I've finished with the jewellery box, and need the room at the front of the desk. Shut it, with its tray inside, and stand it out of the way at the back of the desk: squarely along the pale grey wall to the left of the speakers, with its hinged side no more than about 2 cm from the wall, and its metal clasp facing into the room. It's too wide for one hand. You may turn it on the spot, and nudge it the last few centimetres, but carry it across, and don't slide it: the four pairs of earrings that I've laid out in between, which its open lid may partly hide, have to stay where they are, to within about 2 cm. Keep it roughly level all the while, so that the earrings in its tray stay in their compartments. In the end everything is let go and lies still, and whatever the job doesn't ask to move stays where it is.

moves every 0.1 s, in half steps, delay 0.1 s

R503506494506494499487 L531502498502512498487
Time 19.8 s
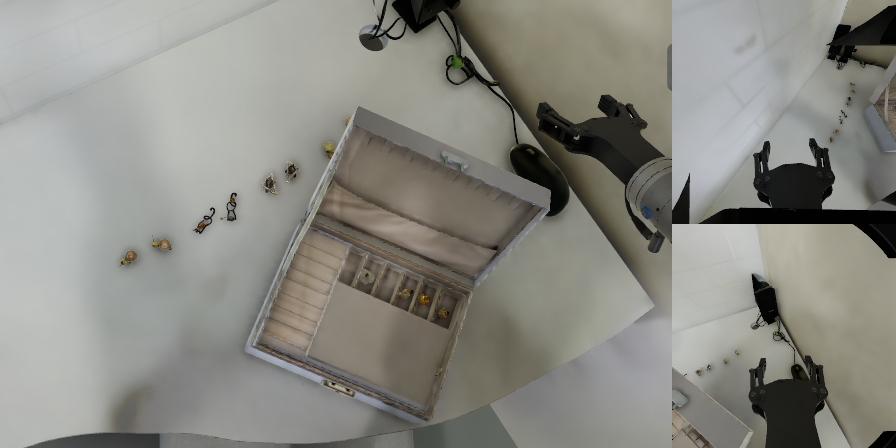C569 R607664340484559579598498522073e642653216 L443665302525559577595501469072e464642183

R507512489510486497487 L561506496502524496487
R512520483507488495491 L559508495501524496491
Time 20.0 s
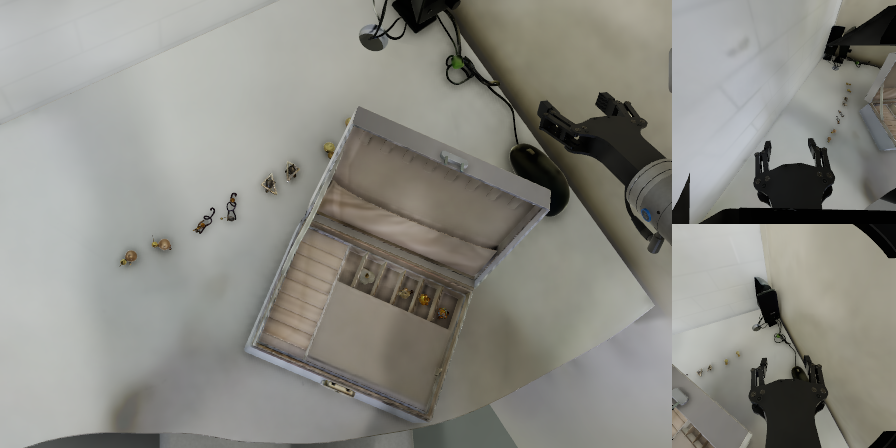C569 R607664339479555581596497527062e646651214 L449666302532557576592500461062e464642182

R516522486509488495486 L559506495502524496486e481480492
R512520485510486497487e553462466 L567506494502528496487e477476489
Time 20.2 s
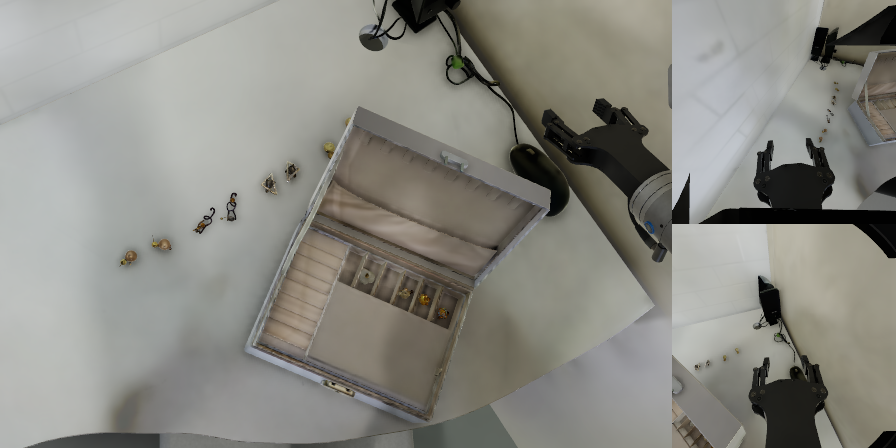C569 R607665338476552582595495531056e651648211 L455665302539555573589499454056e463640182

R516522484507488495491 L556512491500522498491
R512522483509488495486 L557510493501524496485
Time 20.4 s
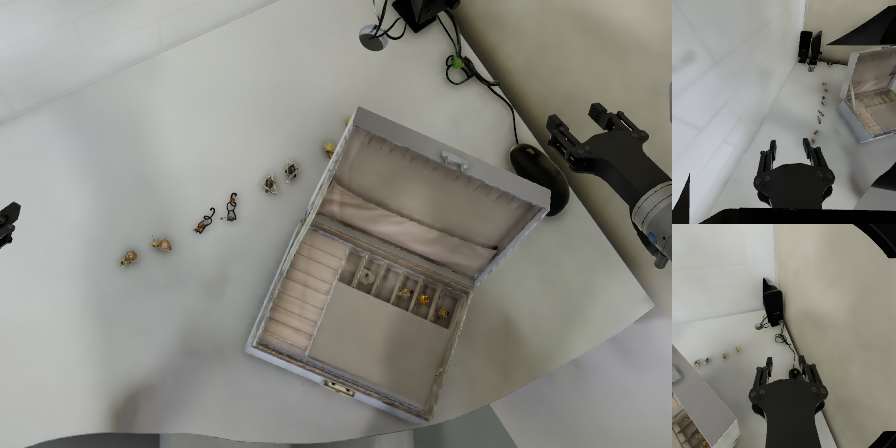C569 R608667337473550582593493535048e655644208 L461667301546555570584498446048e461639181

R510520485510486497488 L569508493503528494487e473478503
R510522485506488497492 L559506495502524496491e469474502
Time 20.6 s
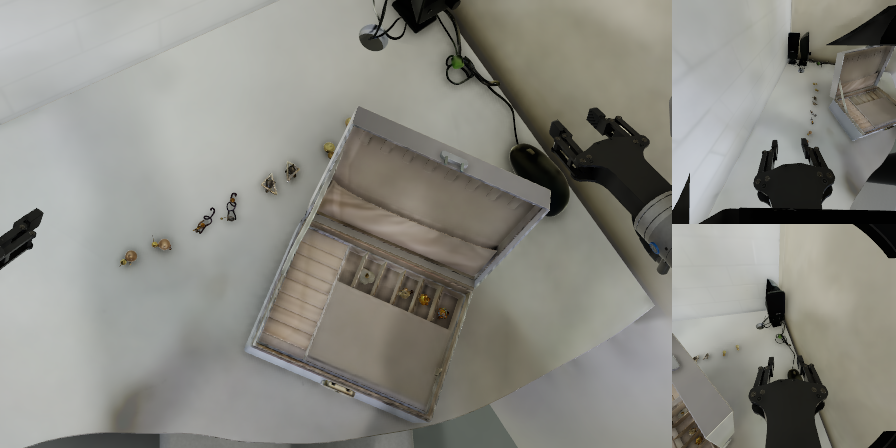C569 R609667336470547583592491538040e658642206 L466667301552553567580498440041e460638181

R510520485509488495488 L557512493500524498485
R504520484511486495490 L565510494502528496487
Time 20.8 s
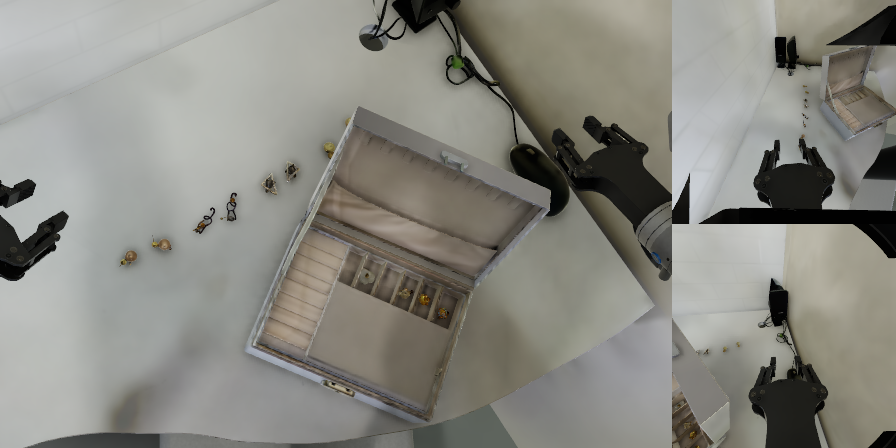C569 R609669335467544583590489542034e660640204 L473668300558552563575497433034e457635182

R506522485506490497493 L559506495502524496491
R502520484508488497491 L559506495502522496487e468476516
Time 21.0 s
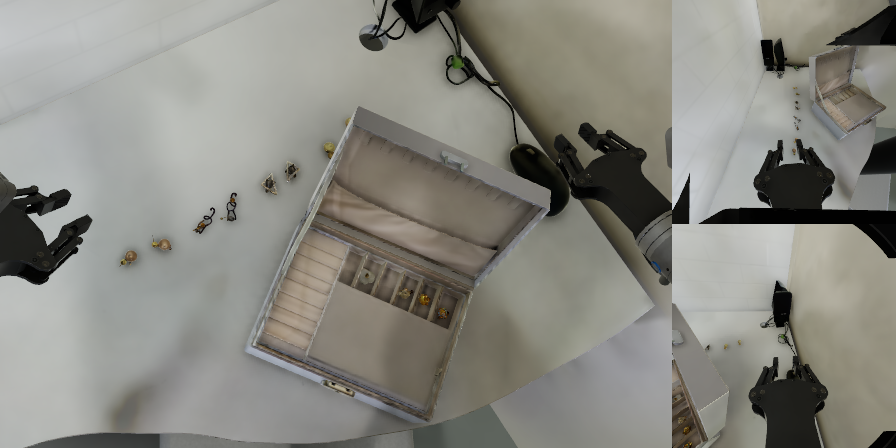C569 R609671333463541583587486546026e662637202 L480669300565551556567497425024e455634184

R498518484510486497492 L567506494503528494489e459470523
R500522484508488497495 L556512491500524498493
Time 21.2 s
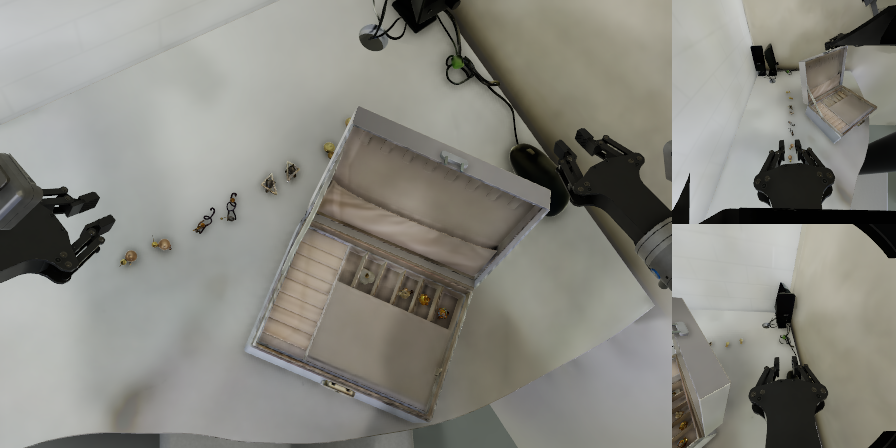C569 R609672332459538583585483550020e663636201 L487669299572548550559497419014e452632186

R496520483508488497493 L557510493500524498493
R492520481510486497494 L569508495502528496494
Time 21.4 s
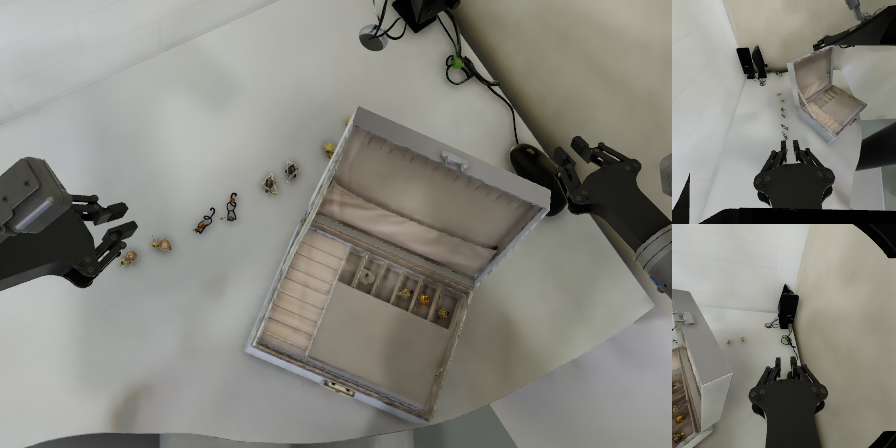C569 R609673331456535583583481552018e663635201 L491670299575548546554496416012e450632188

R492520483508488497500 L559506497502524496500e469480538
R490522483508488497500 L557504497502524496500e468478542
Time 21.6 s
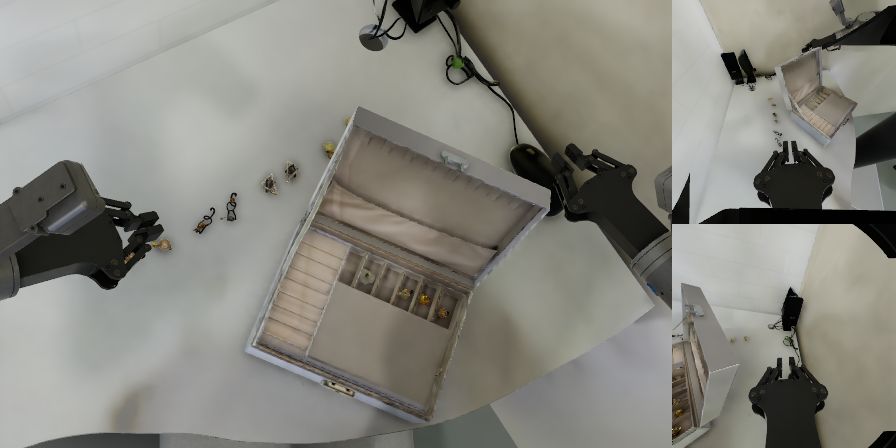C569 R608674329452532582580478556013e664635200 L498670298580546539546496411006e448631192

R486520480510486497500 L564510492502528498500
R488520482506488497500 L559506493502524496500
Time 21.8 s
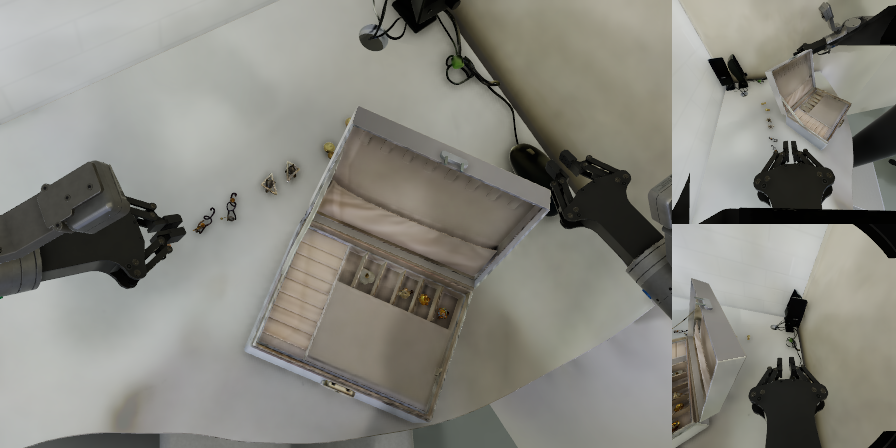C569 R606676327448529580576474559013e664634200 L506671297584545530536496407006e445630197

R488518482508488497495 L559504497502524496494
R482516482513484496495 L567506496503528494494e490504559
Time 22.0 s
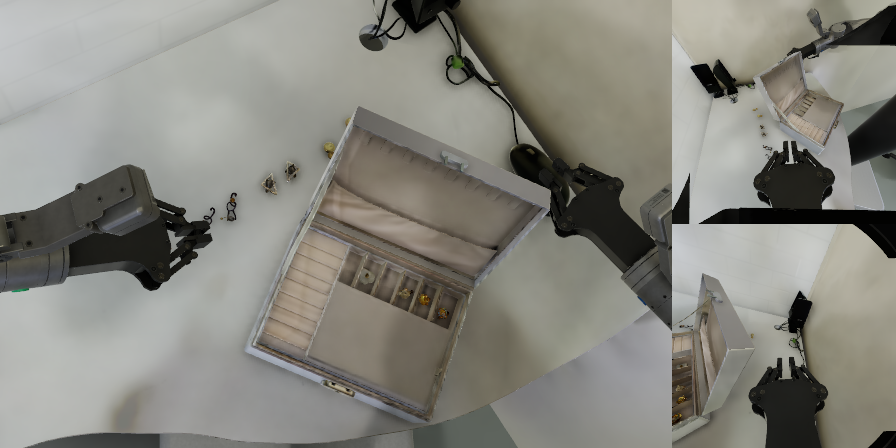C569 R604677325445527579574471561011e664634200 L512672297587543524528497404001e445631202

R486518484508488497500 L559504499505524495500e489496555
R488516486508488497500 L551506498504522499500
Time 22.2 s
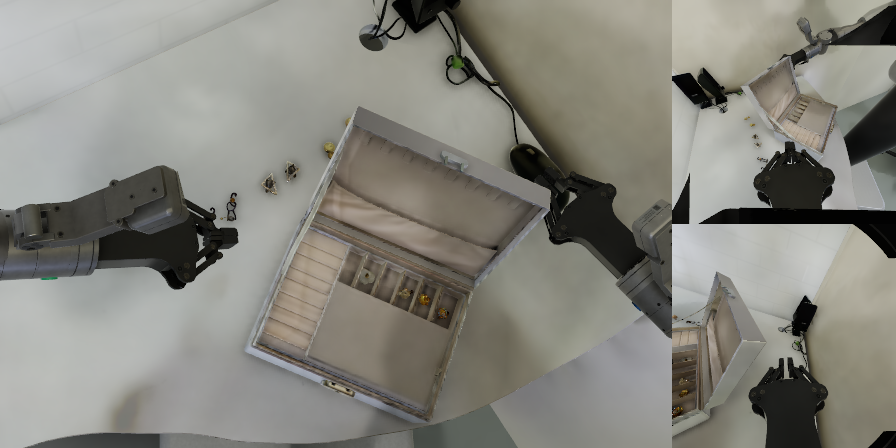C569 R603679324442525577571469563007e664634201 L517672296589541517520497402000e445632206

R486514484508488497500 L553504499502522498500
R488514486506490499500 L551502498502520496500
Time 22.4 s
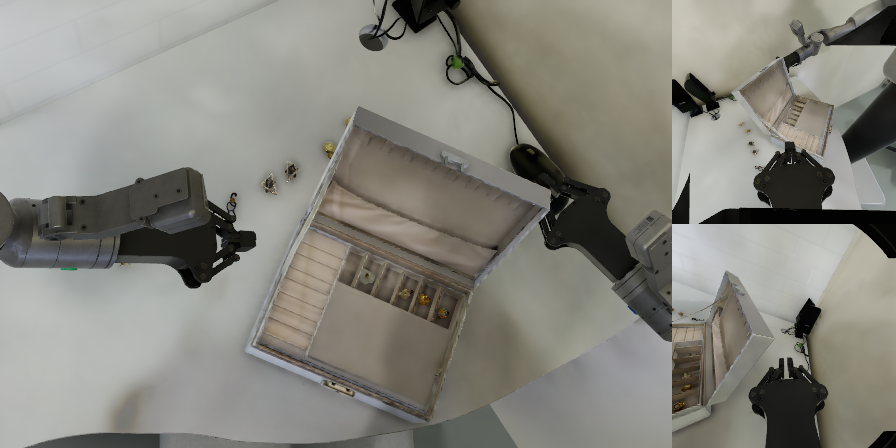C569 R601680322438523575567465566007e664635201 L524673295591541509511498401000e445633211

R491510491506492499500 L538502501502514496500e499498540
R493510493506494499493 L530502500502512496500e491486537
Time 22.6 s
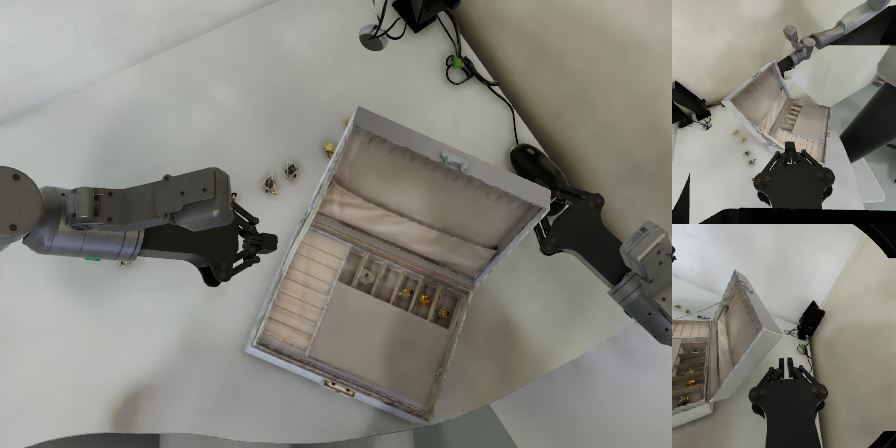C569 R600681321436521574565464567007e664635202 L527673295592539505506499400000e446634214

R491508493504494499493 L520506499502512500500
R491508493504494499500 L518502500500508500500
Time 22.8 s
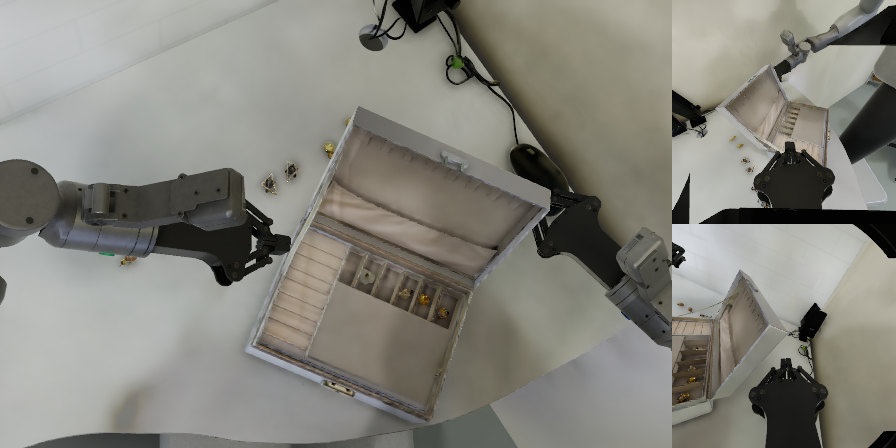C569 R599682320434520573563462568000e664635202 L531673295592538501501499400000e446634218

R495506493504494499500 L518500500500506500500
R497506496 L514502500500506500500e491486521
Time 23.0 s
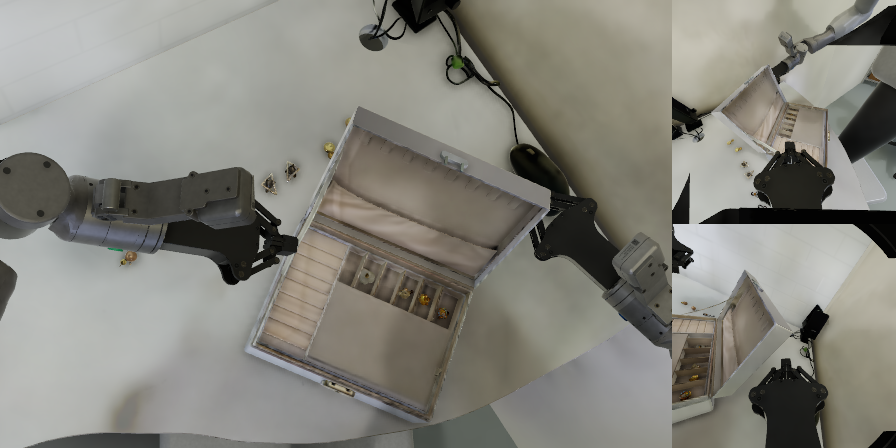C569 R599682319433519571561460568000e664635202 L532673295592538499499499400000e446634220

R497504496502498500500 L512502500e487480523
R495504495504496501500 L506504501502504500500
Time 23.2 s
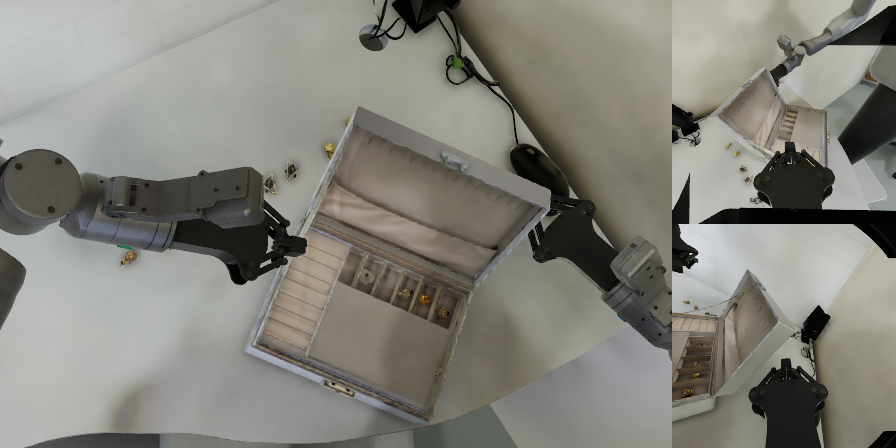C569 R598683319432519571561460569000e664636203 L534673295593538497498499400000e446633221

R496504498 L508502499502506498500
R496504498502498500500 L510502501
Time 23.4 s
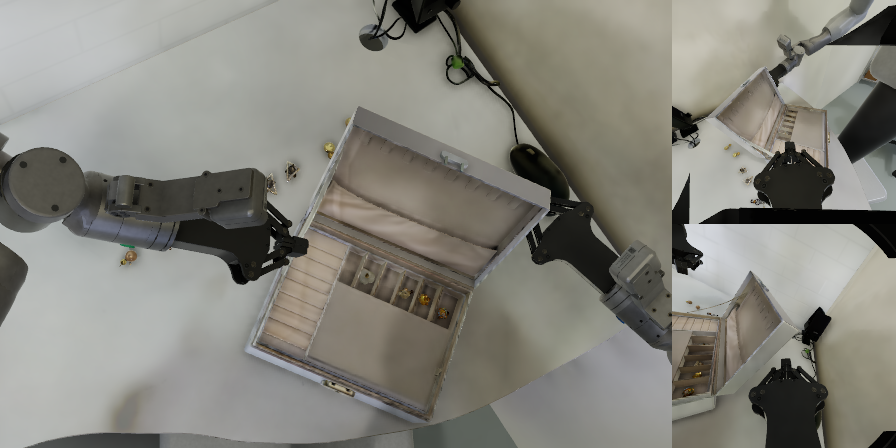C569 R598683319431518570560459569000e664636203 L535674295593538496496500400000e445632223

R496502498 L508500501e492486517
Le490482513
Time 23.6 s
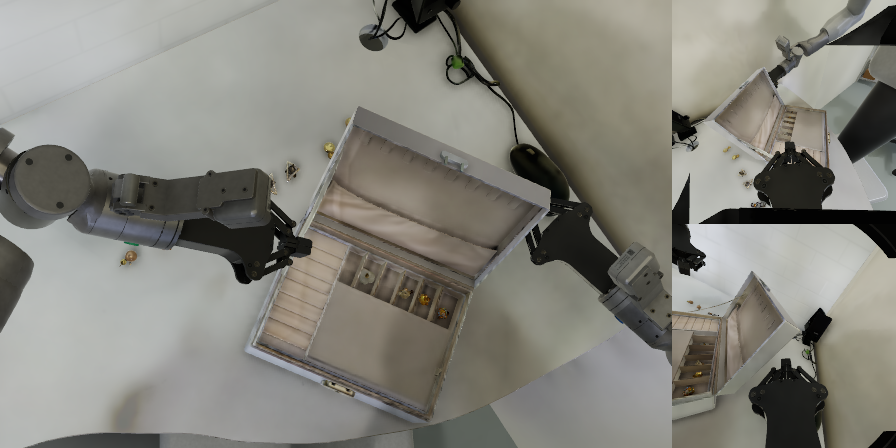C569 R598683318431517570559459569000e664636203 L536674295593537495495500400000e445632224

hold
hold
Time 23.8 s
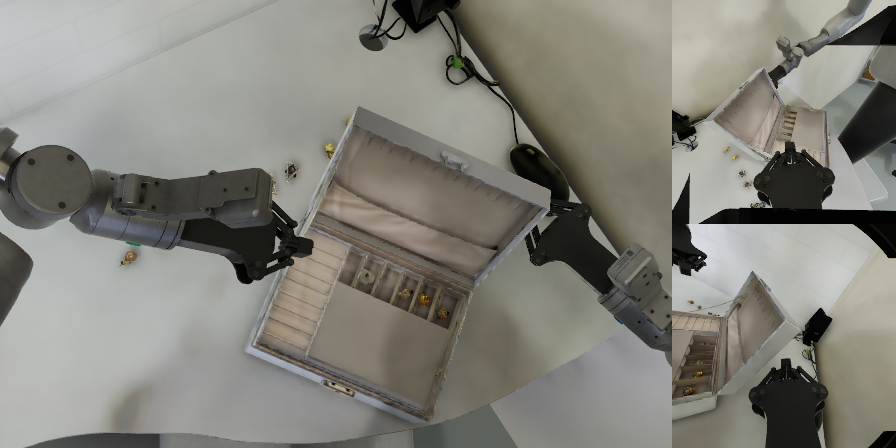C569 R597683318431517570559459569000e663636203 L536674295593537495495500400000e444631225

hold
hold
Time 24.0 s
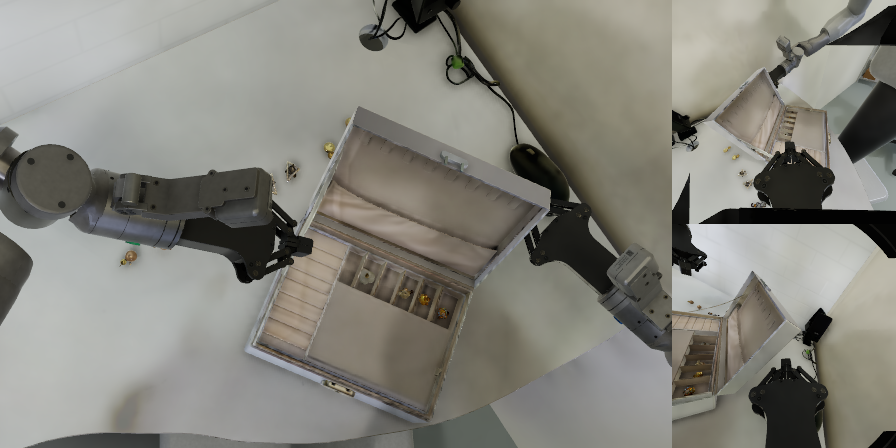C569 R597683318431517570559459569000e663636203 L536674295593537495495500400000e444631225

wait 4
R492494485500498498500 L499500494
R483488472500496498500 L498498486500498500500
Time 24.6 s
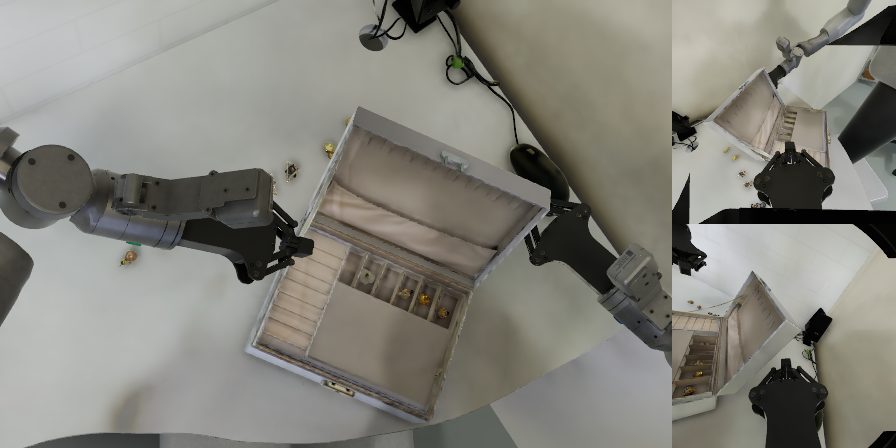C569 R597683317431518570559458569000e664636202 L536674295593537495495500400000e444630224

R484484466 L498500488
R490484468 L499500496
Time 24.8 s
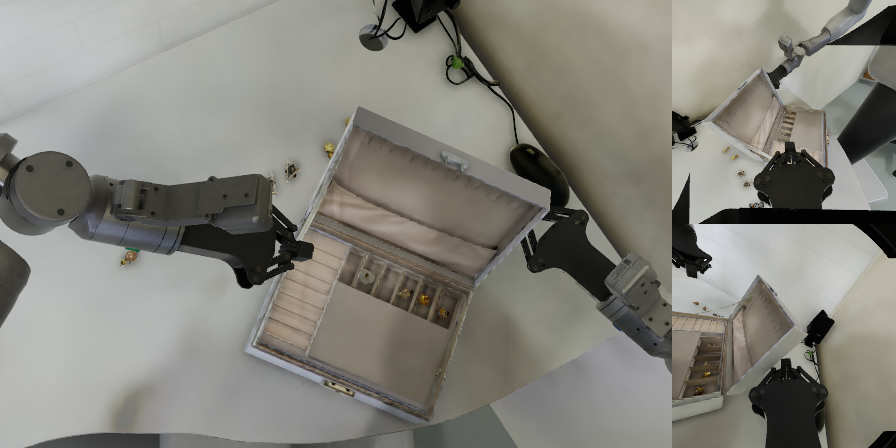C569 R595682315430518569558458570000e664635201 L536673293593537496495500400000e443630223

R488480464 Le491484507
R485476460 Le489482509
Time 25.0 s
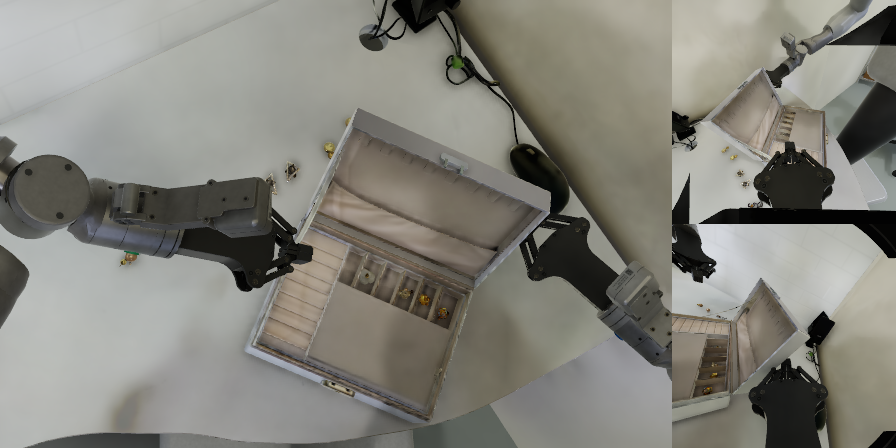C569 R594679311430518569558458569000e665632198 L536673293593537496496500400000e443628224

R482478453 L496504499
R482482451
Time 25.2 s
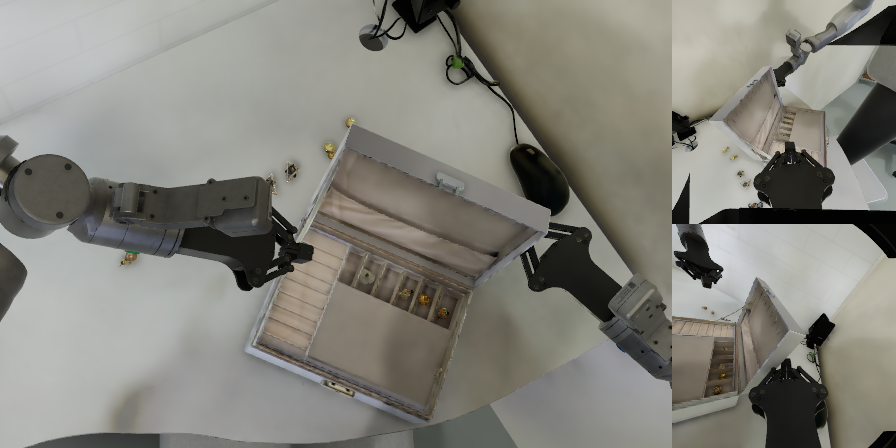C569 R593678308430518569558458570000e665630195 L536673293593537496496500400000e442628224

R482488449
R482492451
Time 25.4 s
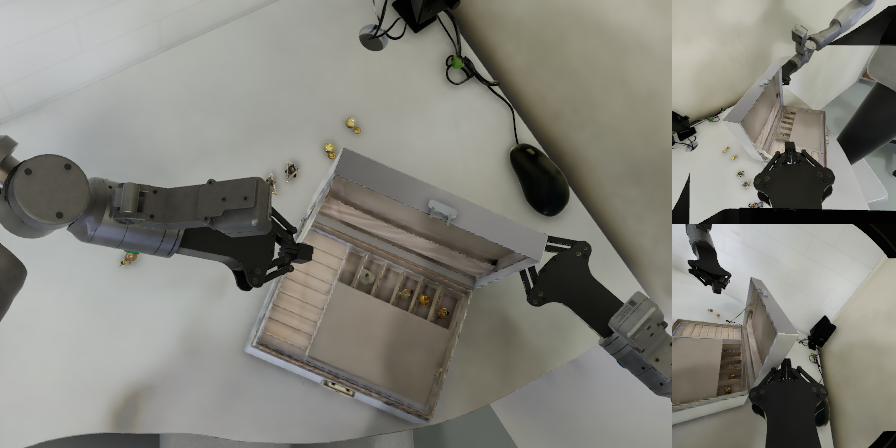C569 R591676304430518569558458570000e666628192 L536673293593537496495500400000e442628224

R478488449
R475482446 Le491484507
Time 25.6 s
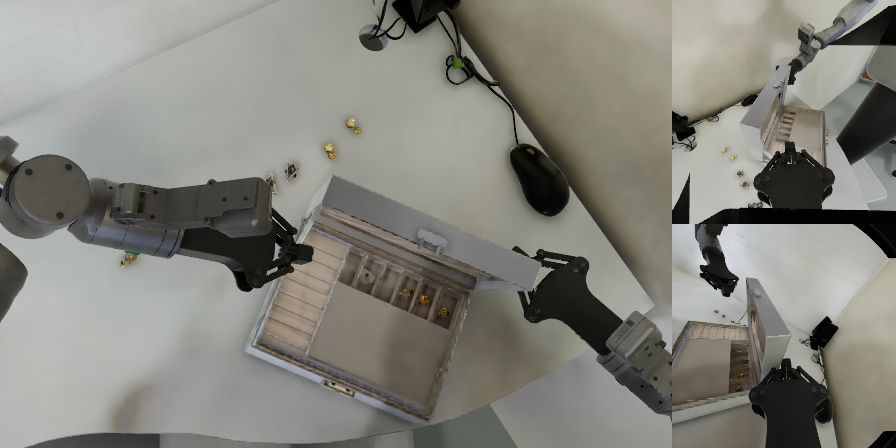C569 R589675298430518569558458570000e666625188 L535674293593537496495500400000e442627224

R497492461501498496500 L499502496500500502500e489482507
R521502478503498490500 L495506491499504506500
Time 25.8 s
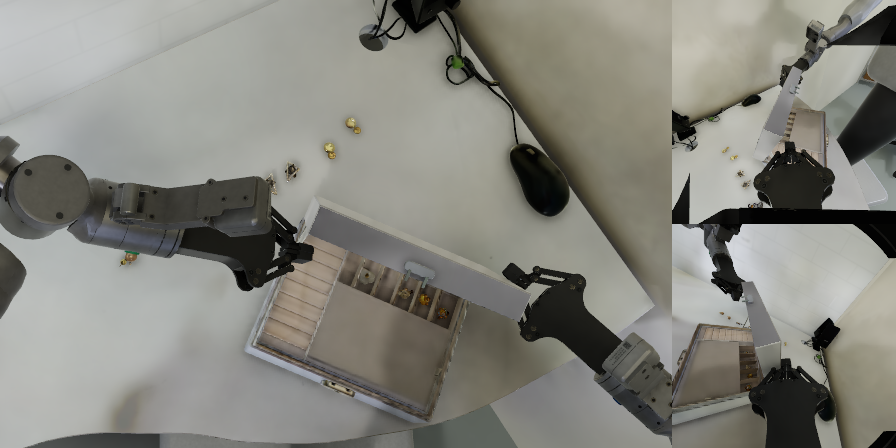C569 R588674294430518569557457570000e666623186 L535674293593537496496500400000e441626225

R538510485508498483500 L491518473501508510500
R543514479508496481500 L485528460502510512500
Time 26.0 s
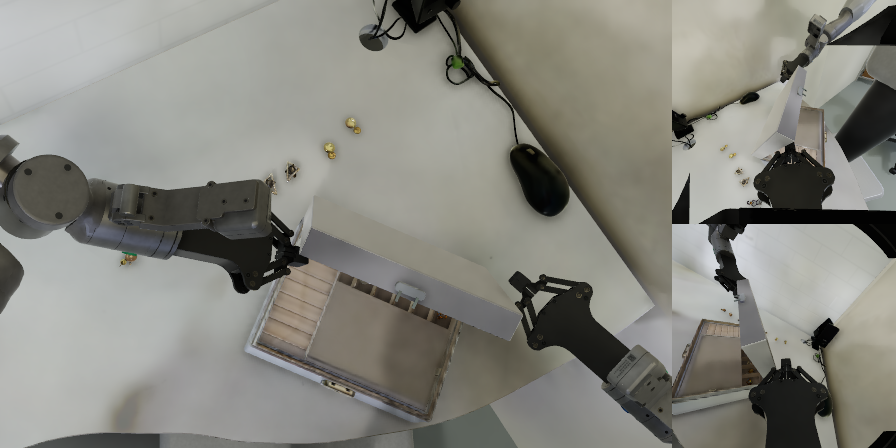C569 R590674292430520569555453569000e667620185 L534675292591540495494500400000e441625225

R535524476509496479500 L482542451500512514500
R525530477509498477500 L482550449500514516500
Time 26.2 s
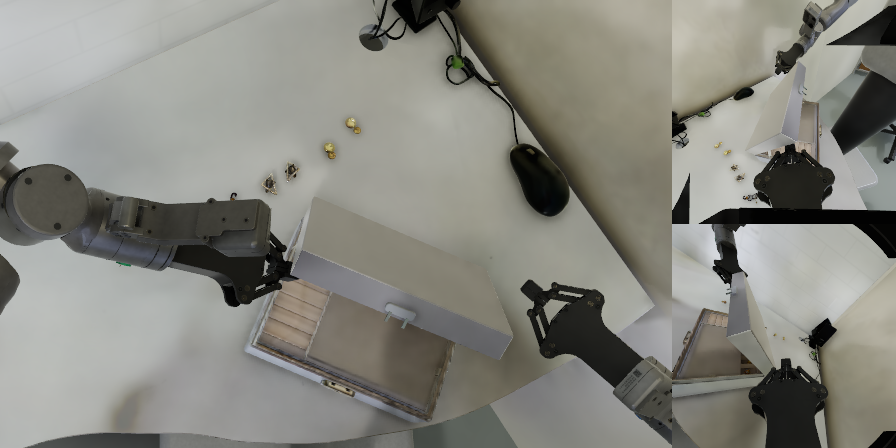C569 R595677290431523568549445568000e667617183 L532680287588546491489500401000e439623224

R509534475507498479500 L483552456501514520500
R501536474506498481500 L485552462503516523500
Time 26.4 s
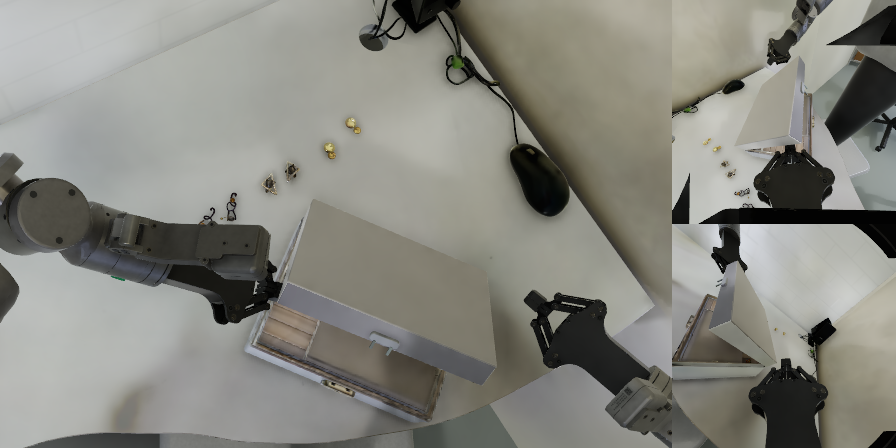C569 R596679288432525568545441567000e667617182 L530684283585551488486500401000e439623223

R491540473508498481500 L487548472505516523500
R485542472508498481500 L491542479505514521500
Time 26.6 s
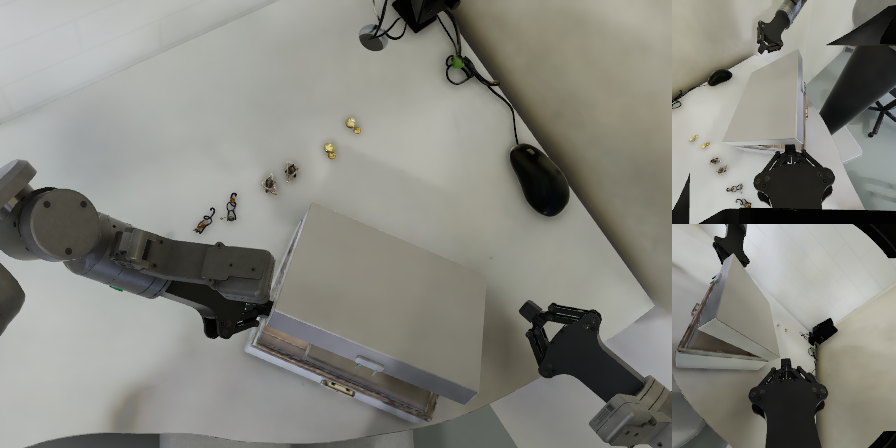C569 R596683285433528569539435565000e666617180 L528690280579559484480500402000e439623224

R483542472506498481500 L492528487506512519500e497490520
R485540474508498481500 L491518495505512521500e497486524
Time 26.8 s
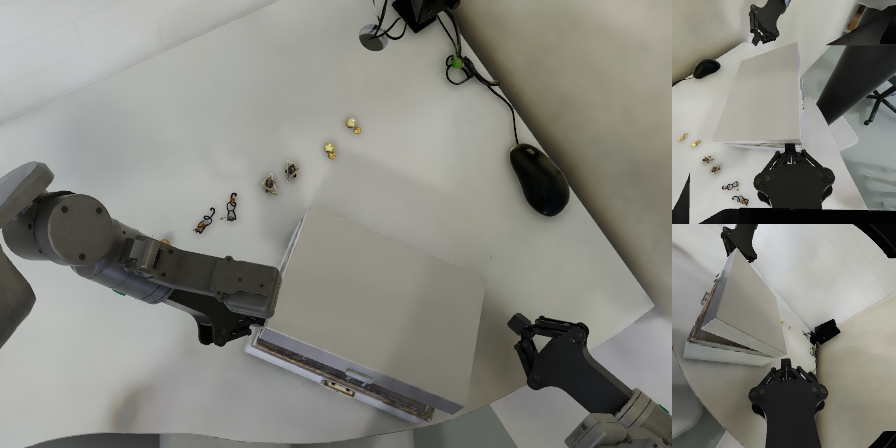C569 R594687282434531569534430563000e664618179 L526695278573565482476500403000e439623225

R485540474508498481500 L488514515509512523500
R485542474508498481500 L492512531511512524500
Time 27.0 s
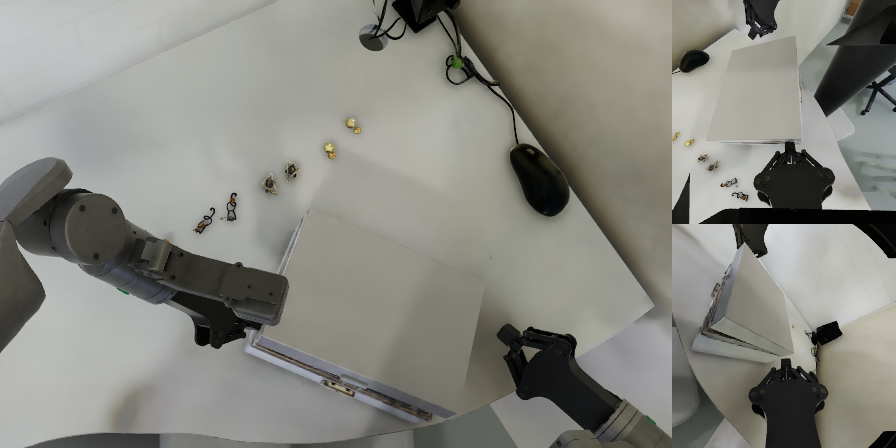C569 R592691280436533569527426561000e662619177 L525697279567572481472500404000e439622227

R483540474508498483500 L499510536511512522500
R485538476506500485500 L502510533512510520500
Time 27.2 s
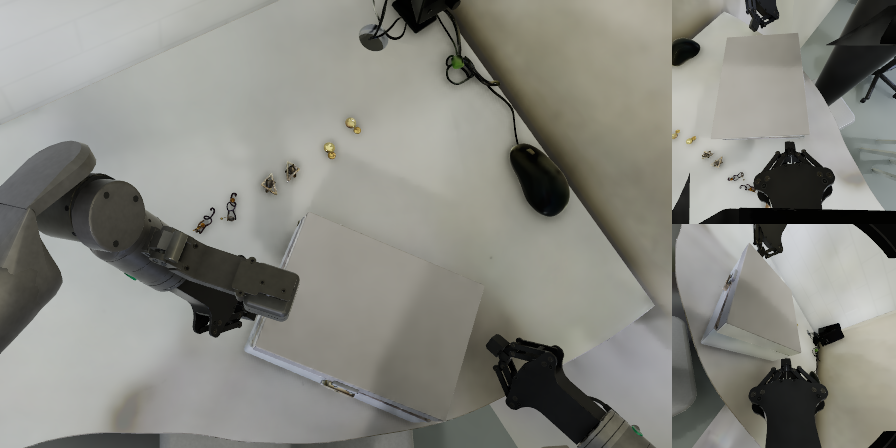C569 R590696276438536570520421558000e659620176 L523699283557580481467502406000e441623231

R490524483504500488500 L501506520508506513500
R494518487503500490500 L504506515506508513500e506488533
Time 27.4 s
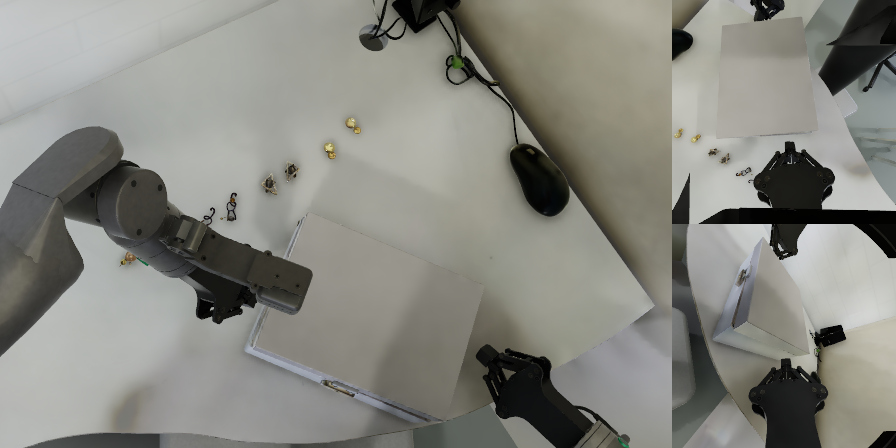C569 R589699274440537570516419557000e658621175 L523700286552583483465503406000e442623234

R494518487505498491500 L506508517506508515500e507486539
R494520487503498492500 L506506519508508515500
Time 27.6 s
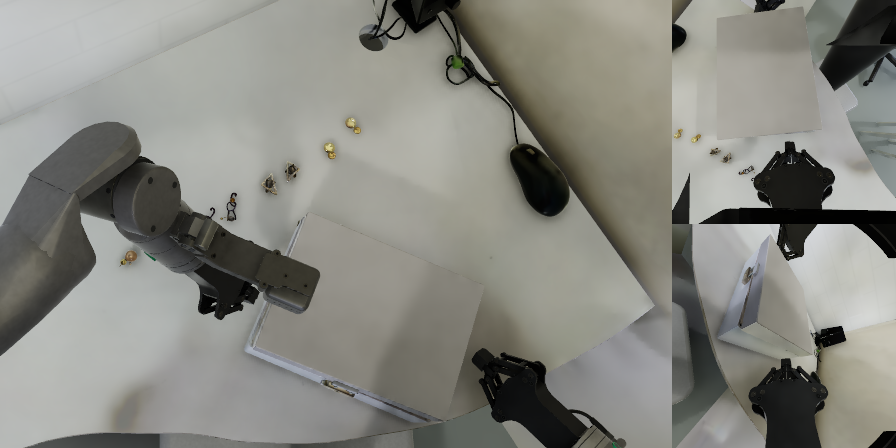C569 R589701273441538571513418555000e657621175 L523701287547587483462503407000e443623237

R497514494 L504504513505506509500
R497508496501500496500 L505504507503506506500
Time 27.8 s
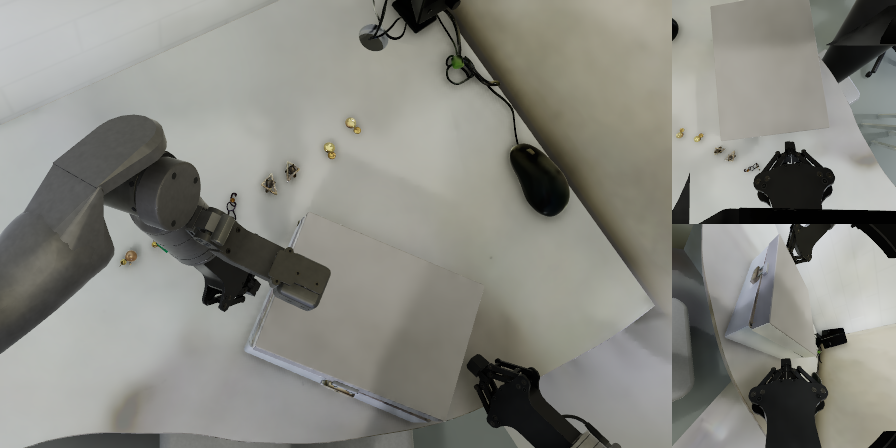C569 R588702272441539571512417555000e657621175 L523701289544589485461503408000e444623239

R499506496 L503506508503504506500
R497506496502500496500 L503506506503504506500e503482525
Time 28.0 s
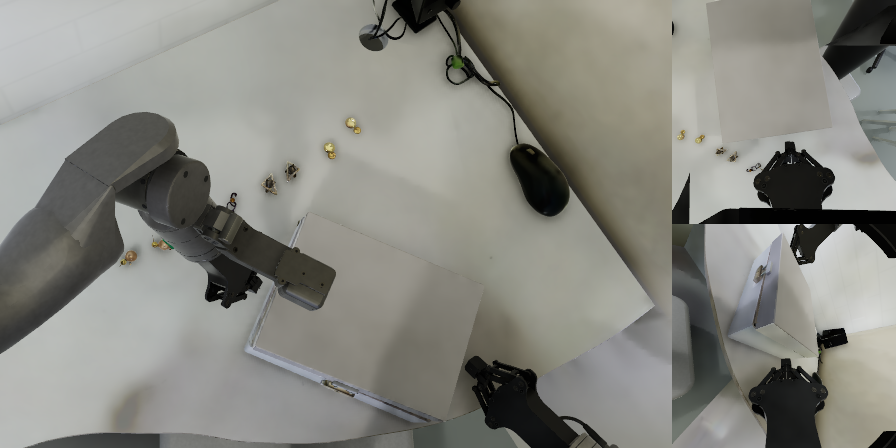C569 R588703272441539571510417555000e656622174 L524702290541590485459504409000e444622241

R499506496 L503506506503504508500e501478526
R499506496 L499504510505504509500
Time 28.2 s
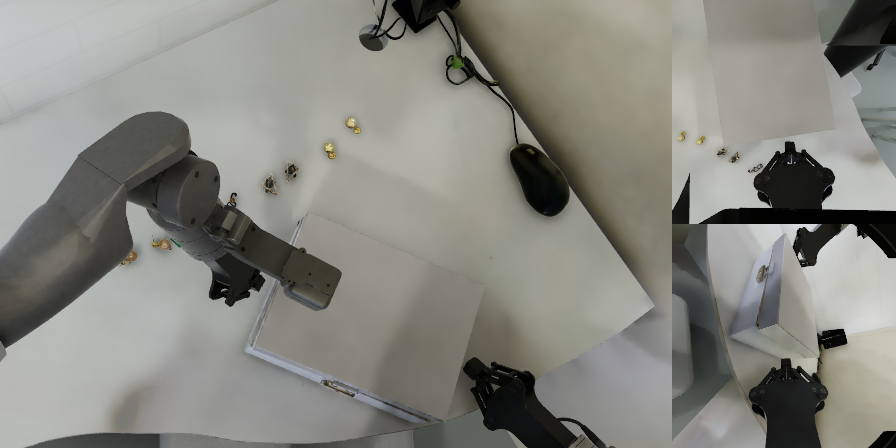C569 R588704271442539571509416554000e656622174 L524702291539591486458504409000e445622243

R498506498501500496500 L503504508503504506500
R498504498 L501502504
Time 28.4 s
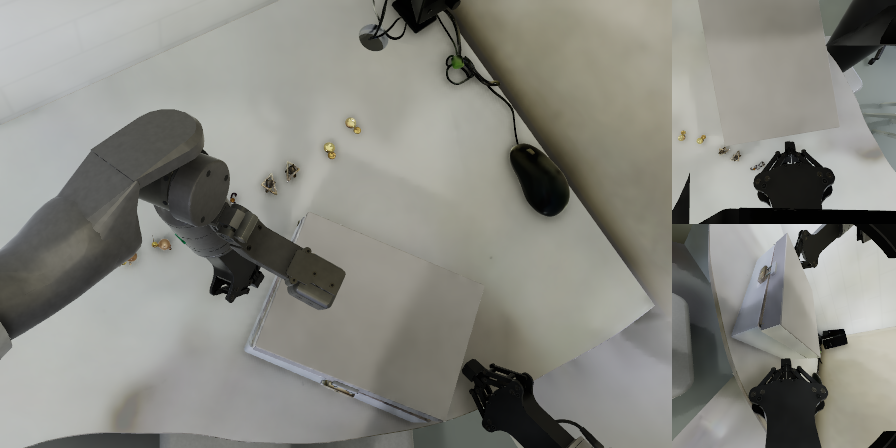C569 R588704271442540571509416554000e656622174 L524703292536592487457504410000e445621245

Le499486510
Le497486508
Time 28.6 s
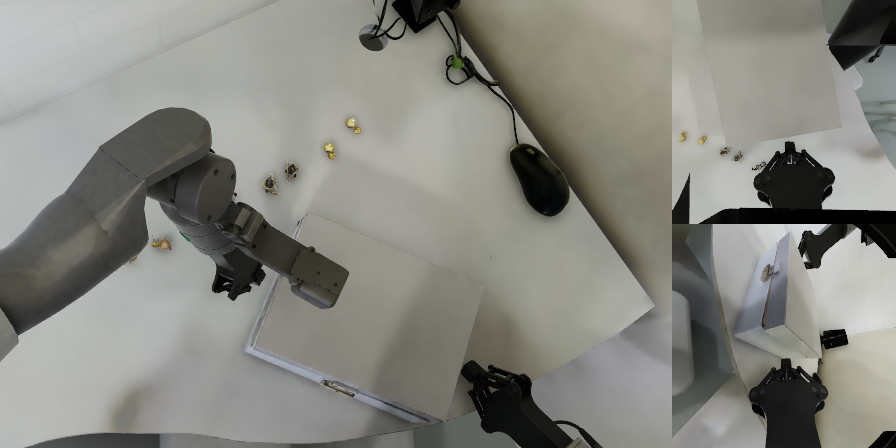C569 R587705271442540571508416554000e656622174 L525703292536592486456504410000e446620246

L496502499
hold
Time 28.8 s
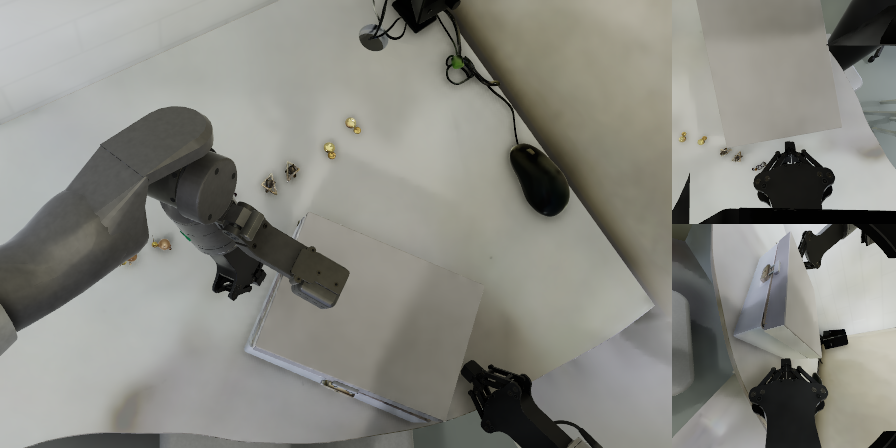C569 R587705271442540571508416554000e656622174 L525703292535593487456504410000e445620247

hold
hold
hold
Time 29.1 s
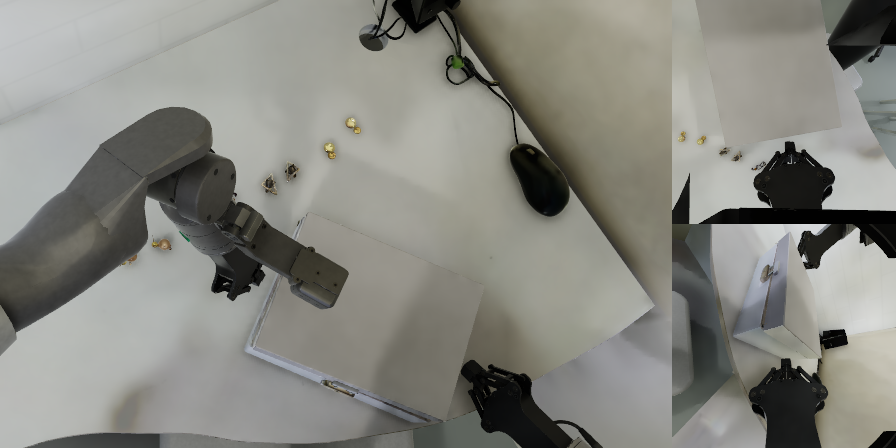C569 R587704271442540571508416554000e656622174 L524703292535593486456504410000e445619247

hold
hold
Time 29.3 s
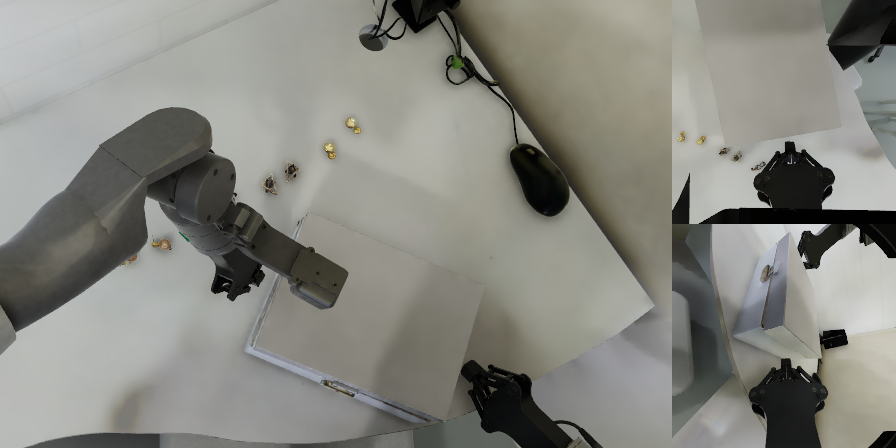C569 R587704271442540571508416554000e656622174 L524703292535593486456504410000e445619247

R491504507 L506502497502498500500
R482506512500498500500 L515506494
R482502512 L518504488
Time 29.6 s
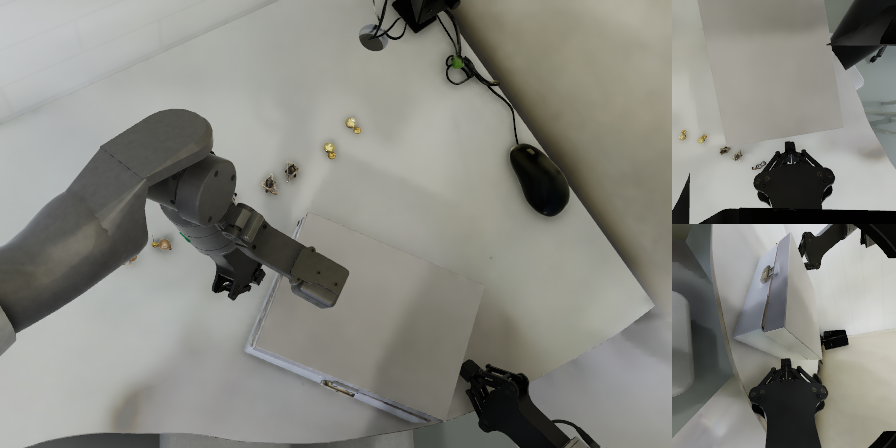C569 R585705272442540571507416554000e655623174 L525703292535593488457504410000e446620247

R489500507 L517500490
R492498503502500502500 L515498492e502490512
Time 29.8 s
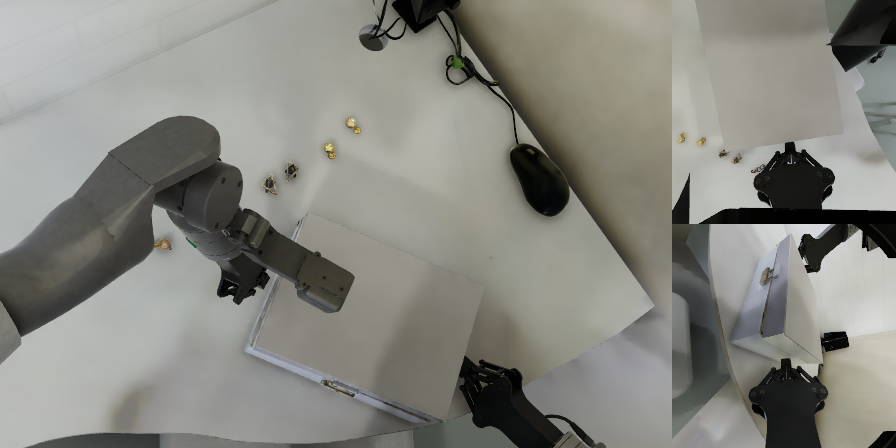C569 R585705272442540571507416554000e655624175 L526704291535593488457504410000e446620247

R494494503 L513498492498502498500e500486514
R494496503 L513496492
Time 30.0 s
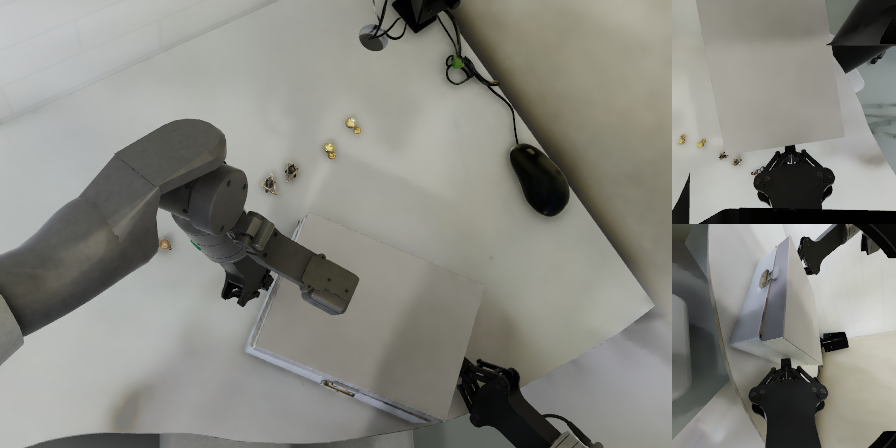C569 R584705273442539571508416553000e654624175 L527704291535593488458504410000e446619248

R492494503502498502500 L515496490499504496500
R490486503 L517490490499504496500
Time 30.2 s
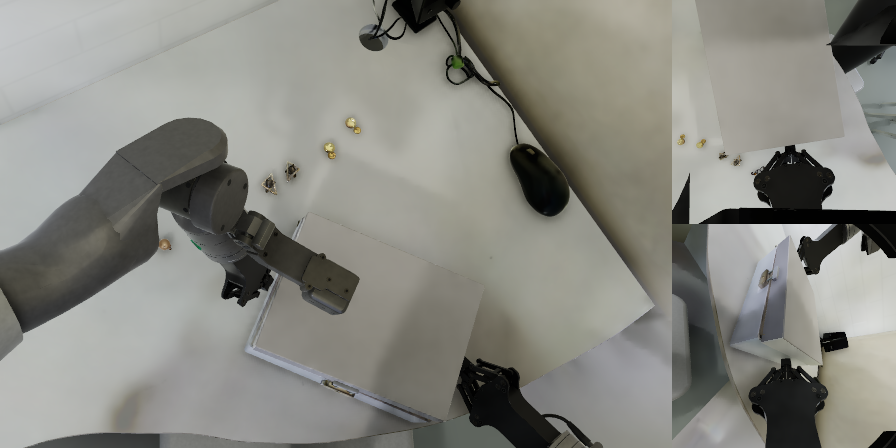C569 R584705273442540571508416553000e654624175 L527704291535593488458504410000e446618248

R489478505 L520484488499504496500
R490464503 L520468488499504496500
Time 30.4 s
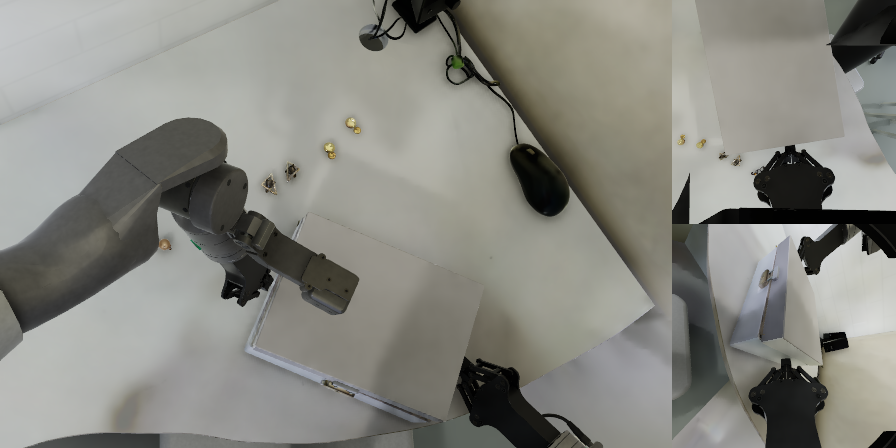C569 R584704272442540571507416554000e655624175 L527704291535593487458504410000e446618248

R491452505503498504500 L519456490499504496500e493476509
R492442503503498504500 L519446492499504494500e493470509
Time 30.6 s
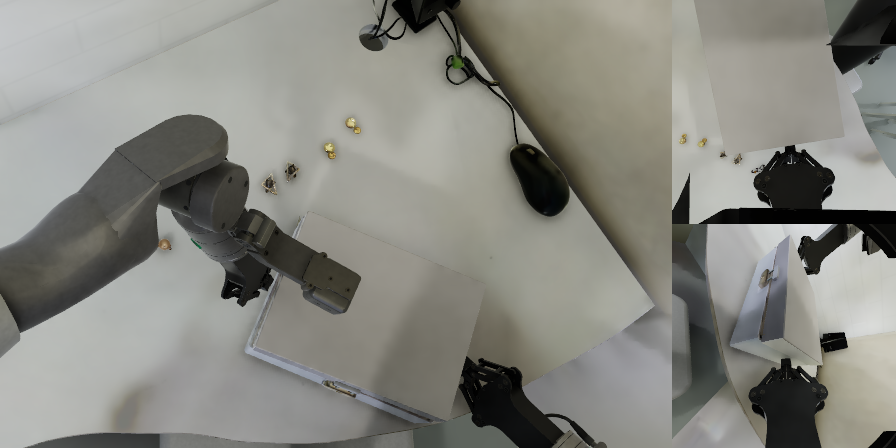C569 R584701272441540570507416554000e656622174 L527700291535593487458503409000e445616249

R491436505 L517442490501506496500
R492454503 L517460490501506496500
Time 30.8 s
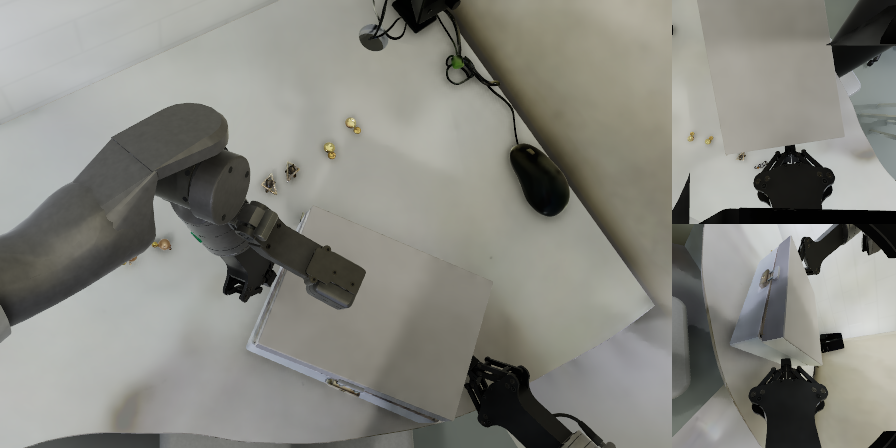C569 R584697273441540571508416554000e657620174 L527696291535593487458503409000e444614249

R492476503 L519480490501504496500
R492488503 L518492488
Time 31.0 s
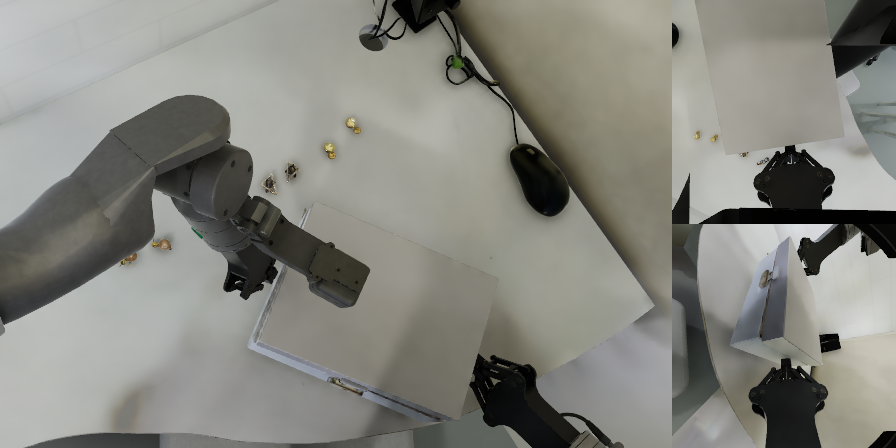C569 R584695273441540571508416554000e658618173 L527694291535593487457504410000e444613249

R491488505 L518492488499504496500
R491488505 L517492490499504496500
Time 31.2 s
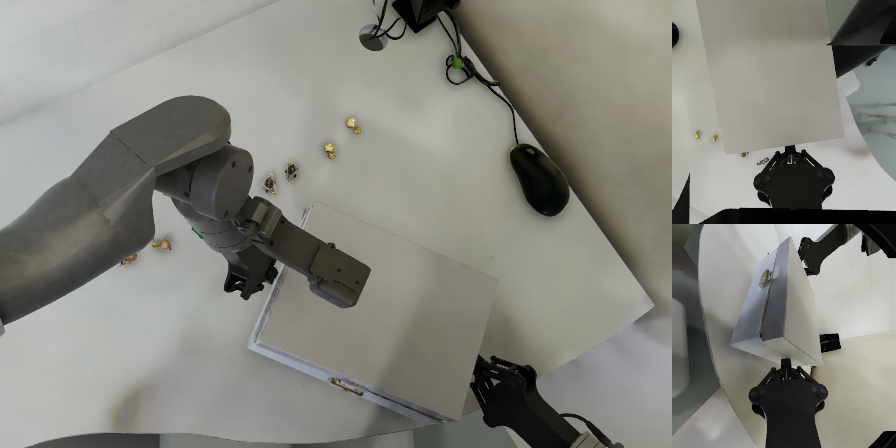C569 R584695272441540571508416554000e658618173 L527694291535593488458504410000e444613249

R491488505 L517492490499504496500
R491488505 L518492488499504496500
R492488503 L518492488499504496500
R492488503 L518492488499504496500
R491488505 L518492488499504496500
R491488505 L518492488499504496500
R492488503 L518492488499504496500
R492488503 L518492488499504496500
R487488510 L511492491
R484486516502496502500 L507492495499500496500
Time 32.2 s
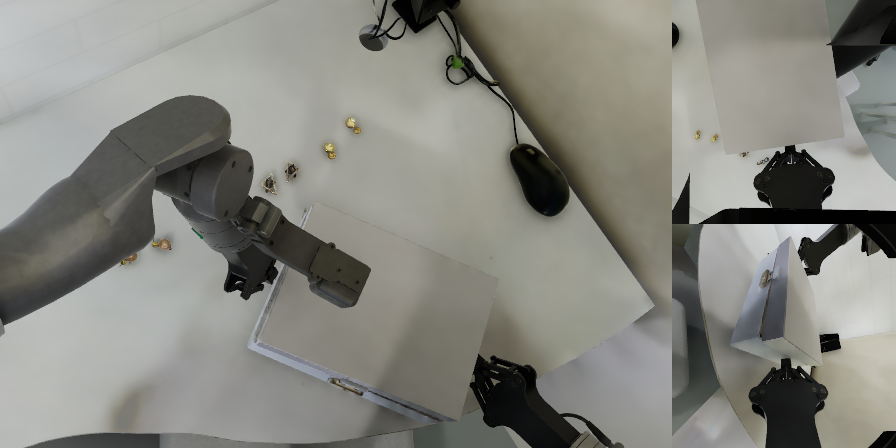C569 R584695273441540570507416554000e658618173 L527694291535593488458504410000e444612249

R474486529502494502500 L496492499499496496500
R467484540502492500500 L489494507499492496500
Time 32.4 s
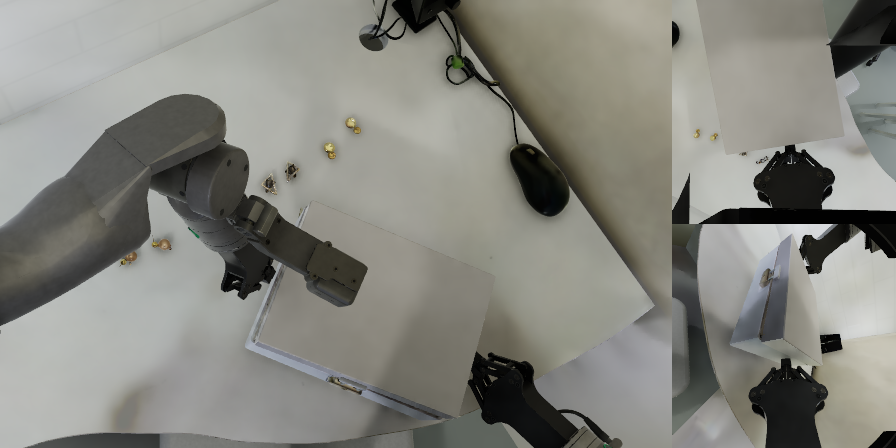C569 R582695274441541569506417555000e658620175 L525693292535593488459504409000e443612248

R456480557502492500500 L476494511499488496500
R451478566502490498500 L470494516501484496500e484480482
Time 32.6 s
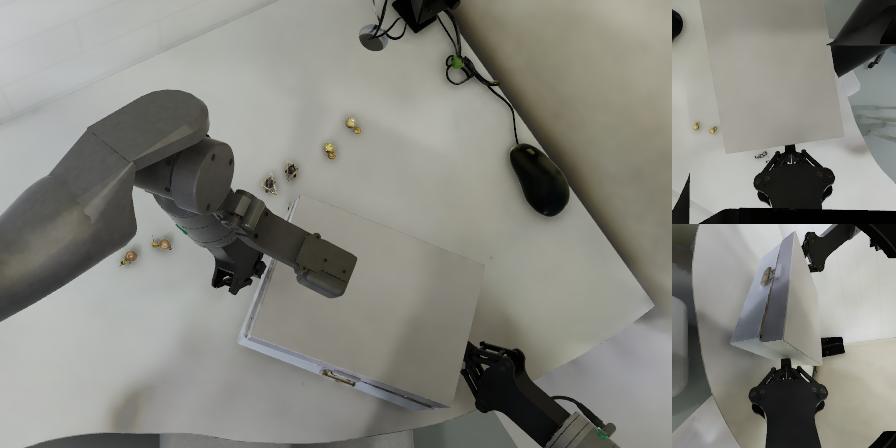C569 R580696277440543567503417556000e658623177 L523693293536593489463504407000e442611247

R446476572504488499500 L467494518501482496500e484478482
R444476572504488501500 L467494518500484498500
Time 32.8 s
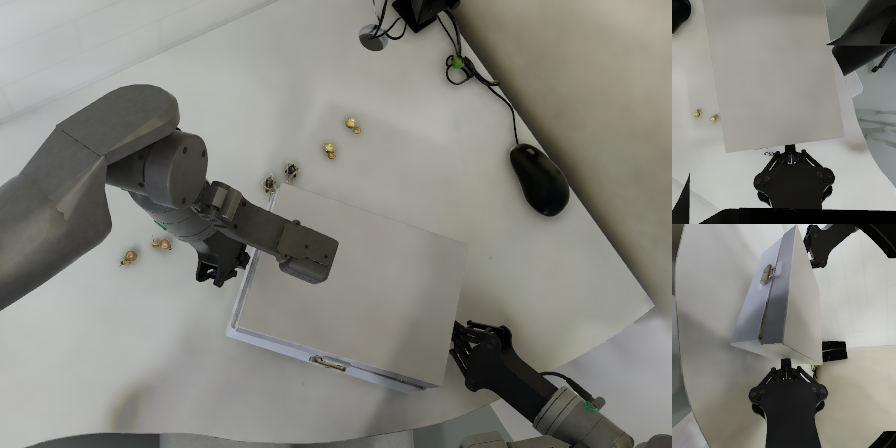C569 R577696283439545565499418557000e657628181 L518693295537593492470504405000e440609245

R452480558502490500500 L478494513499488496500
R452482556502490500500 L482492514499488496500
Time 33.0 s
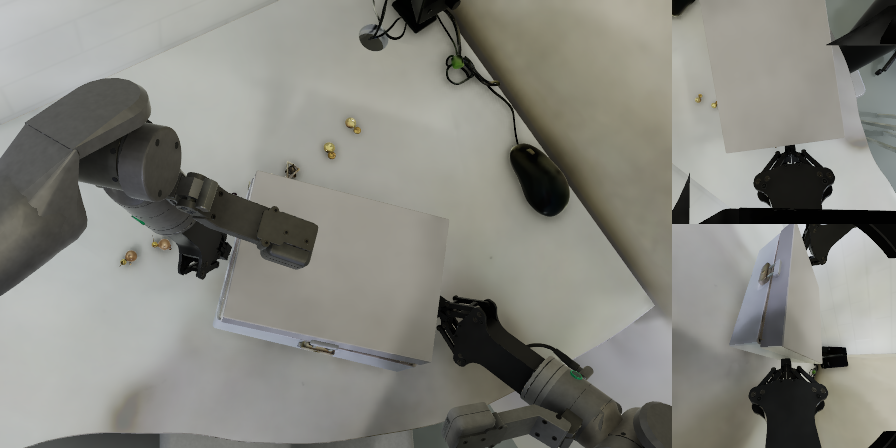C569 R573695290438547563496418557000e656634186 L513694298537593495476504403000e439608243

R448484560502490500500 L480492516501486496500
R451480554504490501500 L482492514501486496500
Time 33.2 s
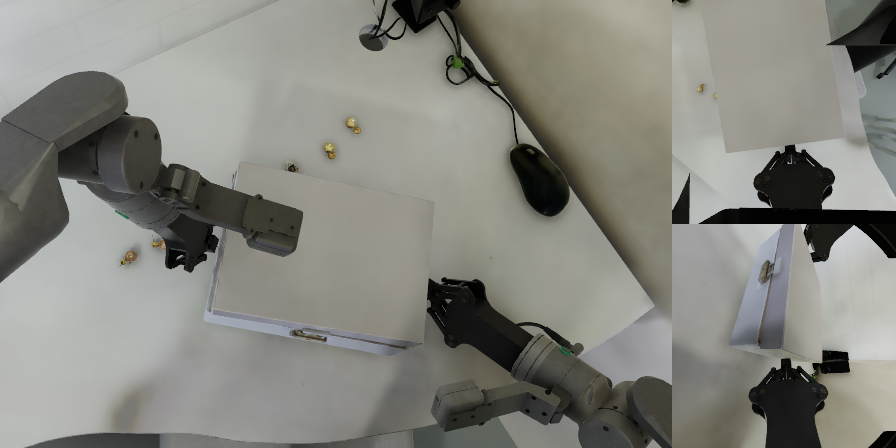C569 R569696295437548560493419558000e654638191 L509693300537593497481504402000e438607241

R449480554502490500500 L484492514501488496500
R444484557502490498500 L482492518501486496500
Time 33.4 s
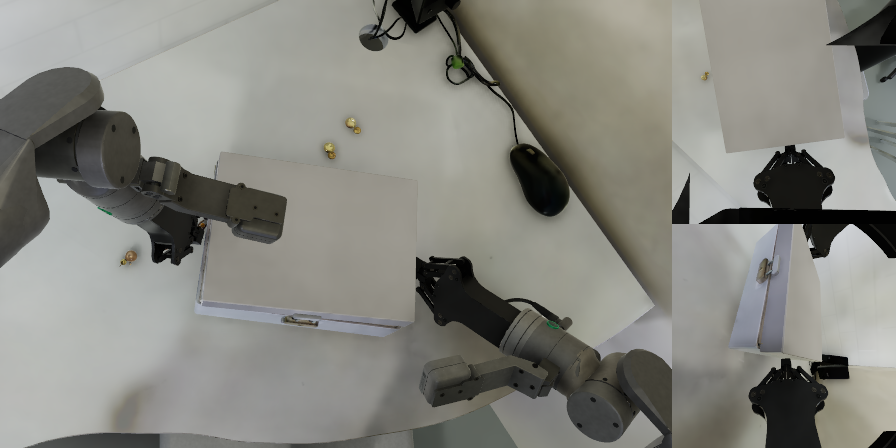C569 R565696301436550558489419558000e651644198 L505693302537593500488504401000e437606239

R447480556504490501500 L486492518501486494500
R445480553502488500500 L486494516499488494500
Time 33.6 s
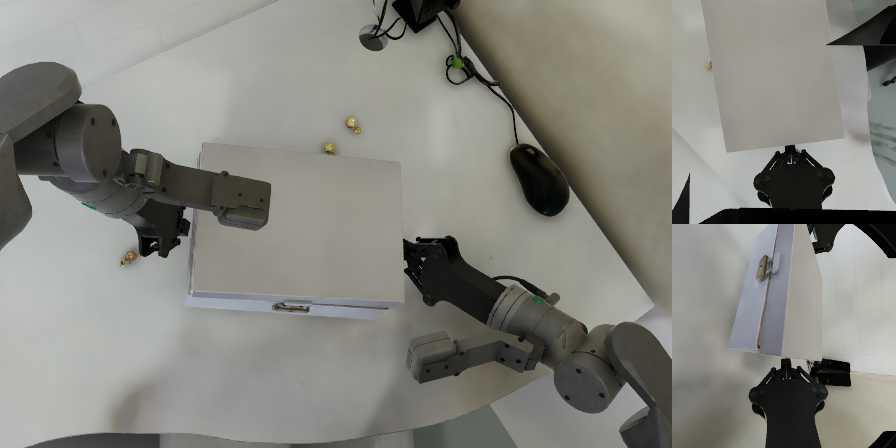C569 R561695307436551557486419557000e649647204 L501693304537593502495505400000e436606238

R441484553502488498500 L484494518499486496500
R441480551504488501500 L486492518501488496500
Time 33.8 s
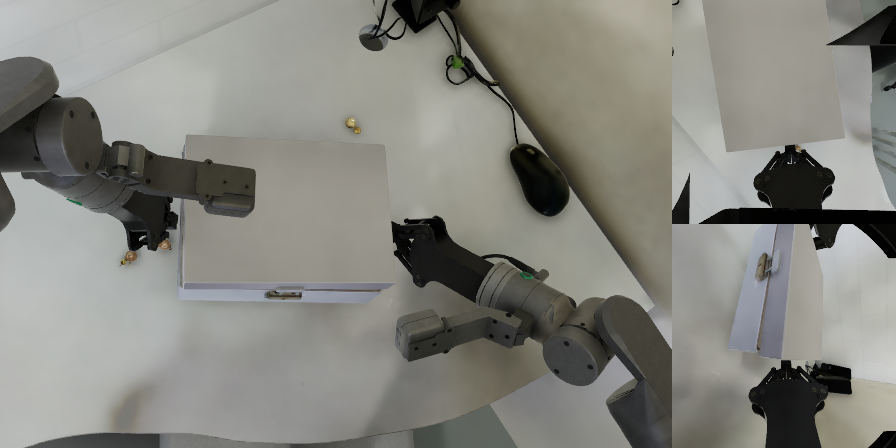C569 R557695313435553555482420557000e646650211 L497694306537593504501504400000e436605237

R441482551502488500500 L488490519503488494500
R439484553502488500500 L487490521503486494500
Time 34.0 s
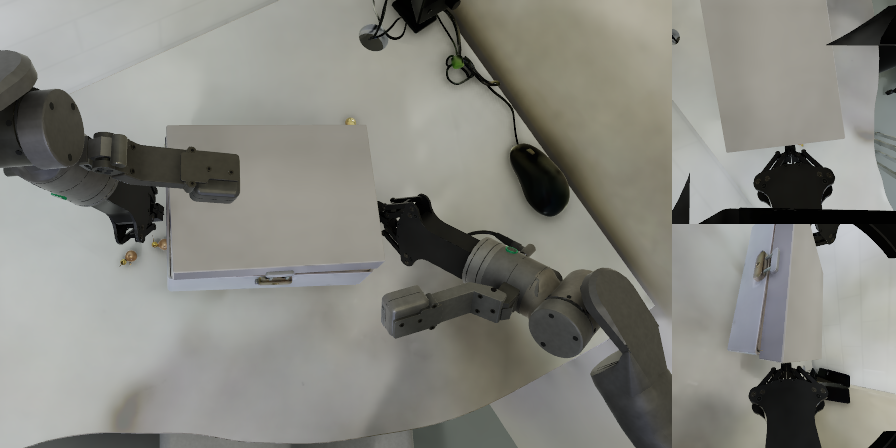C569 R555695317435554553480420557000e644652216 L495694307537593505505504400000e435605236

R439480551504488501500 L489490521501488496500
R439482549504488501500 L491492521501488496500
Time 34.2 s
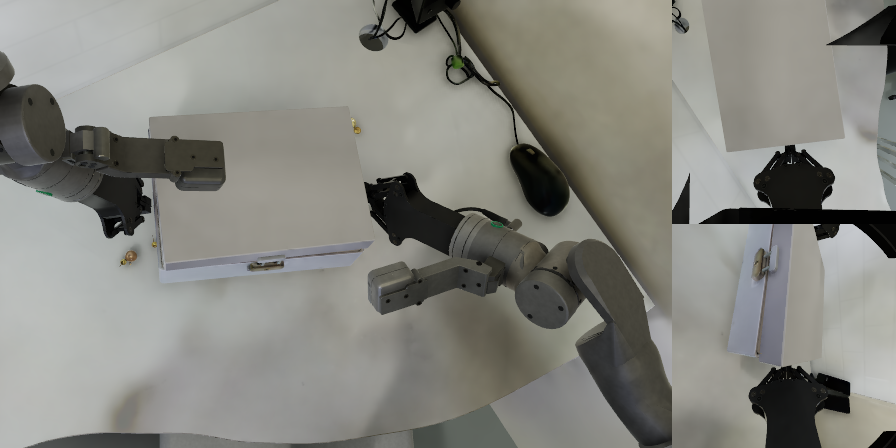C569 R550695324434555551477420556000e640654224 L490694310536593508512504401000e435604235

R435484550504486499500 L489490525501486494500
R436484546502486498500 L491490525503486494500
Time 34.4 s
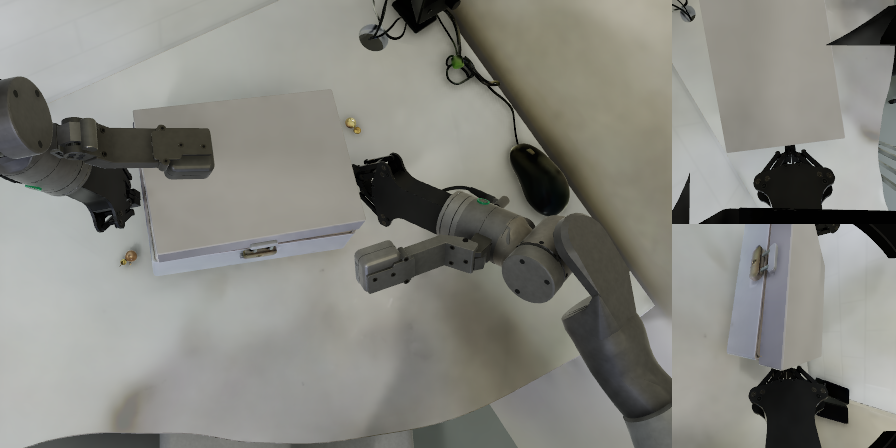C569 R547695328434556550474421555000e637655229 L488694311536593510516504401000e435604235

R434482546502488500500 L491490525502488496500
R433482550504488501500 L493490523502488496500
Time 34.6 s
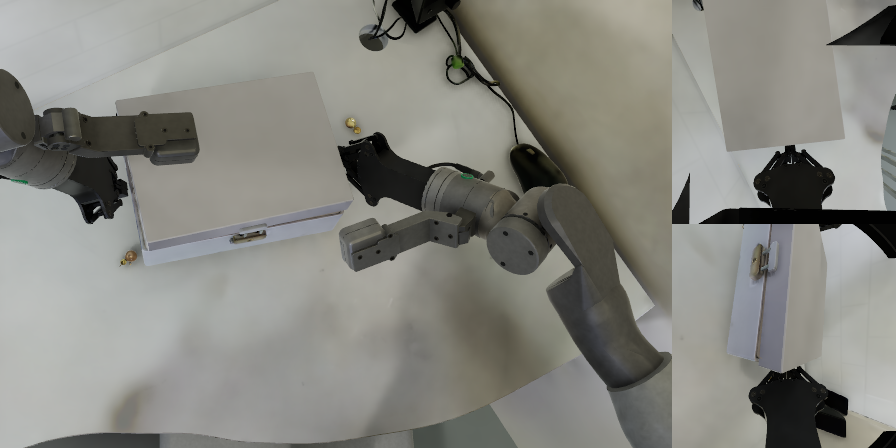C569 R542695334434558548471421554000e632655238 L484694314535593512524504403000e435604235

R434482546504486499500 L493488525503486494500
R434486544504486499500 L494492528503486494500
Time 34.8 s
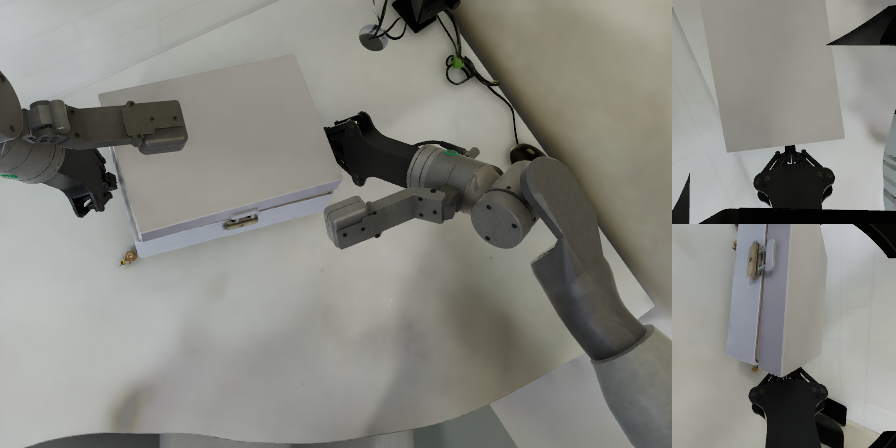C569 R538695339433558547468421553000e629654242 L481694315534593514528504404000e435604234

R430490545504486499500 L492498529502486496500
R432492544504486499500 L496498528502488496500
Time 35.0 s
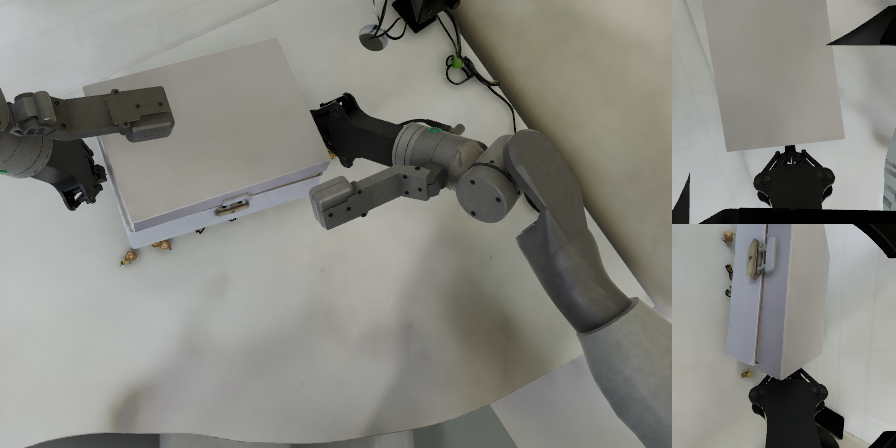C569 R534696344433559545465422551000e625652249 L478694317533593516534504406000e435604234

R432496544506486499500 L498504528503488494500
R430504545506486499500 L498510530503488494500
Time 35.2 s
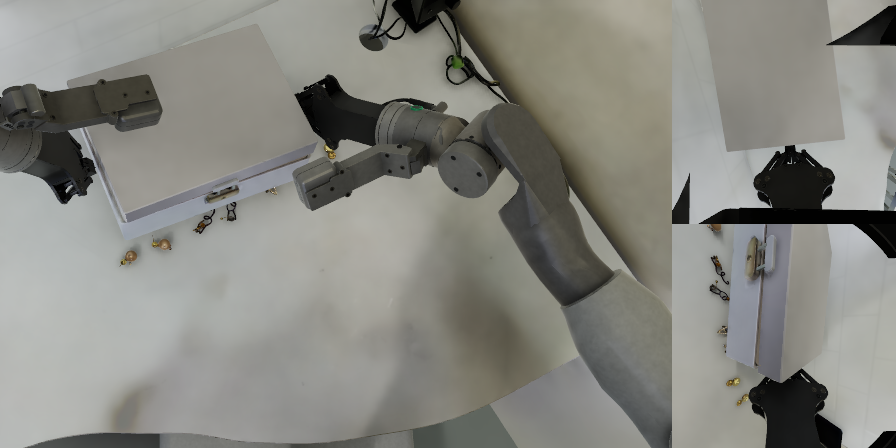C569 R528697350433560543461422548000e619649257 L475695320532593519541505409000e435605235

R440502531504488501500e462464558 L505508525503492494500
R449496524502494502500e470468547 L509504527503498494500
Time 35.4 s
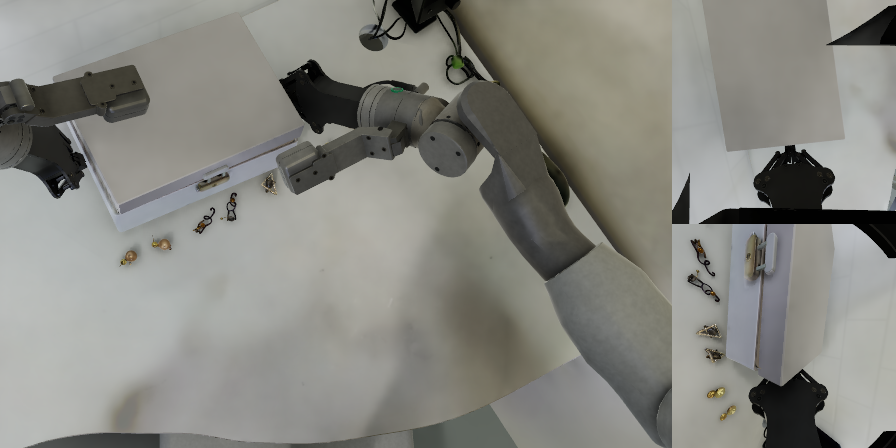C569 R524699355432561542459422547000e616646262 L472698322530593520545505411000e435606236

R451500520504496501500 L508504531503500494500
R454498514 L508502529503502494500e510520515
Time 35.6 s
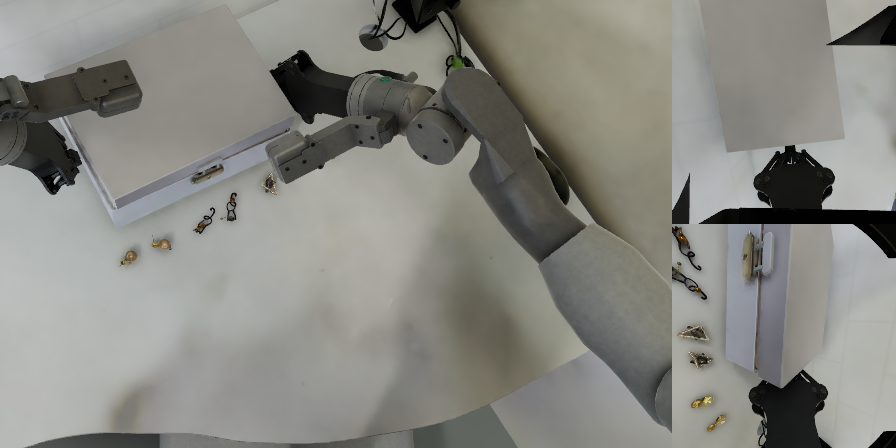C569 R522700357433561543458422546000e614644265 L471699323530593520546504411000e436607236

R459494505502496502500 L511496526503502494500e509518511
R468494498 L522498519503504494500
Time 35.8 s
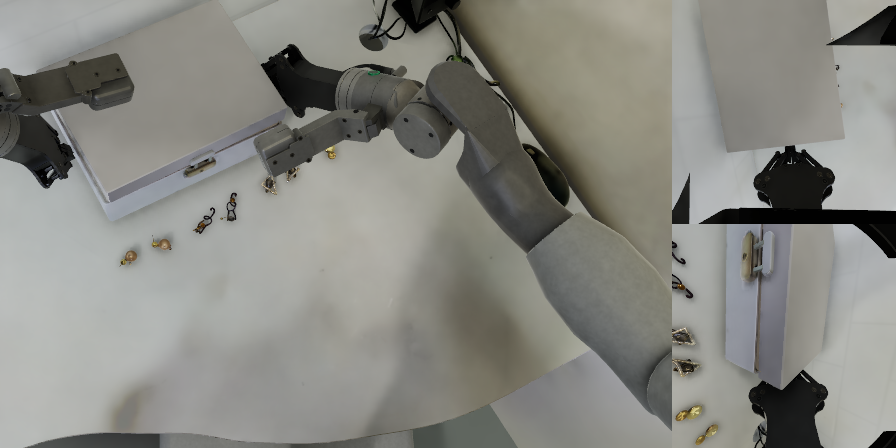C569 R520701359434561543457422546000e610642268 L468700325530593520547504412000e437608238

R471494492 L525500513505504495500
R475498491501496504500e500490512 L529502510505504495500
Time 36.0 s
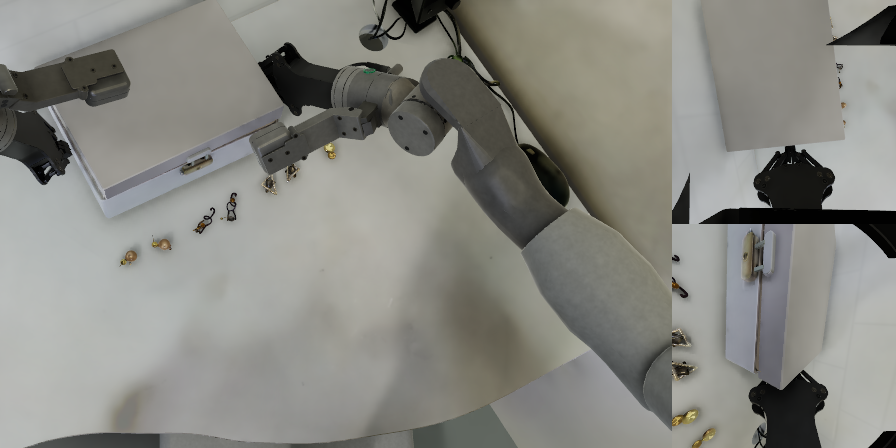C569 R520702360434562543457422546000e610642268 L468701326530593521547504412000e437609238

R477498491501496504500e502490512 L527502508503504494500
R483498492502494502500 L527500509503504494500
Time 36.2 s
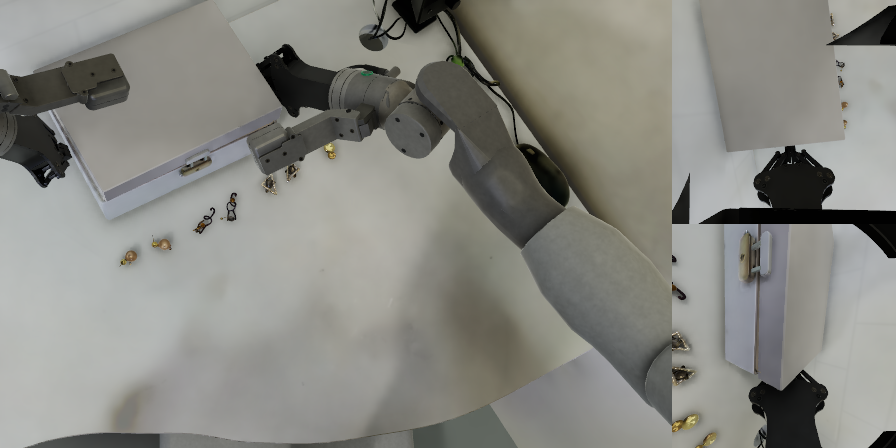C569 R519703360434561544458422546000e610641269 L467702325530593521548504412000e437610238

R487500492 L527500508503504494500
R489500495500498502500 L522500505502504496500
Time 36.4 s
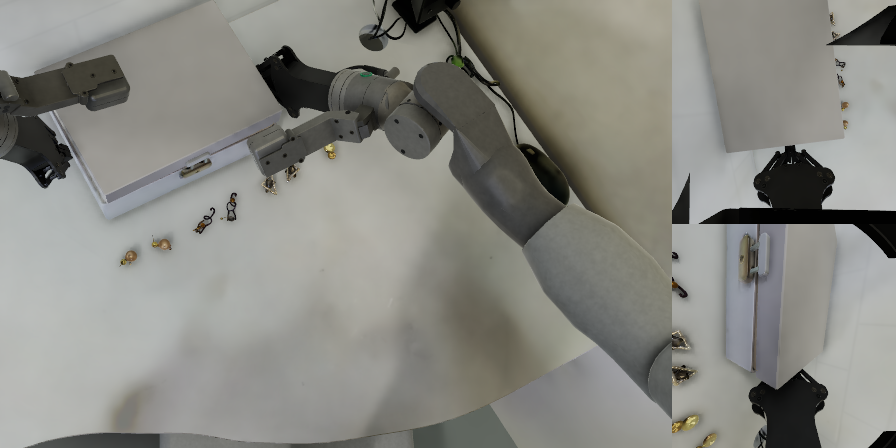C569 R519704360434561544458422546000e610640270 L468703325530593521548504412000e437610238

R491502495 L520500505
R496502498 L516502502
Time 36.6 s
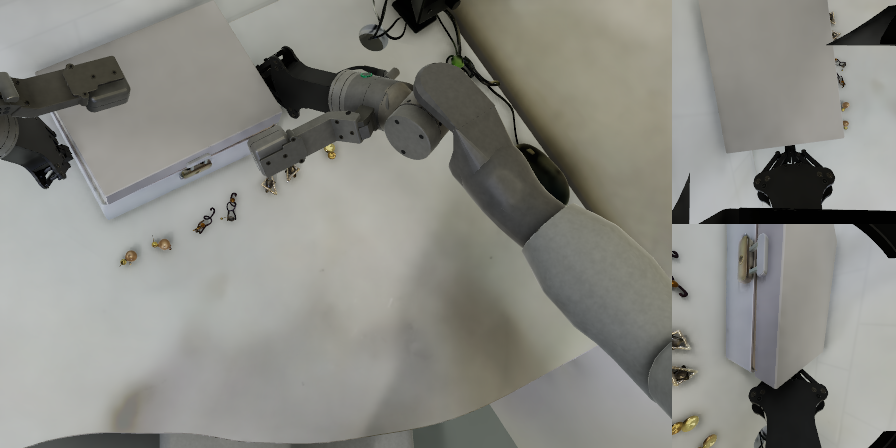C569 R519704360434561544458422546000e610640270 L468703326530593521547505412000e438610238

R500504498500500500500e507492509 L512504500500502498500
R502504500e509490511 L510504497
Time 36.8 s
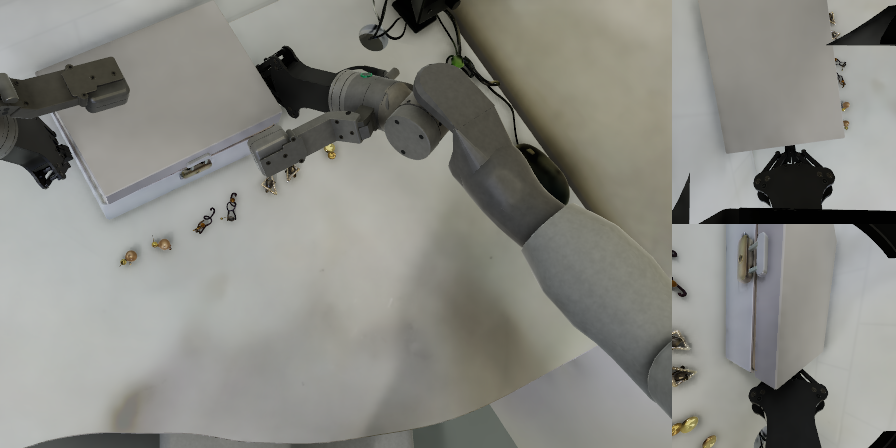C569 R519704360434561544458421546000e610640270 L468703326530593521547505412000e438610238

R506504501 L506502497
R509502505 L503502494
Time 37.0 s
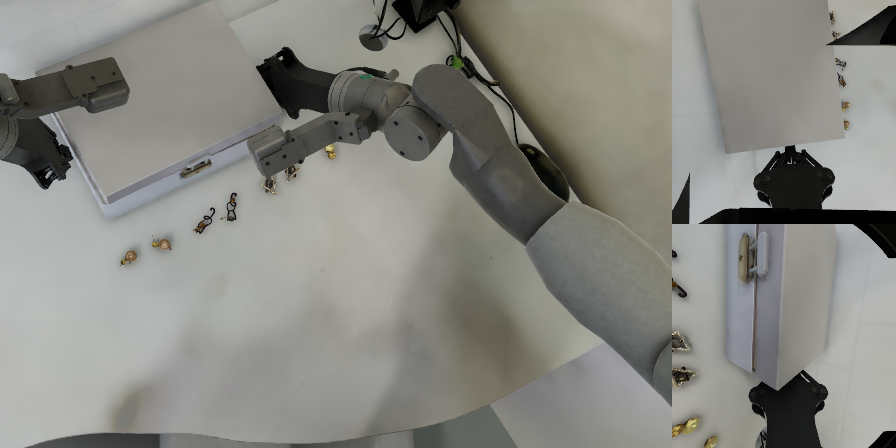C569 R519704360434561544458422546000e611639271 L468704326530593521547505412000e438610238

R511500507 L501500492
R513500510 L497500492
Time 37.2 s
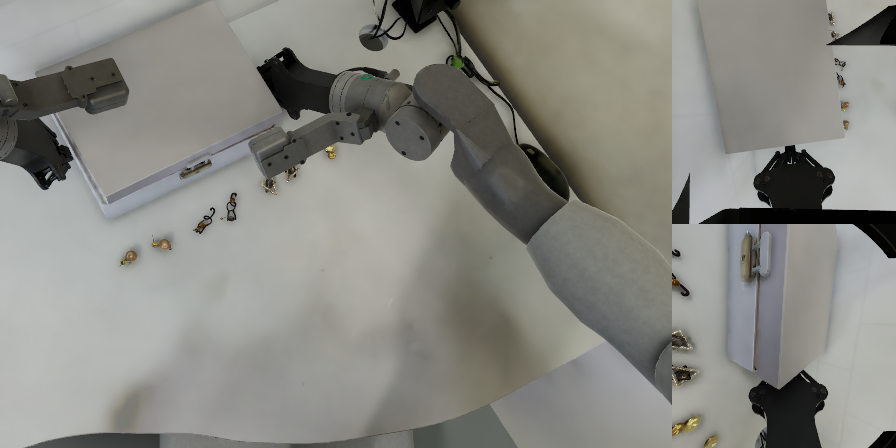C569 R520705360434561544458422546000e611639271 L467704325531593521547505412000e437610238

R509500507 L501502494
R507500505 L503502494
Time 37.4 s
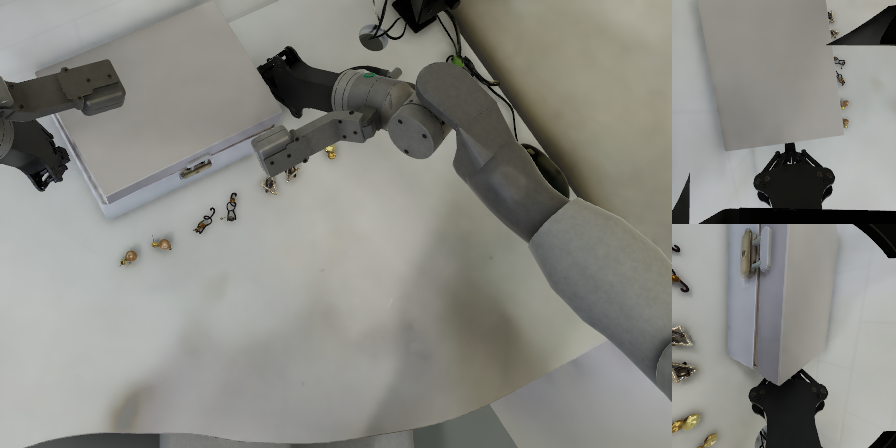C569 R521705360434561544458422546000e611639271 L467704325531593521547505412000e437610237

R505498505 L504502497
R503498504 L504500497
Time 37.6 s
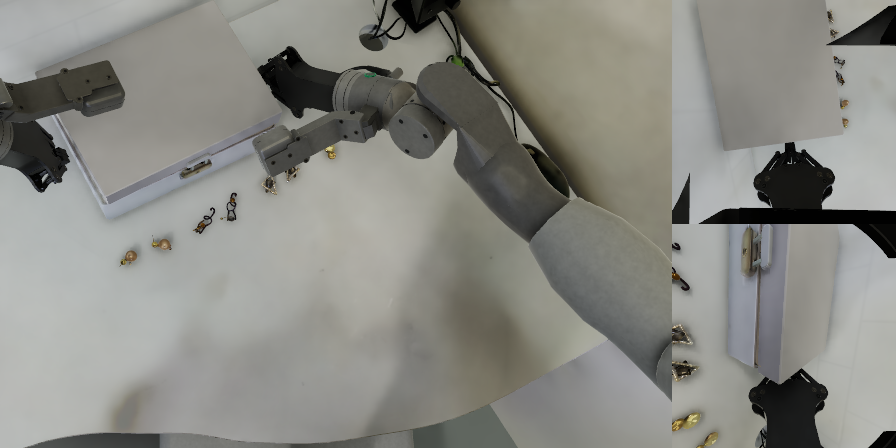C569 R521705361434561544458422546000e612639271 L467704325531593521547505412000e437610237

R501498504 L504500497
R501498504 L504500499
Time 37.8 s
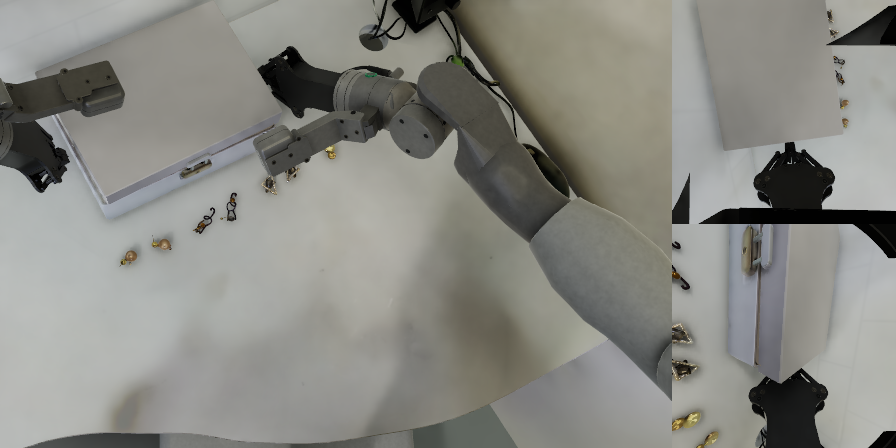C569 R521705361434561544458422546000e612639271 L467704325531593521547505412000e437610237

hold
hold
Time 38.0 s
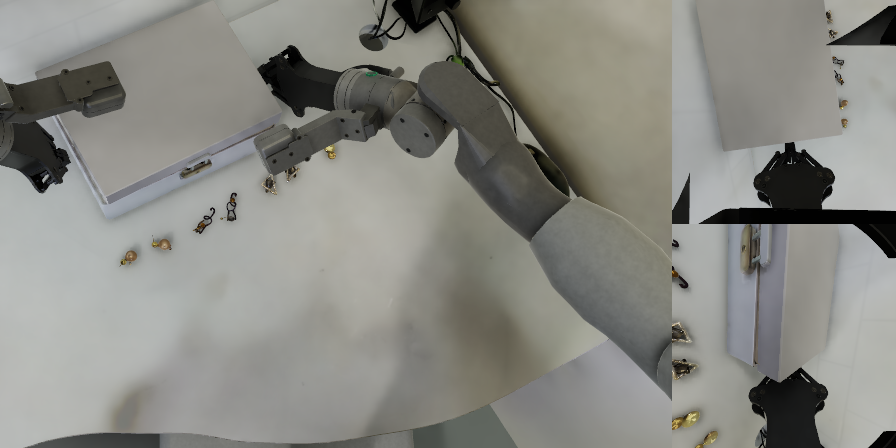C569 R521705361434561544458422546000e612639271 L467704324531593521547504412000e437610237

hold
R518488502500500500516 L492490485498500500516
R534478504500500500516 L483478472498500500516
R547466496500500500538 L481464459500500500538
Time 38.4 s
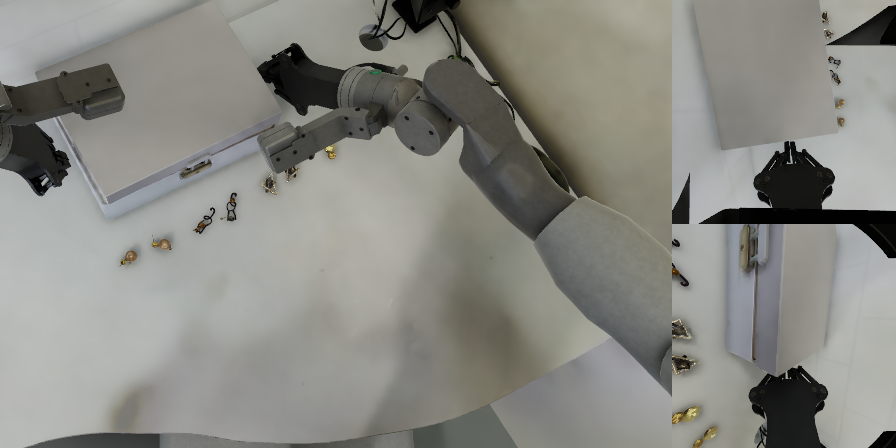C569 R523703361434561544458422546008e614639271 L467702322531593520546504412007e436609236

R546456484500500500528 L490454454502500500529
R545454480500500500540 L494452453500500500540
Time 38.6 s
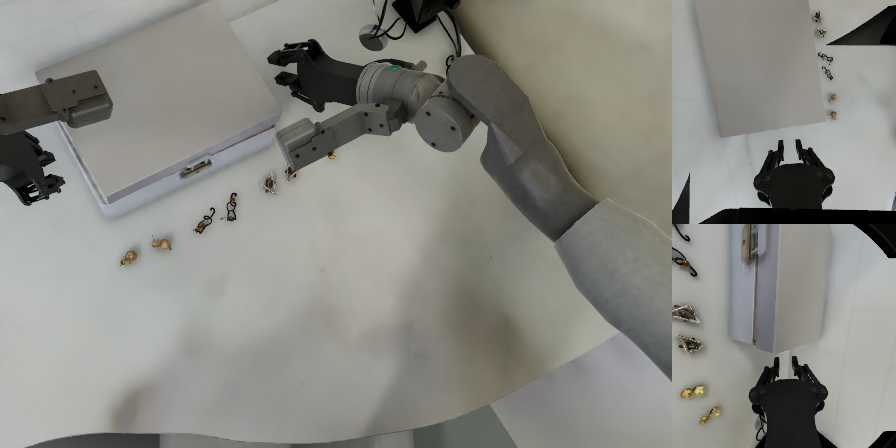C569 R528699361434561544458422546030e619640270 L465699318532593520546503412030e434606231

R543454477500500500527 L498454455500500500527
R539460481500500500524 L497458461500500500525
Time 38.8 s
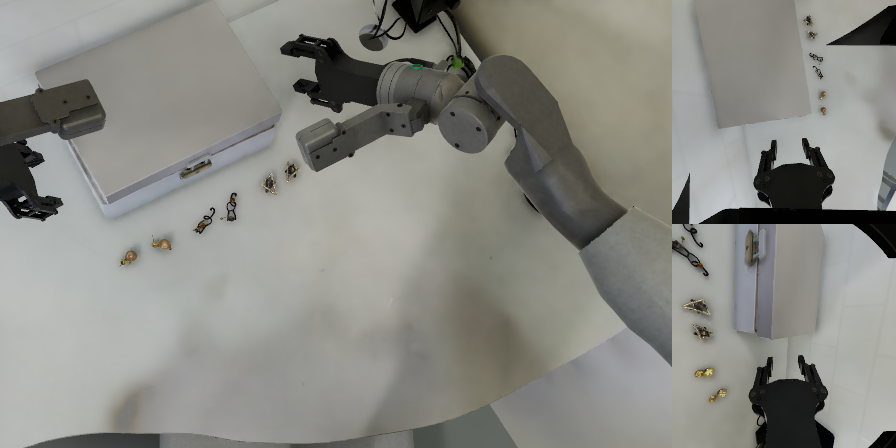C569 R533693358434562544458422546061e627641268 L465693312532593520547503412059e432601226

R533466482500500500512 L496464465502500502512
R517482490500500500506 L499478480500500502507
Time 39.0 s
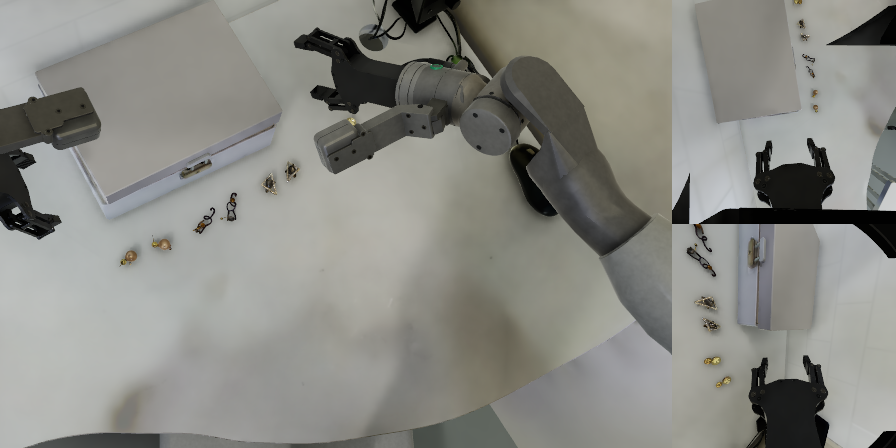C569 R537690357434562544458422546071e631641266 L464689309531593520547504412070e431598222

R507494495 L501492494
hold
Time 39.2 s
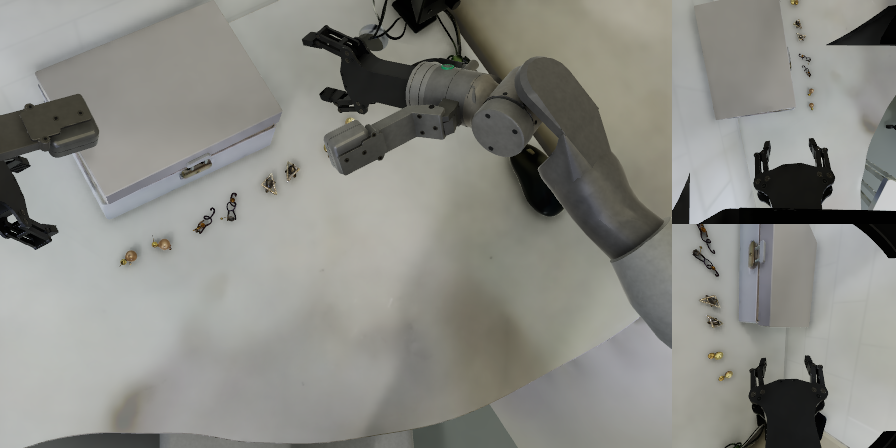C569 R537689356434561544458422546072e632641266 L464688308531593520546503412071e431597221

hold
hold
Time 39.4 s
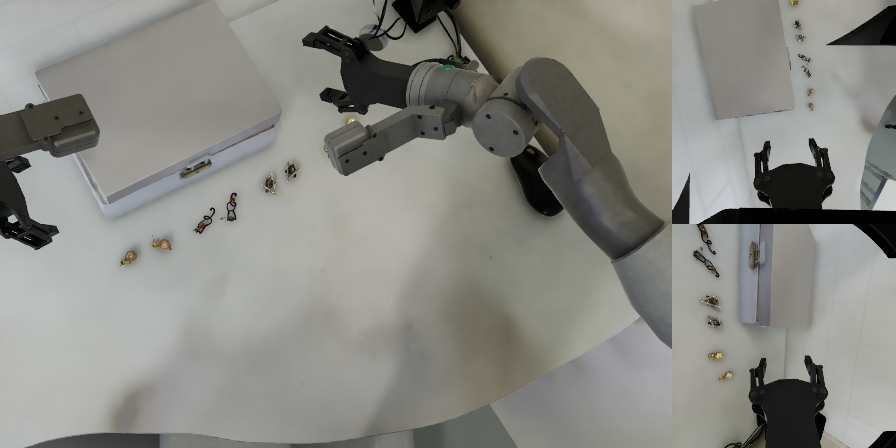C569 R537689356434561544458422546072e632641266 L464688308531593520546503411071e431597221

hold
hold
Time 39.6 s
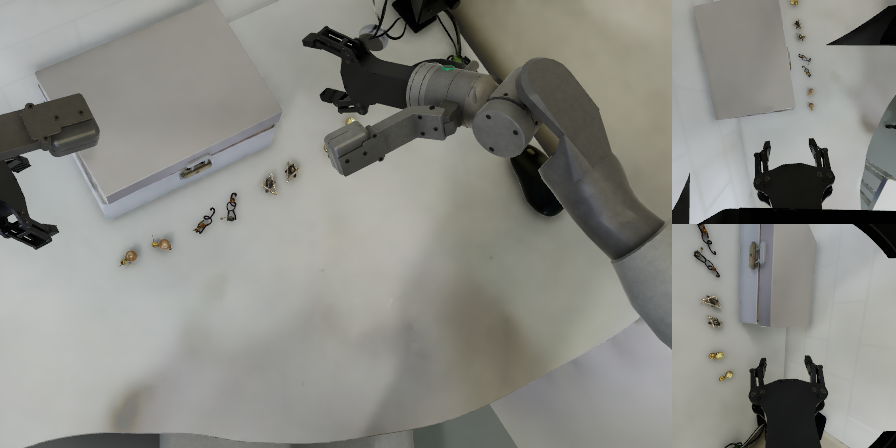C569 R537689356434561544458422546072e632641266 L464688308531593520546503412071e431597221

hold
hold
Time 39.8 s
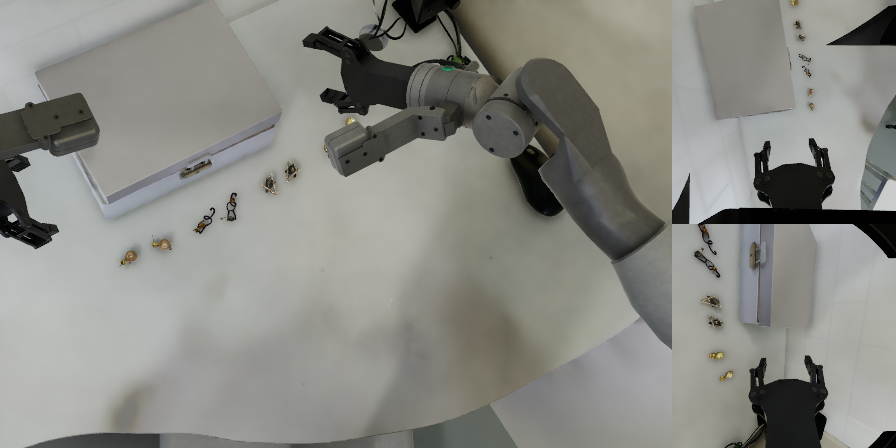C569 R537689356434561544458422546072e632641266 L464688308531593520546504412071e431597221

hold
hold
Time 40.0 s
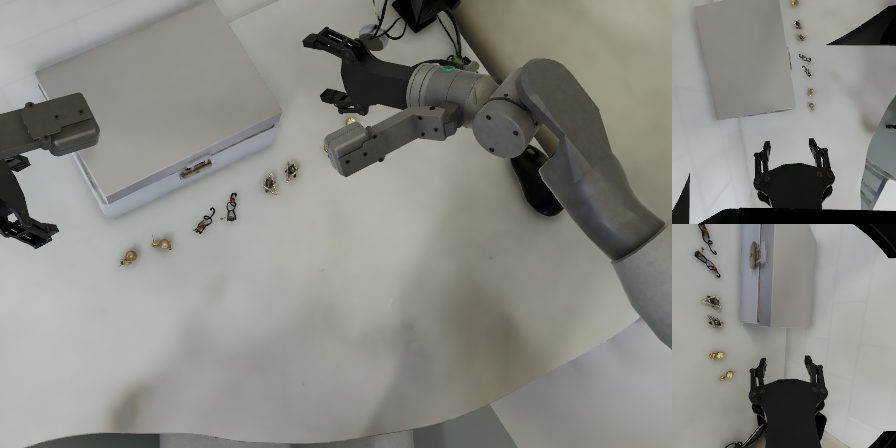C569 R537689356434561544458422546072e632641266 L464688308531593520546504412071e431597221

hold
hold
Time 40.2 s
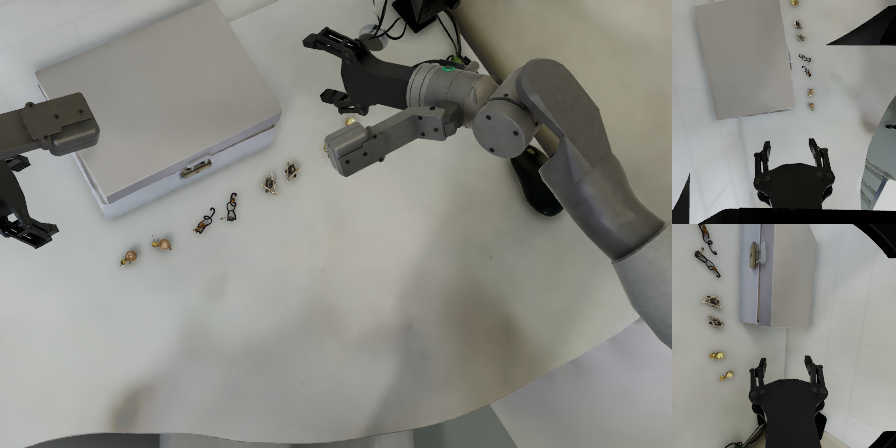C569 R537689356434561544458422546072e632641266 L464688308531593520546504412071e431597221

hold
hold
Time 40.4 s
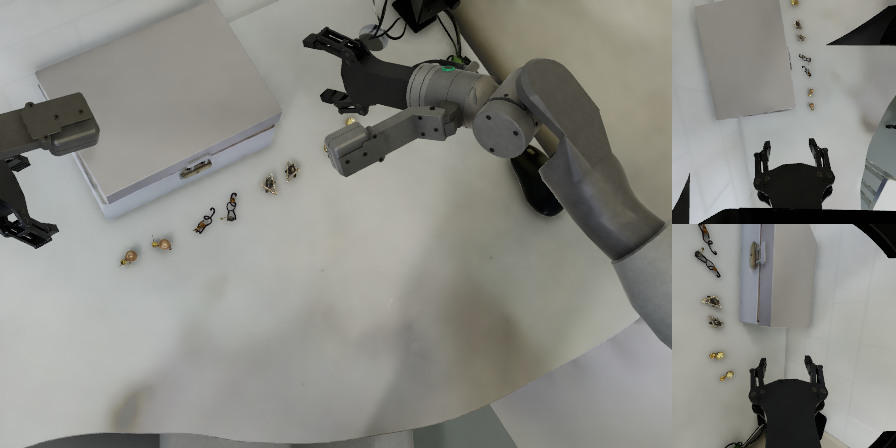C569 R537689356434561544458422546072e632641266 L464688308531593520546504412071e431597221

done
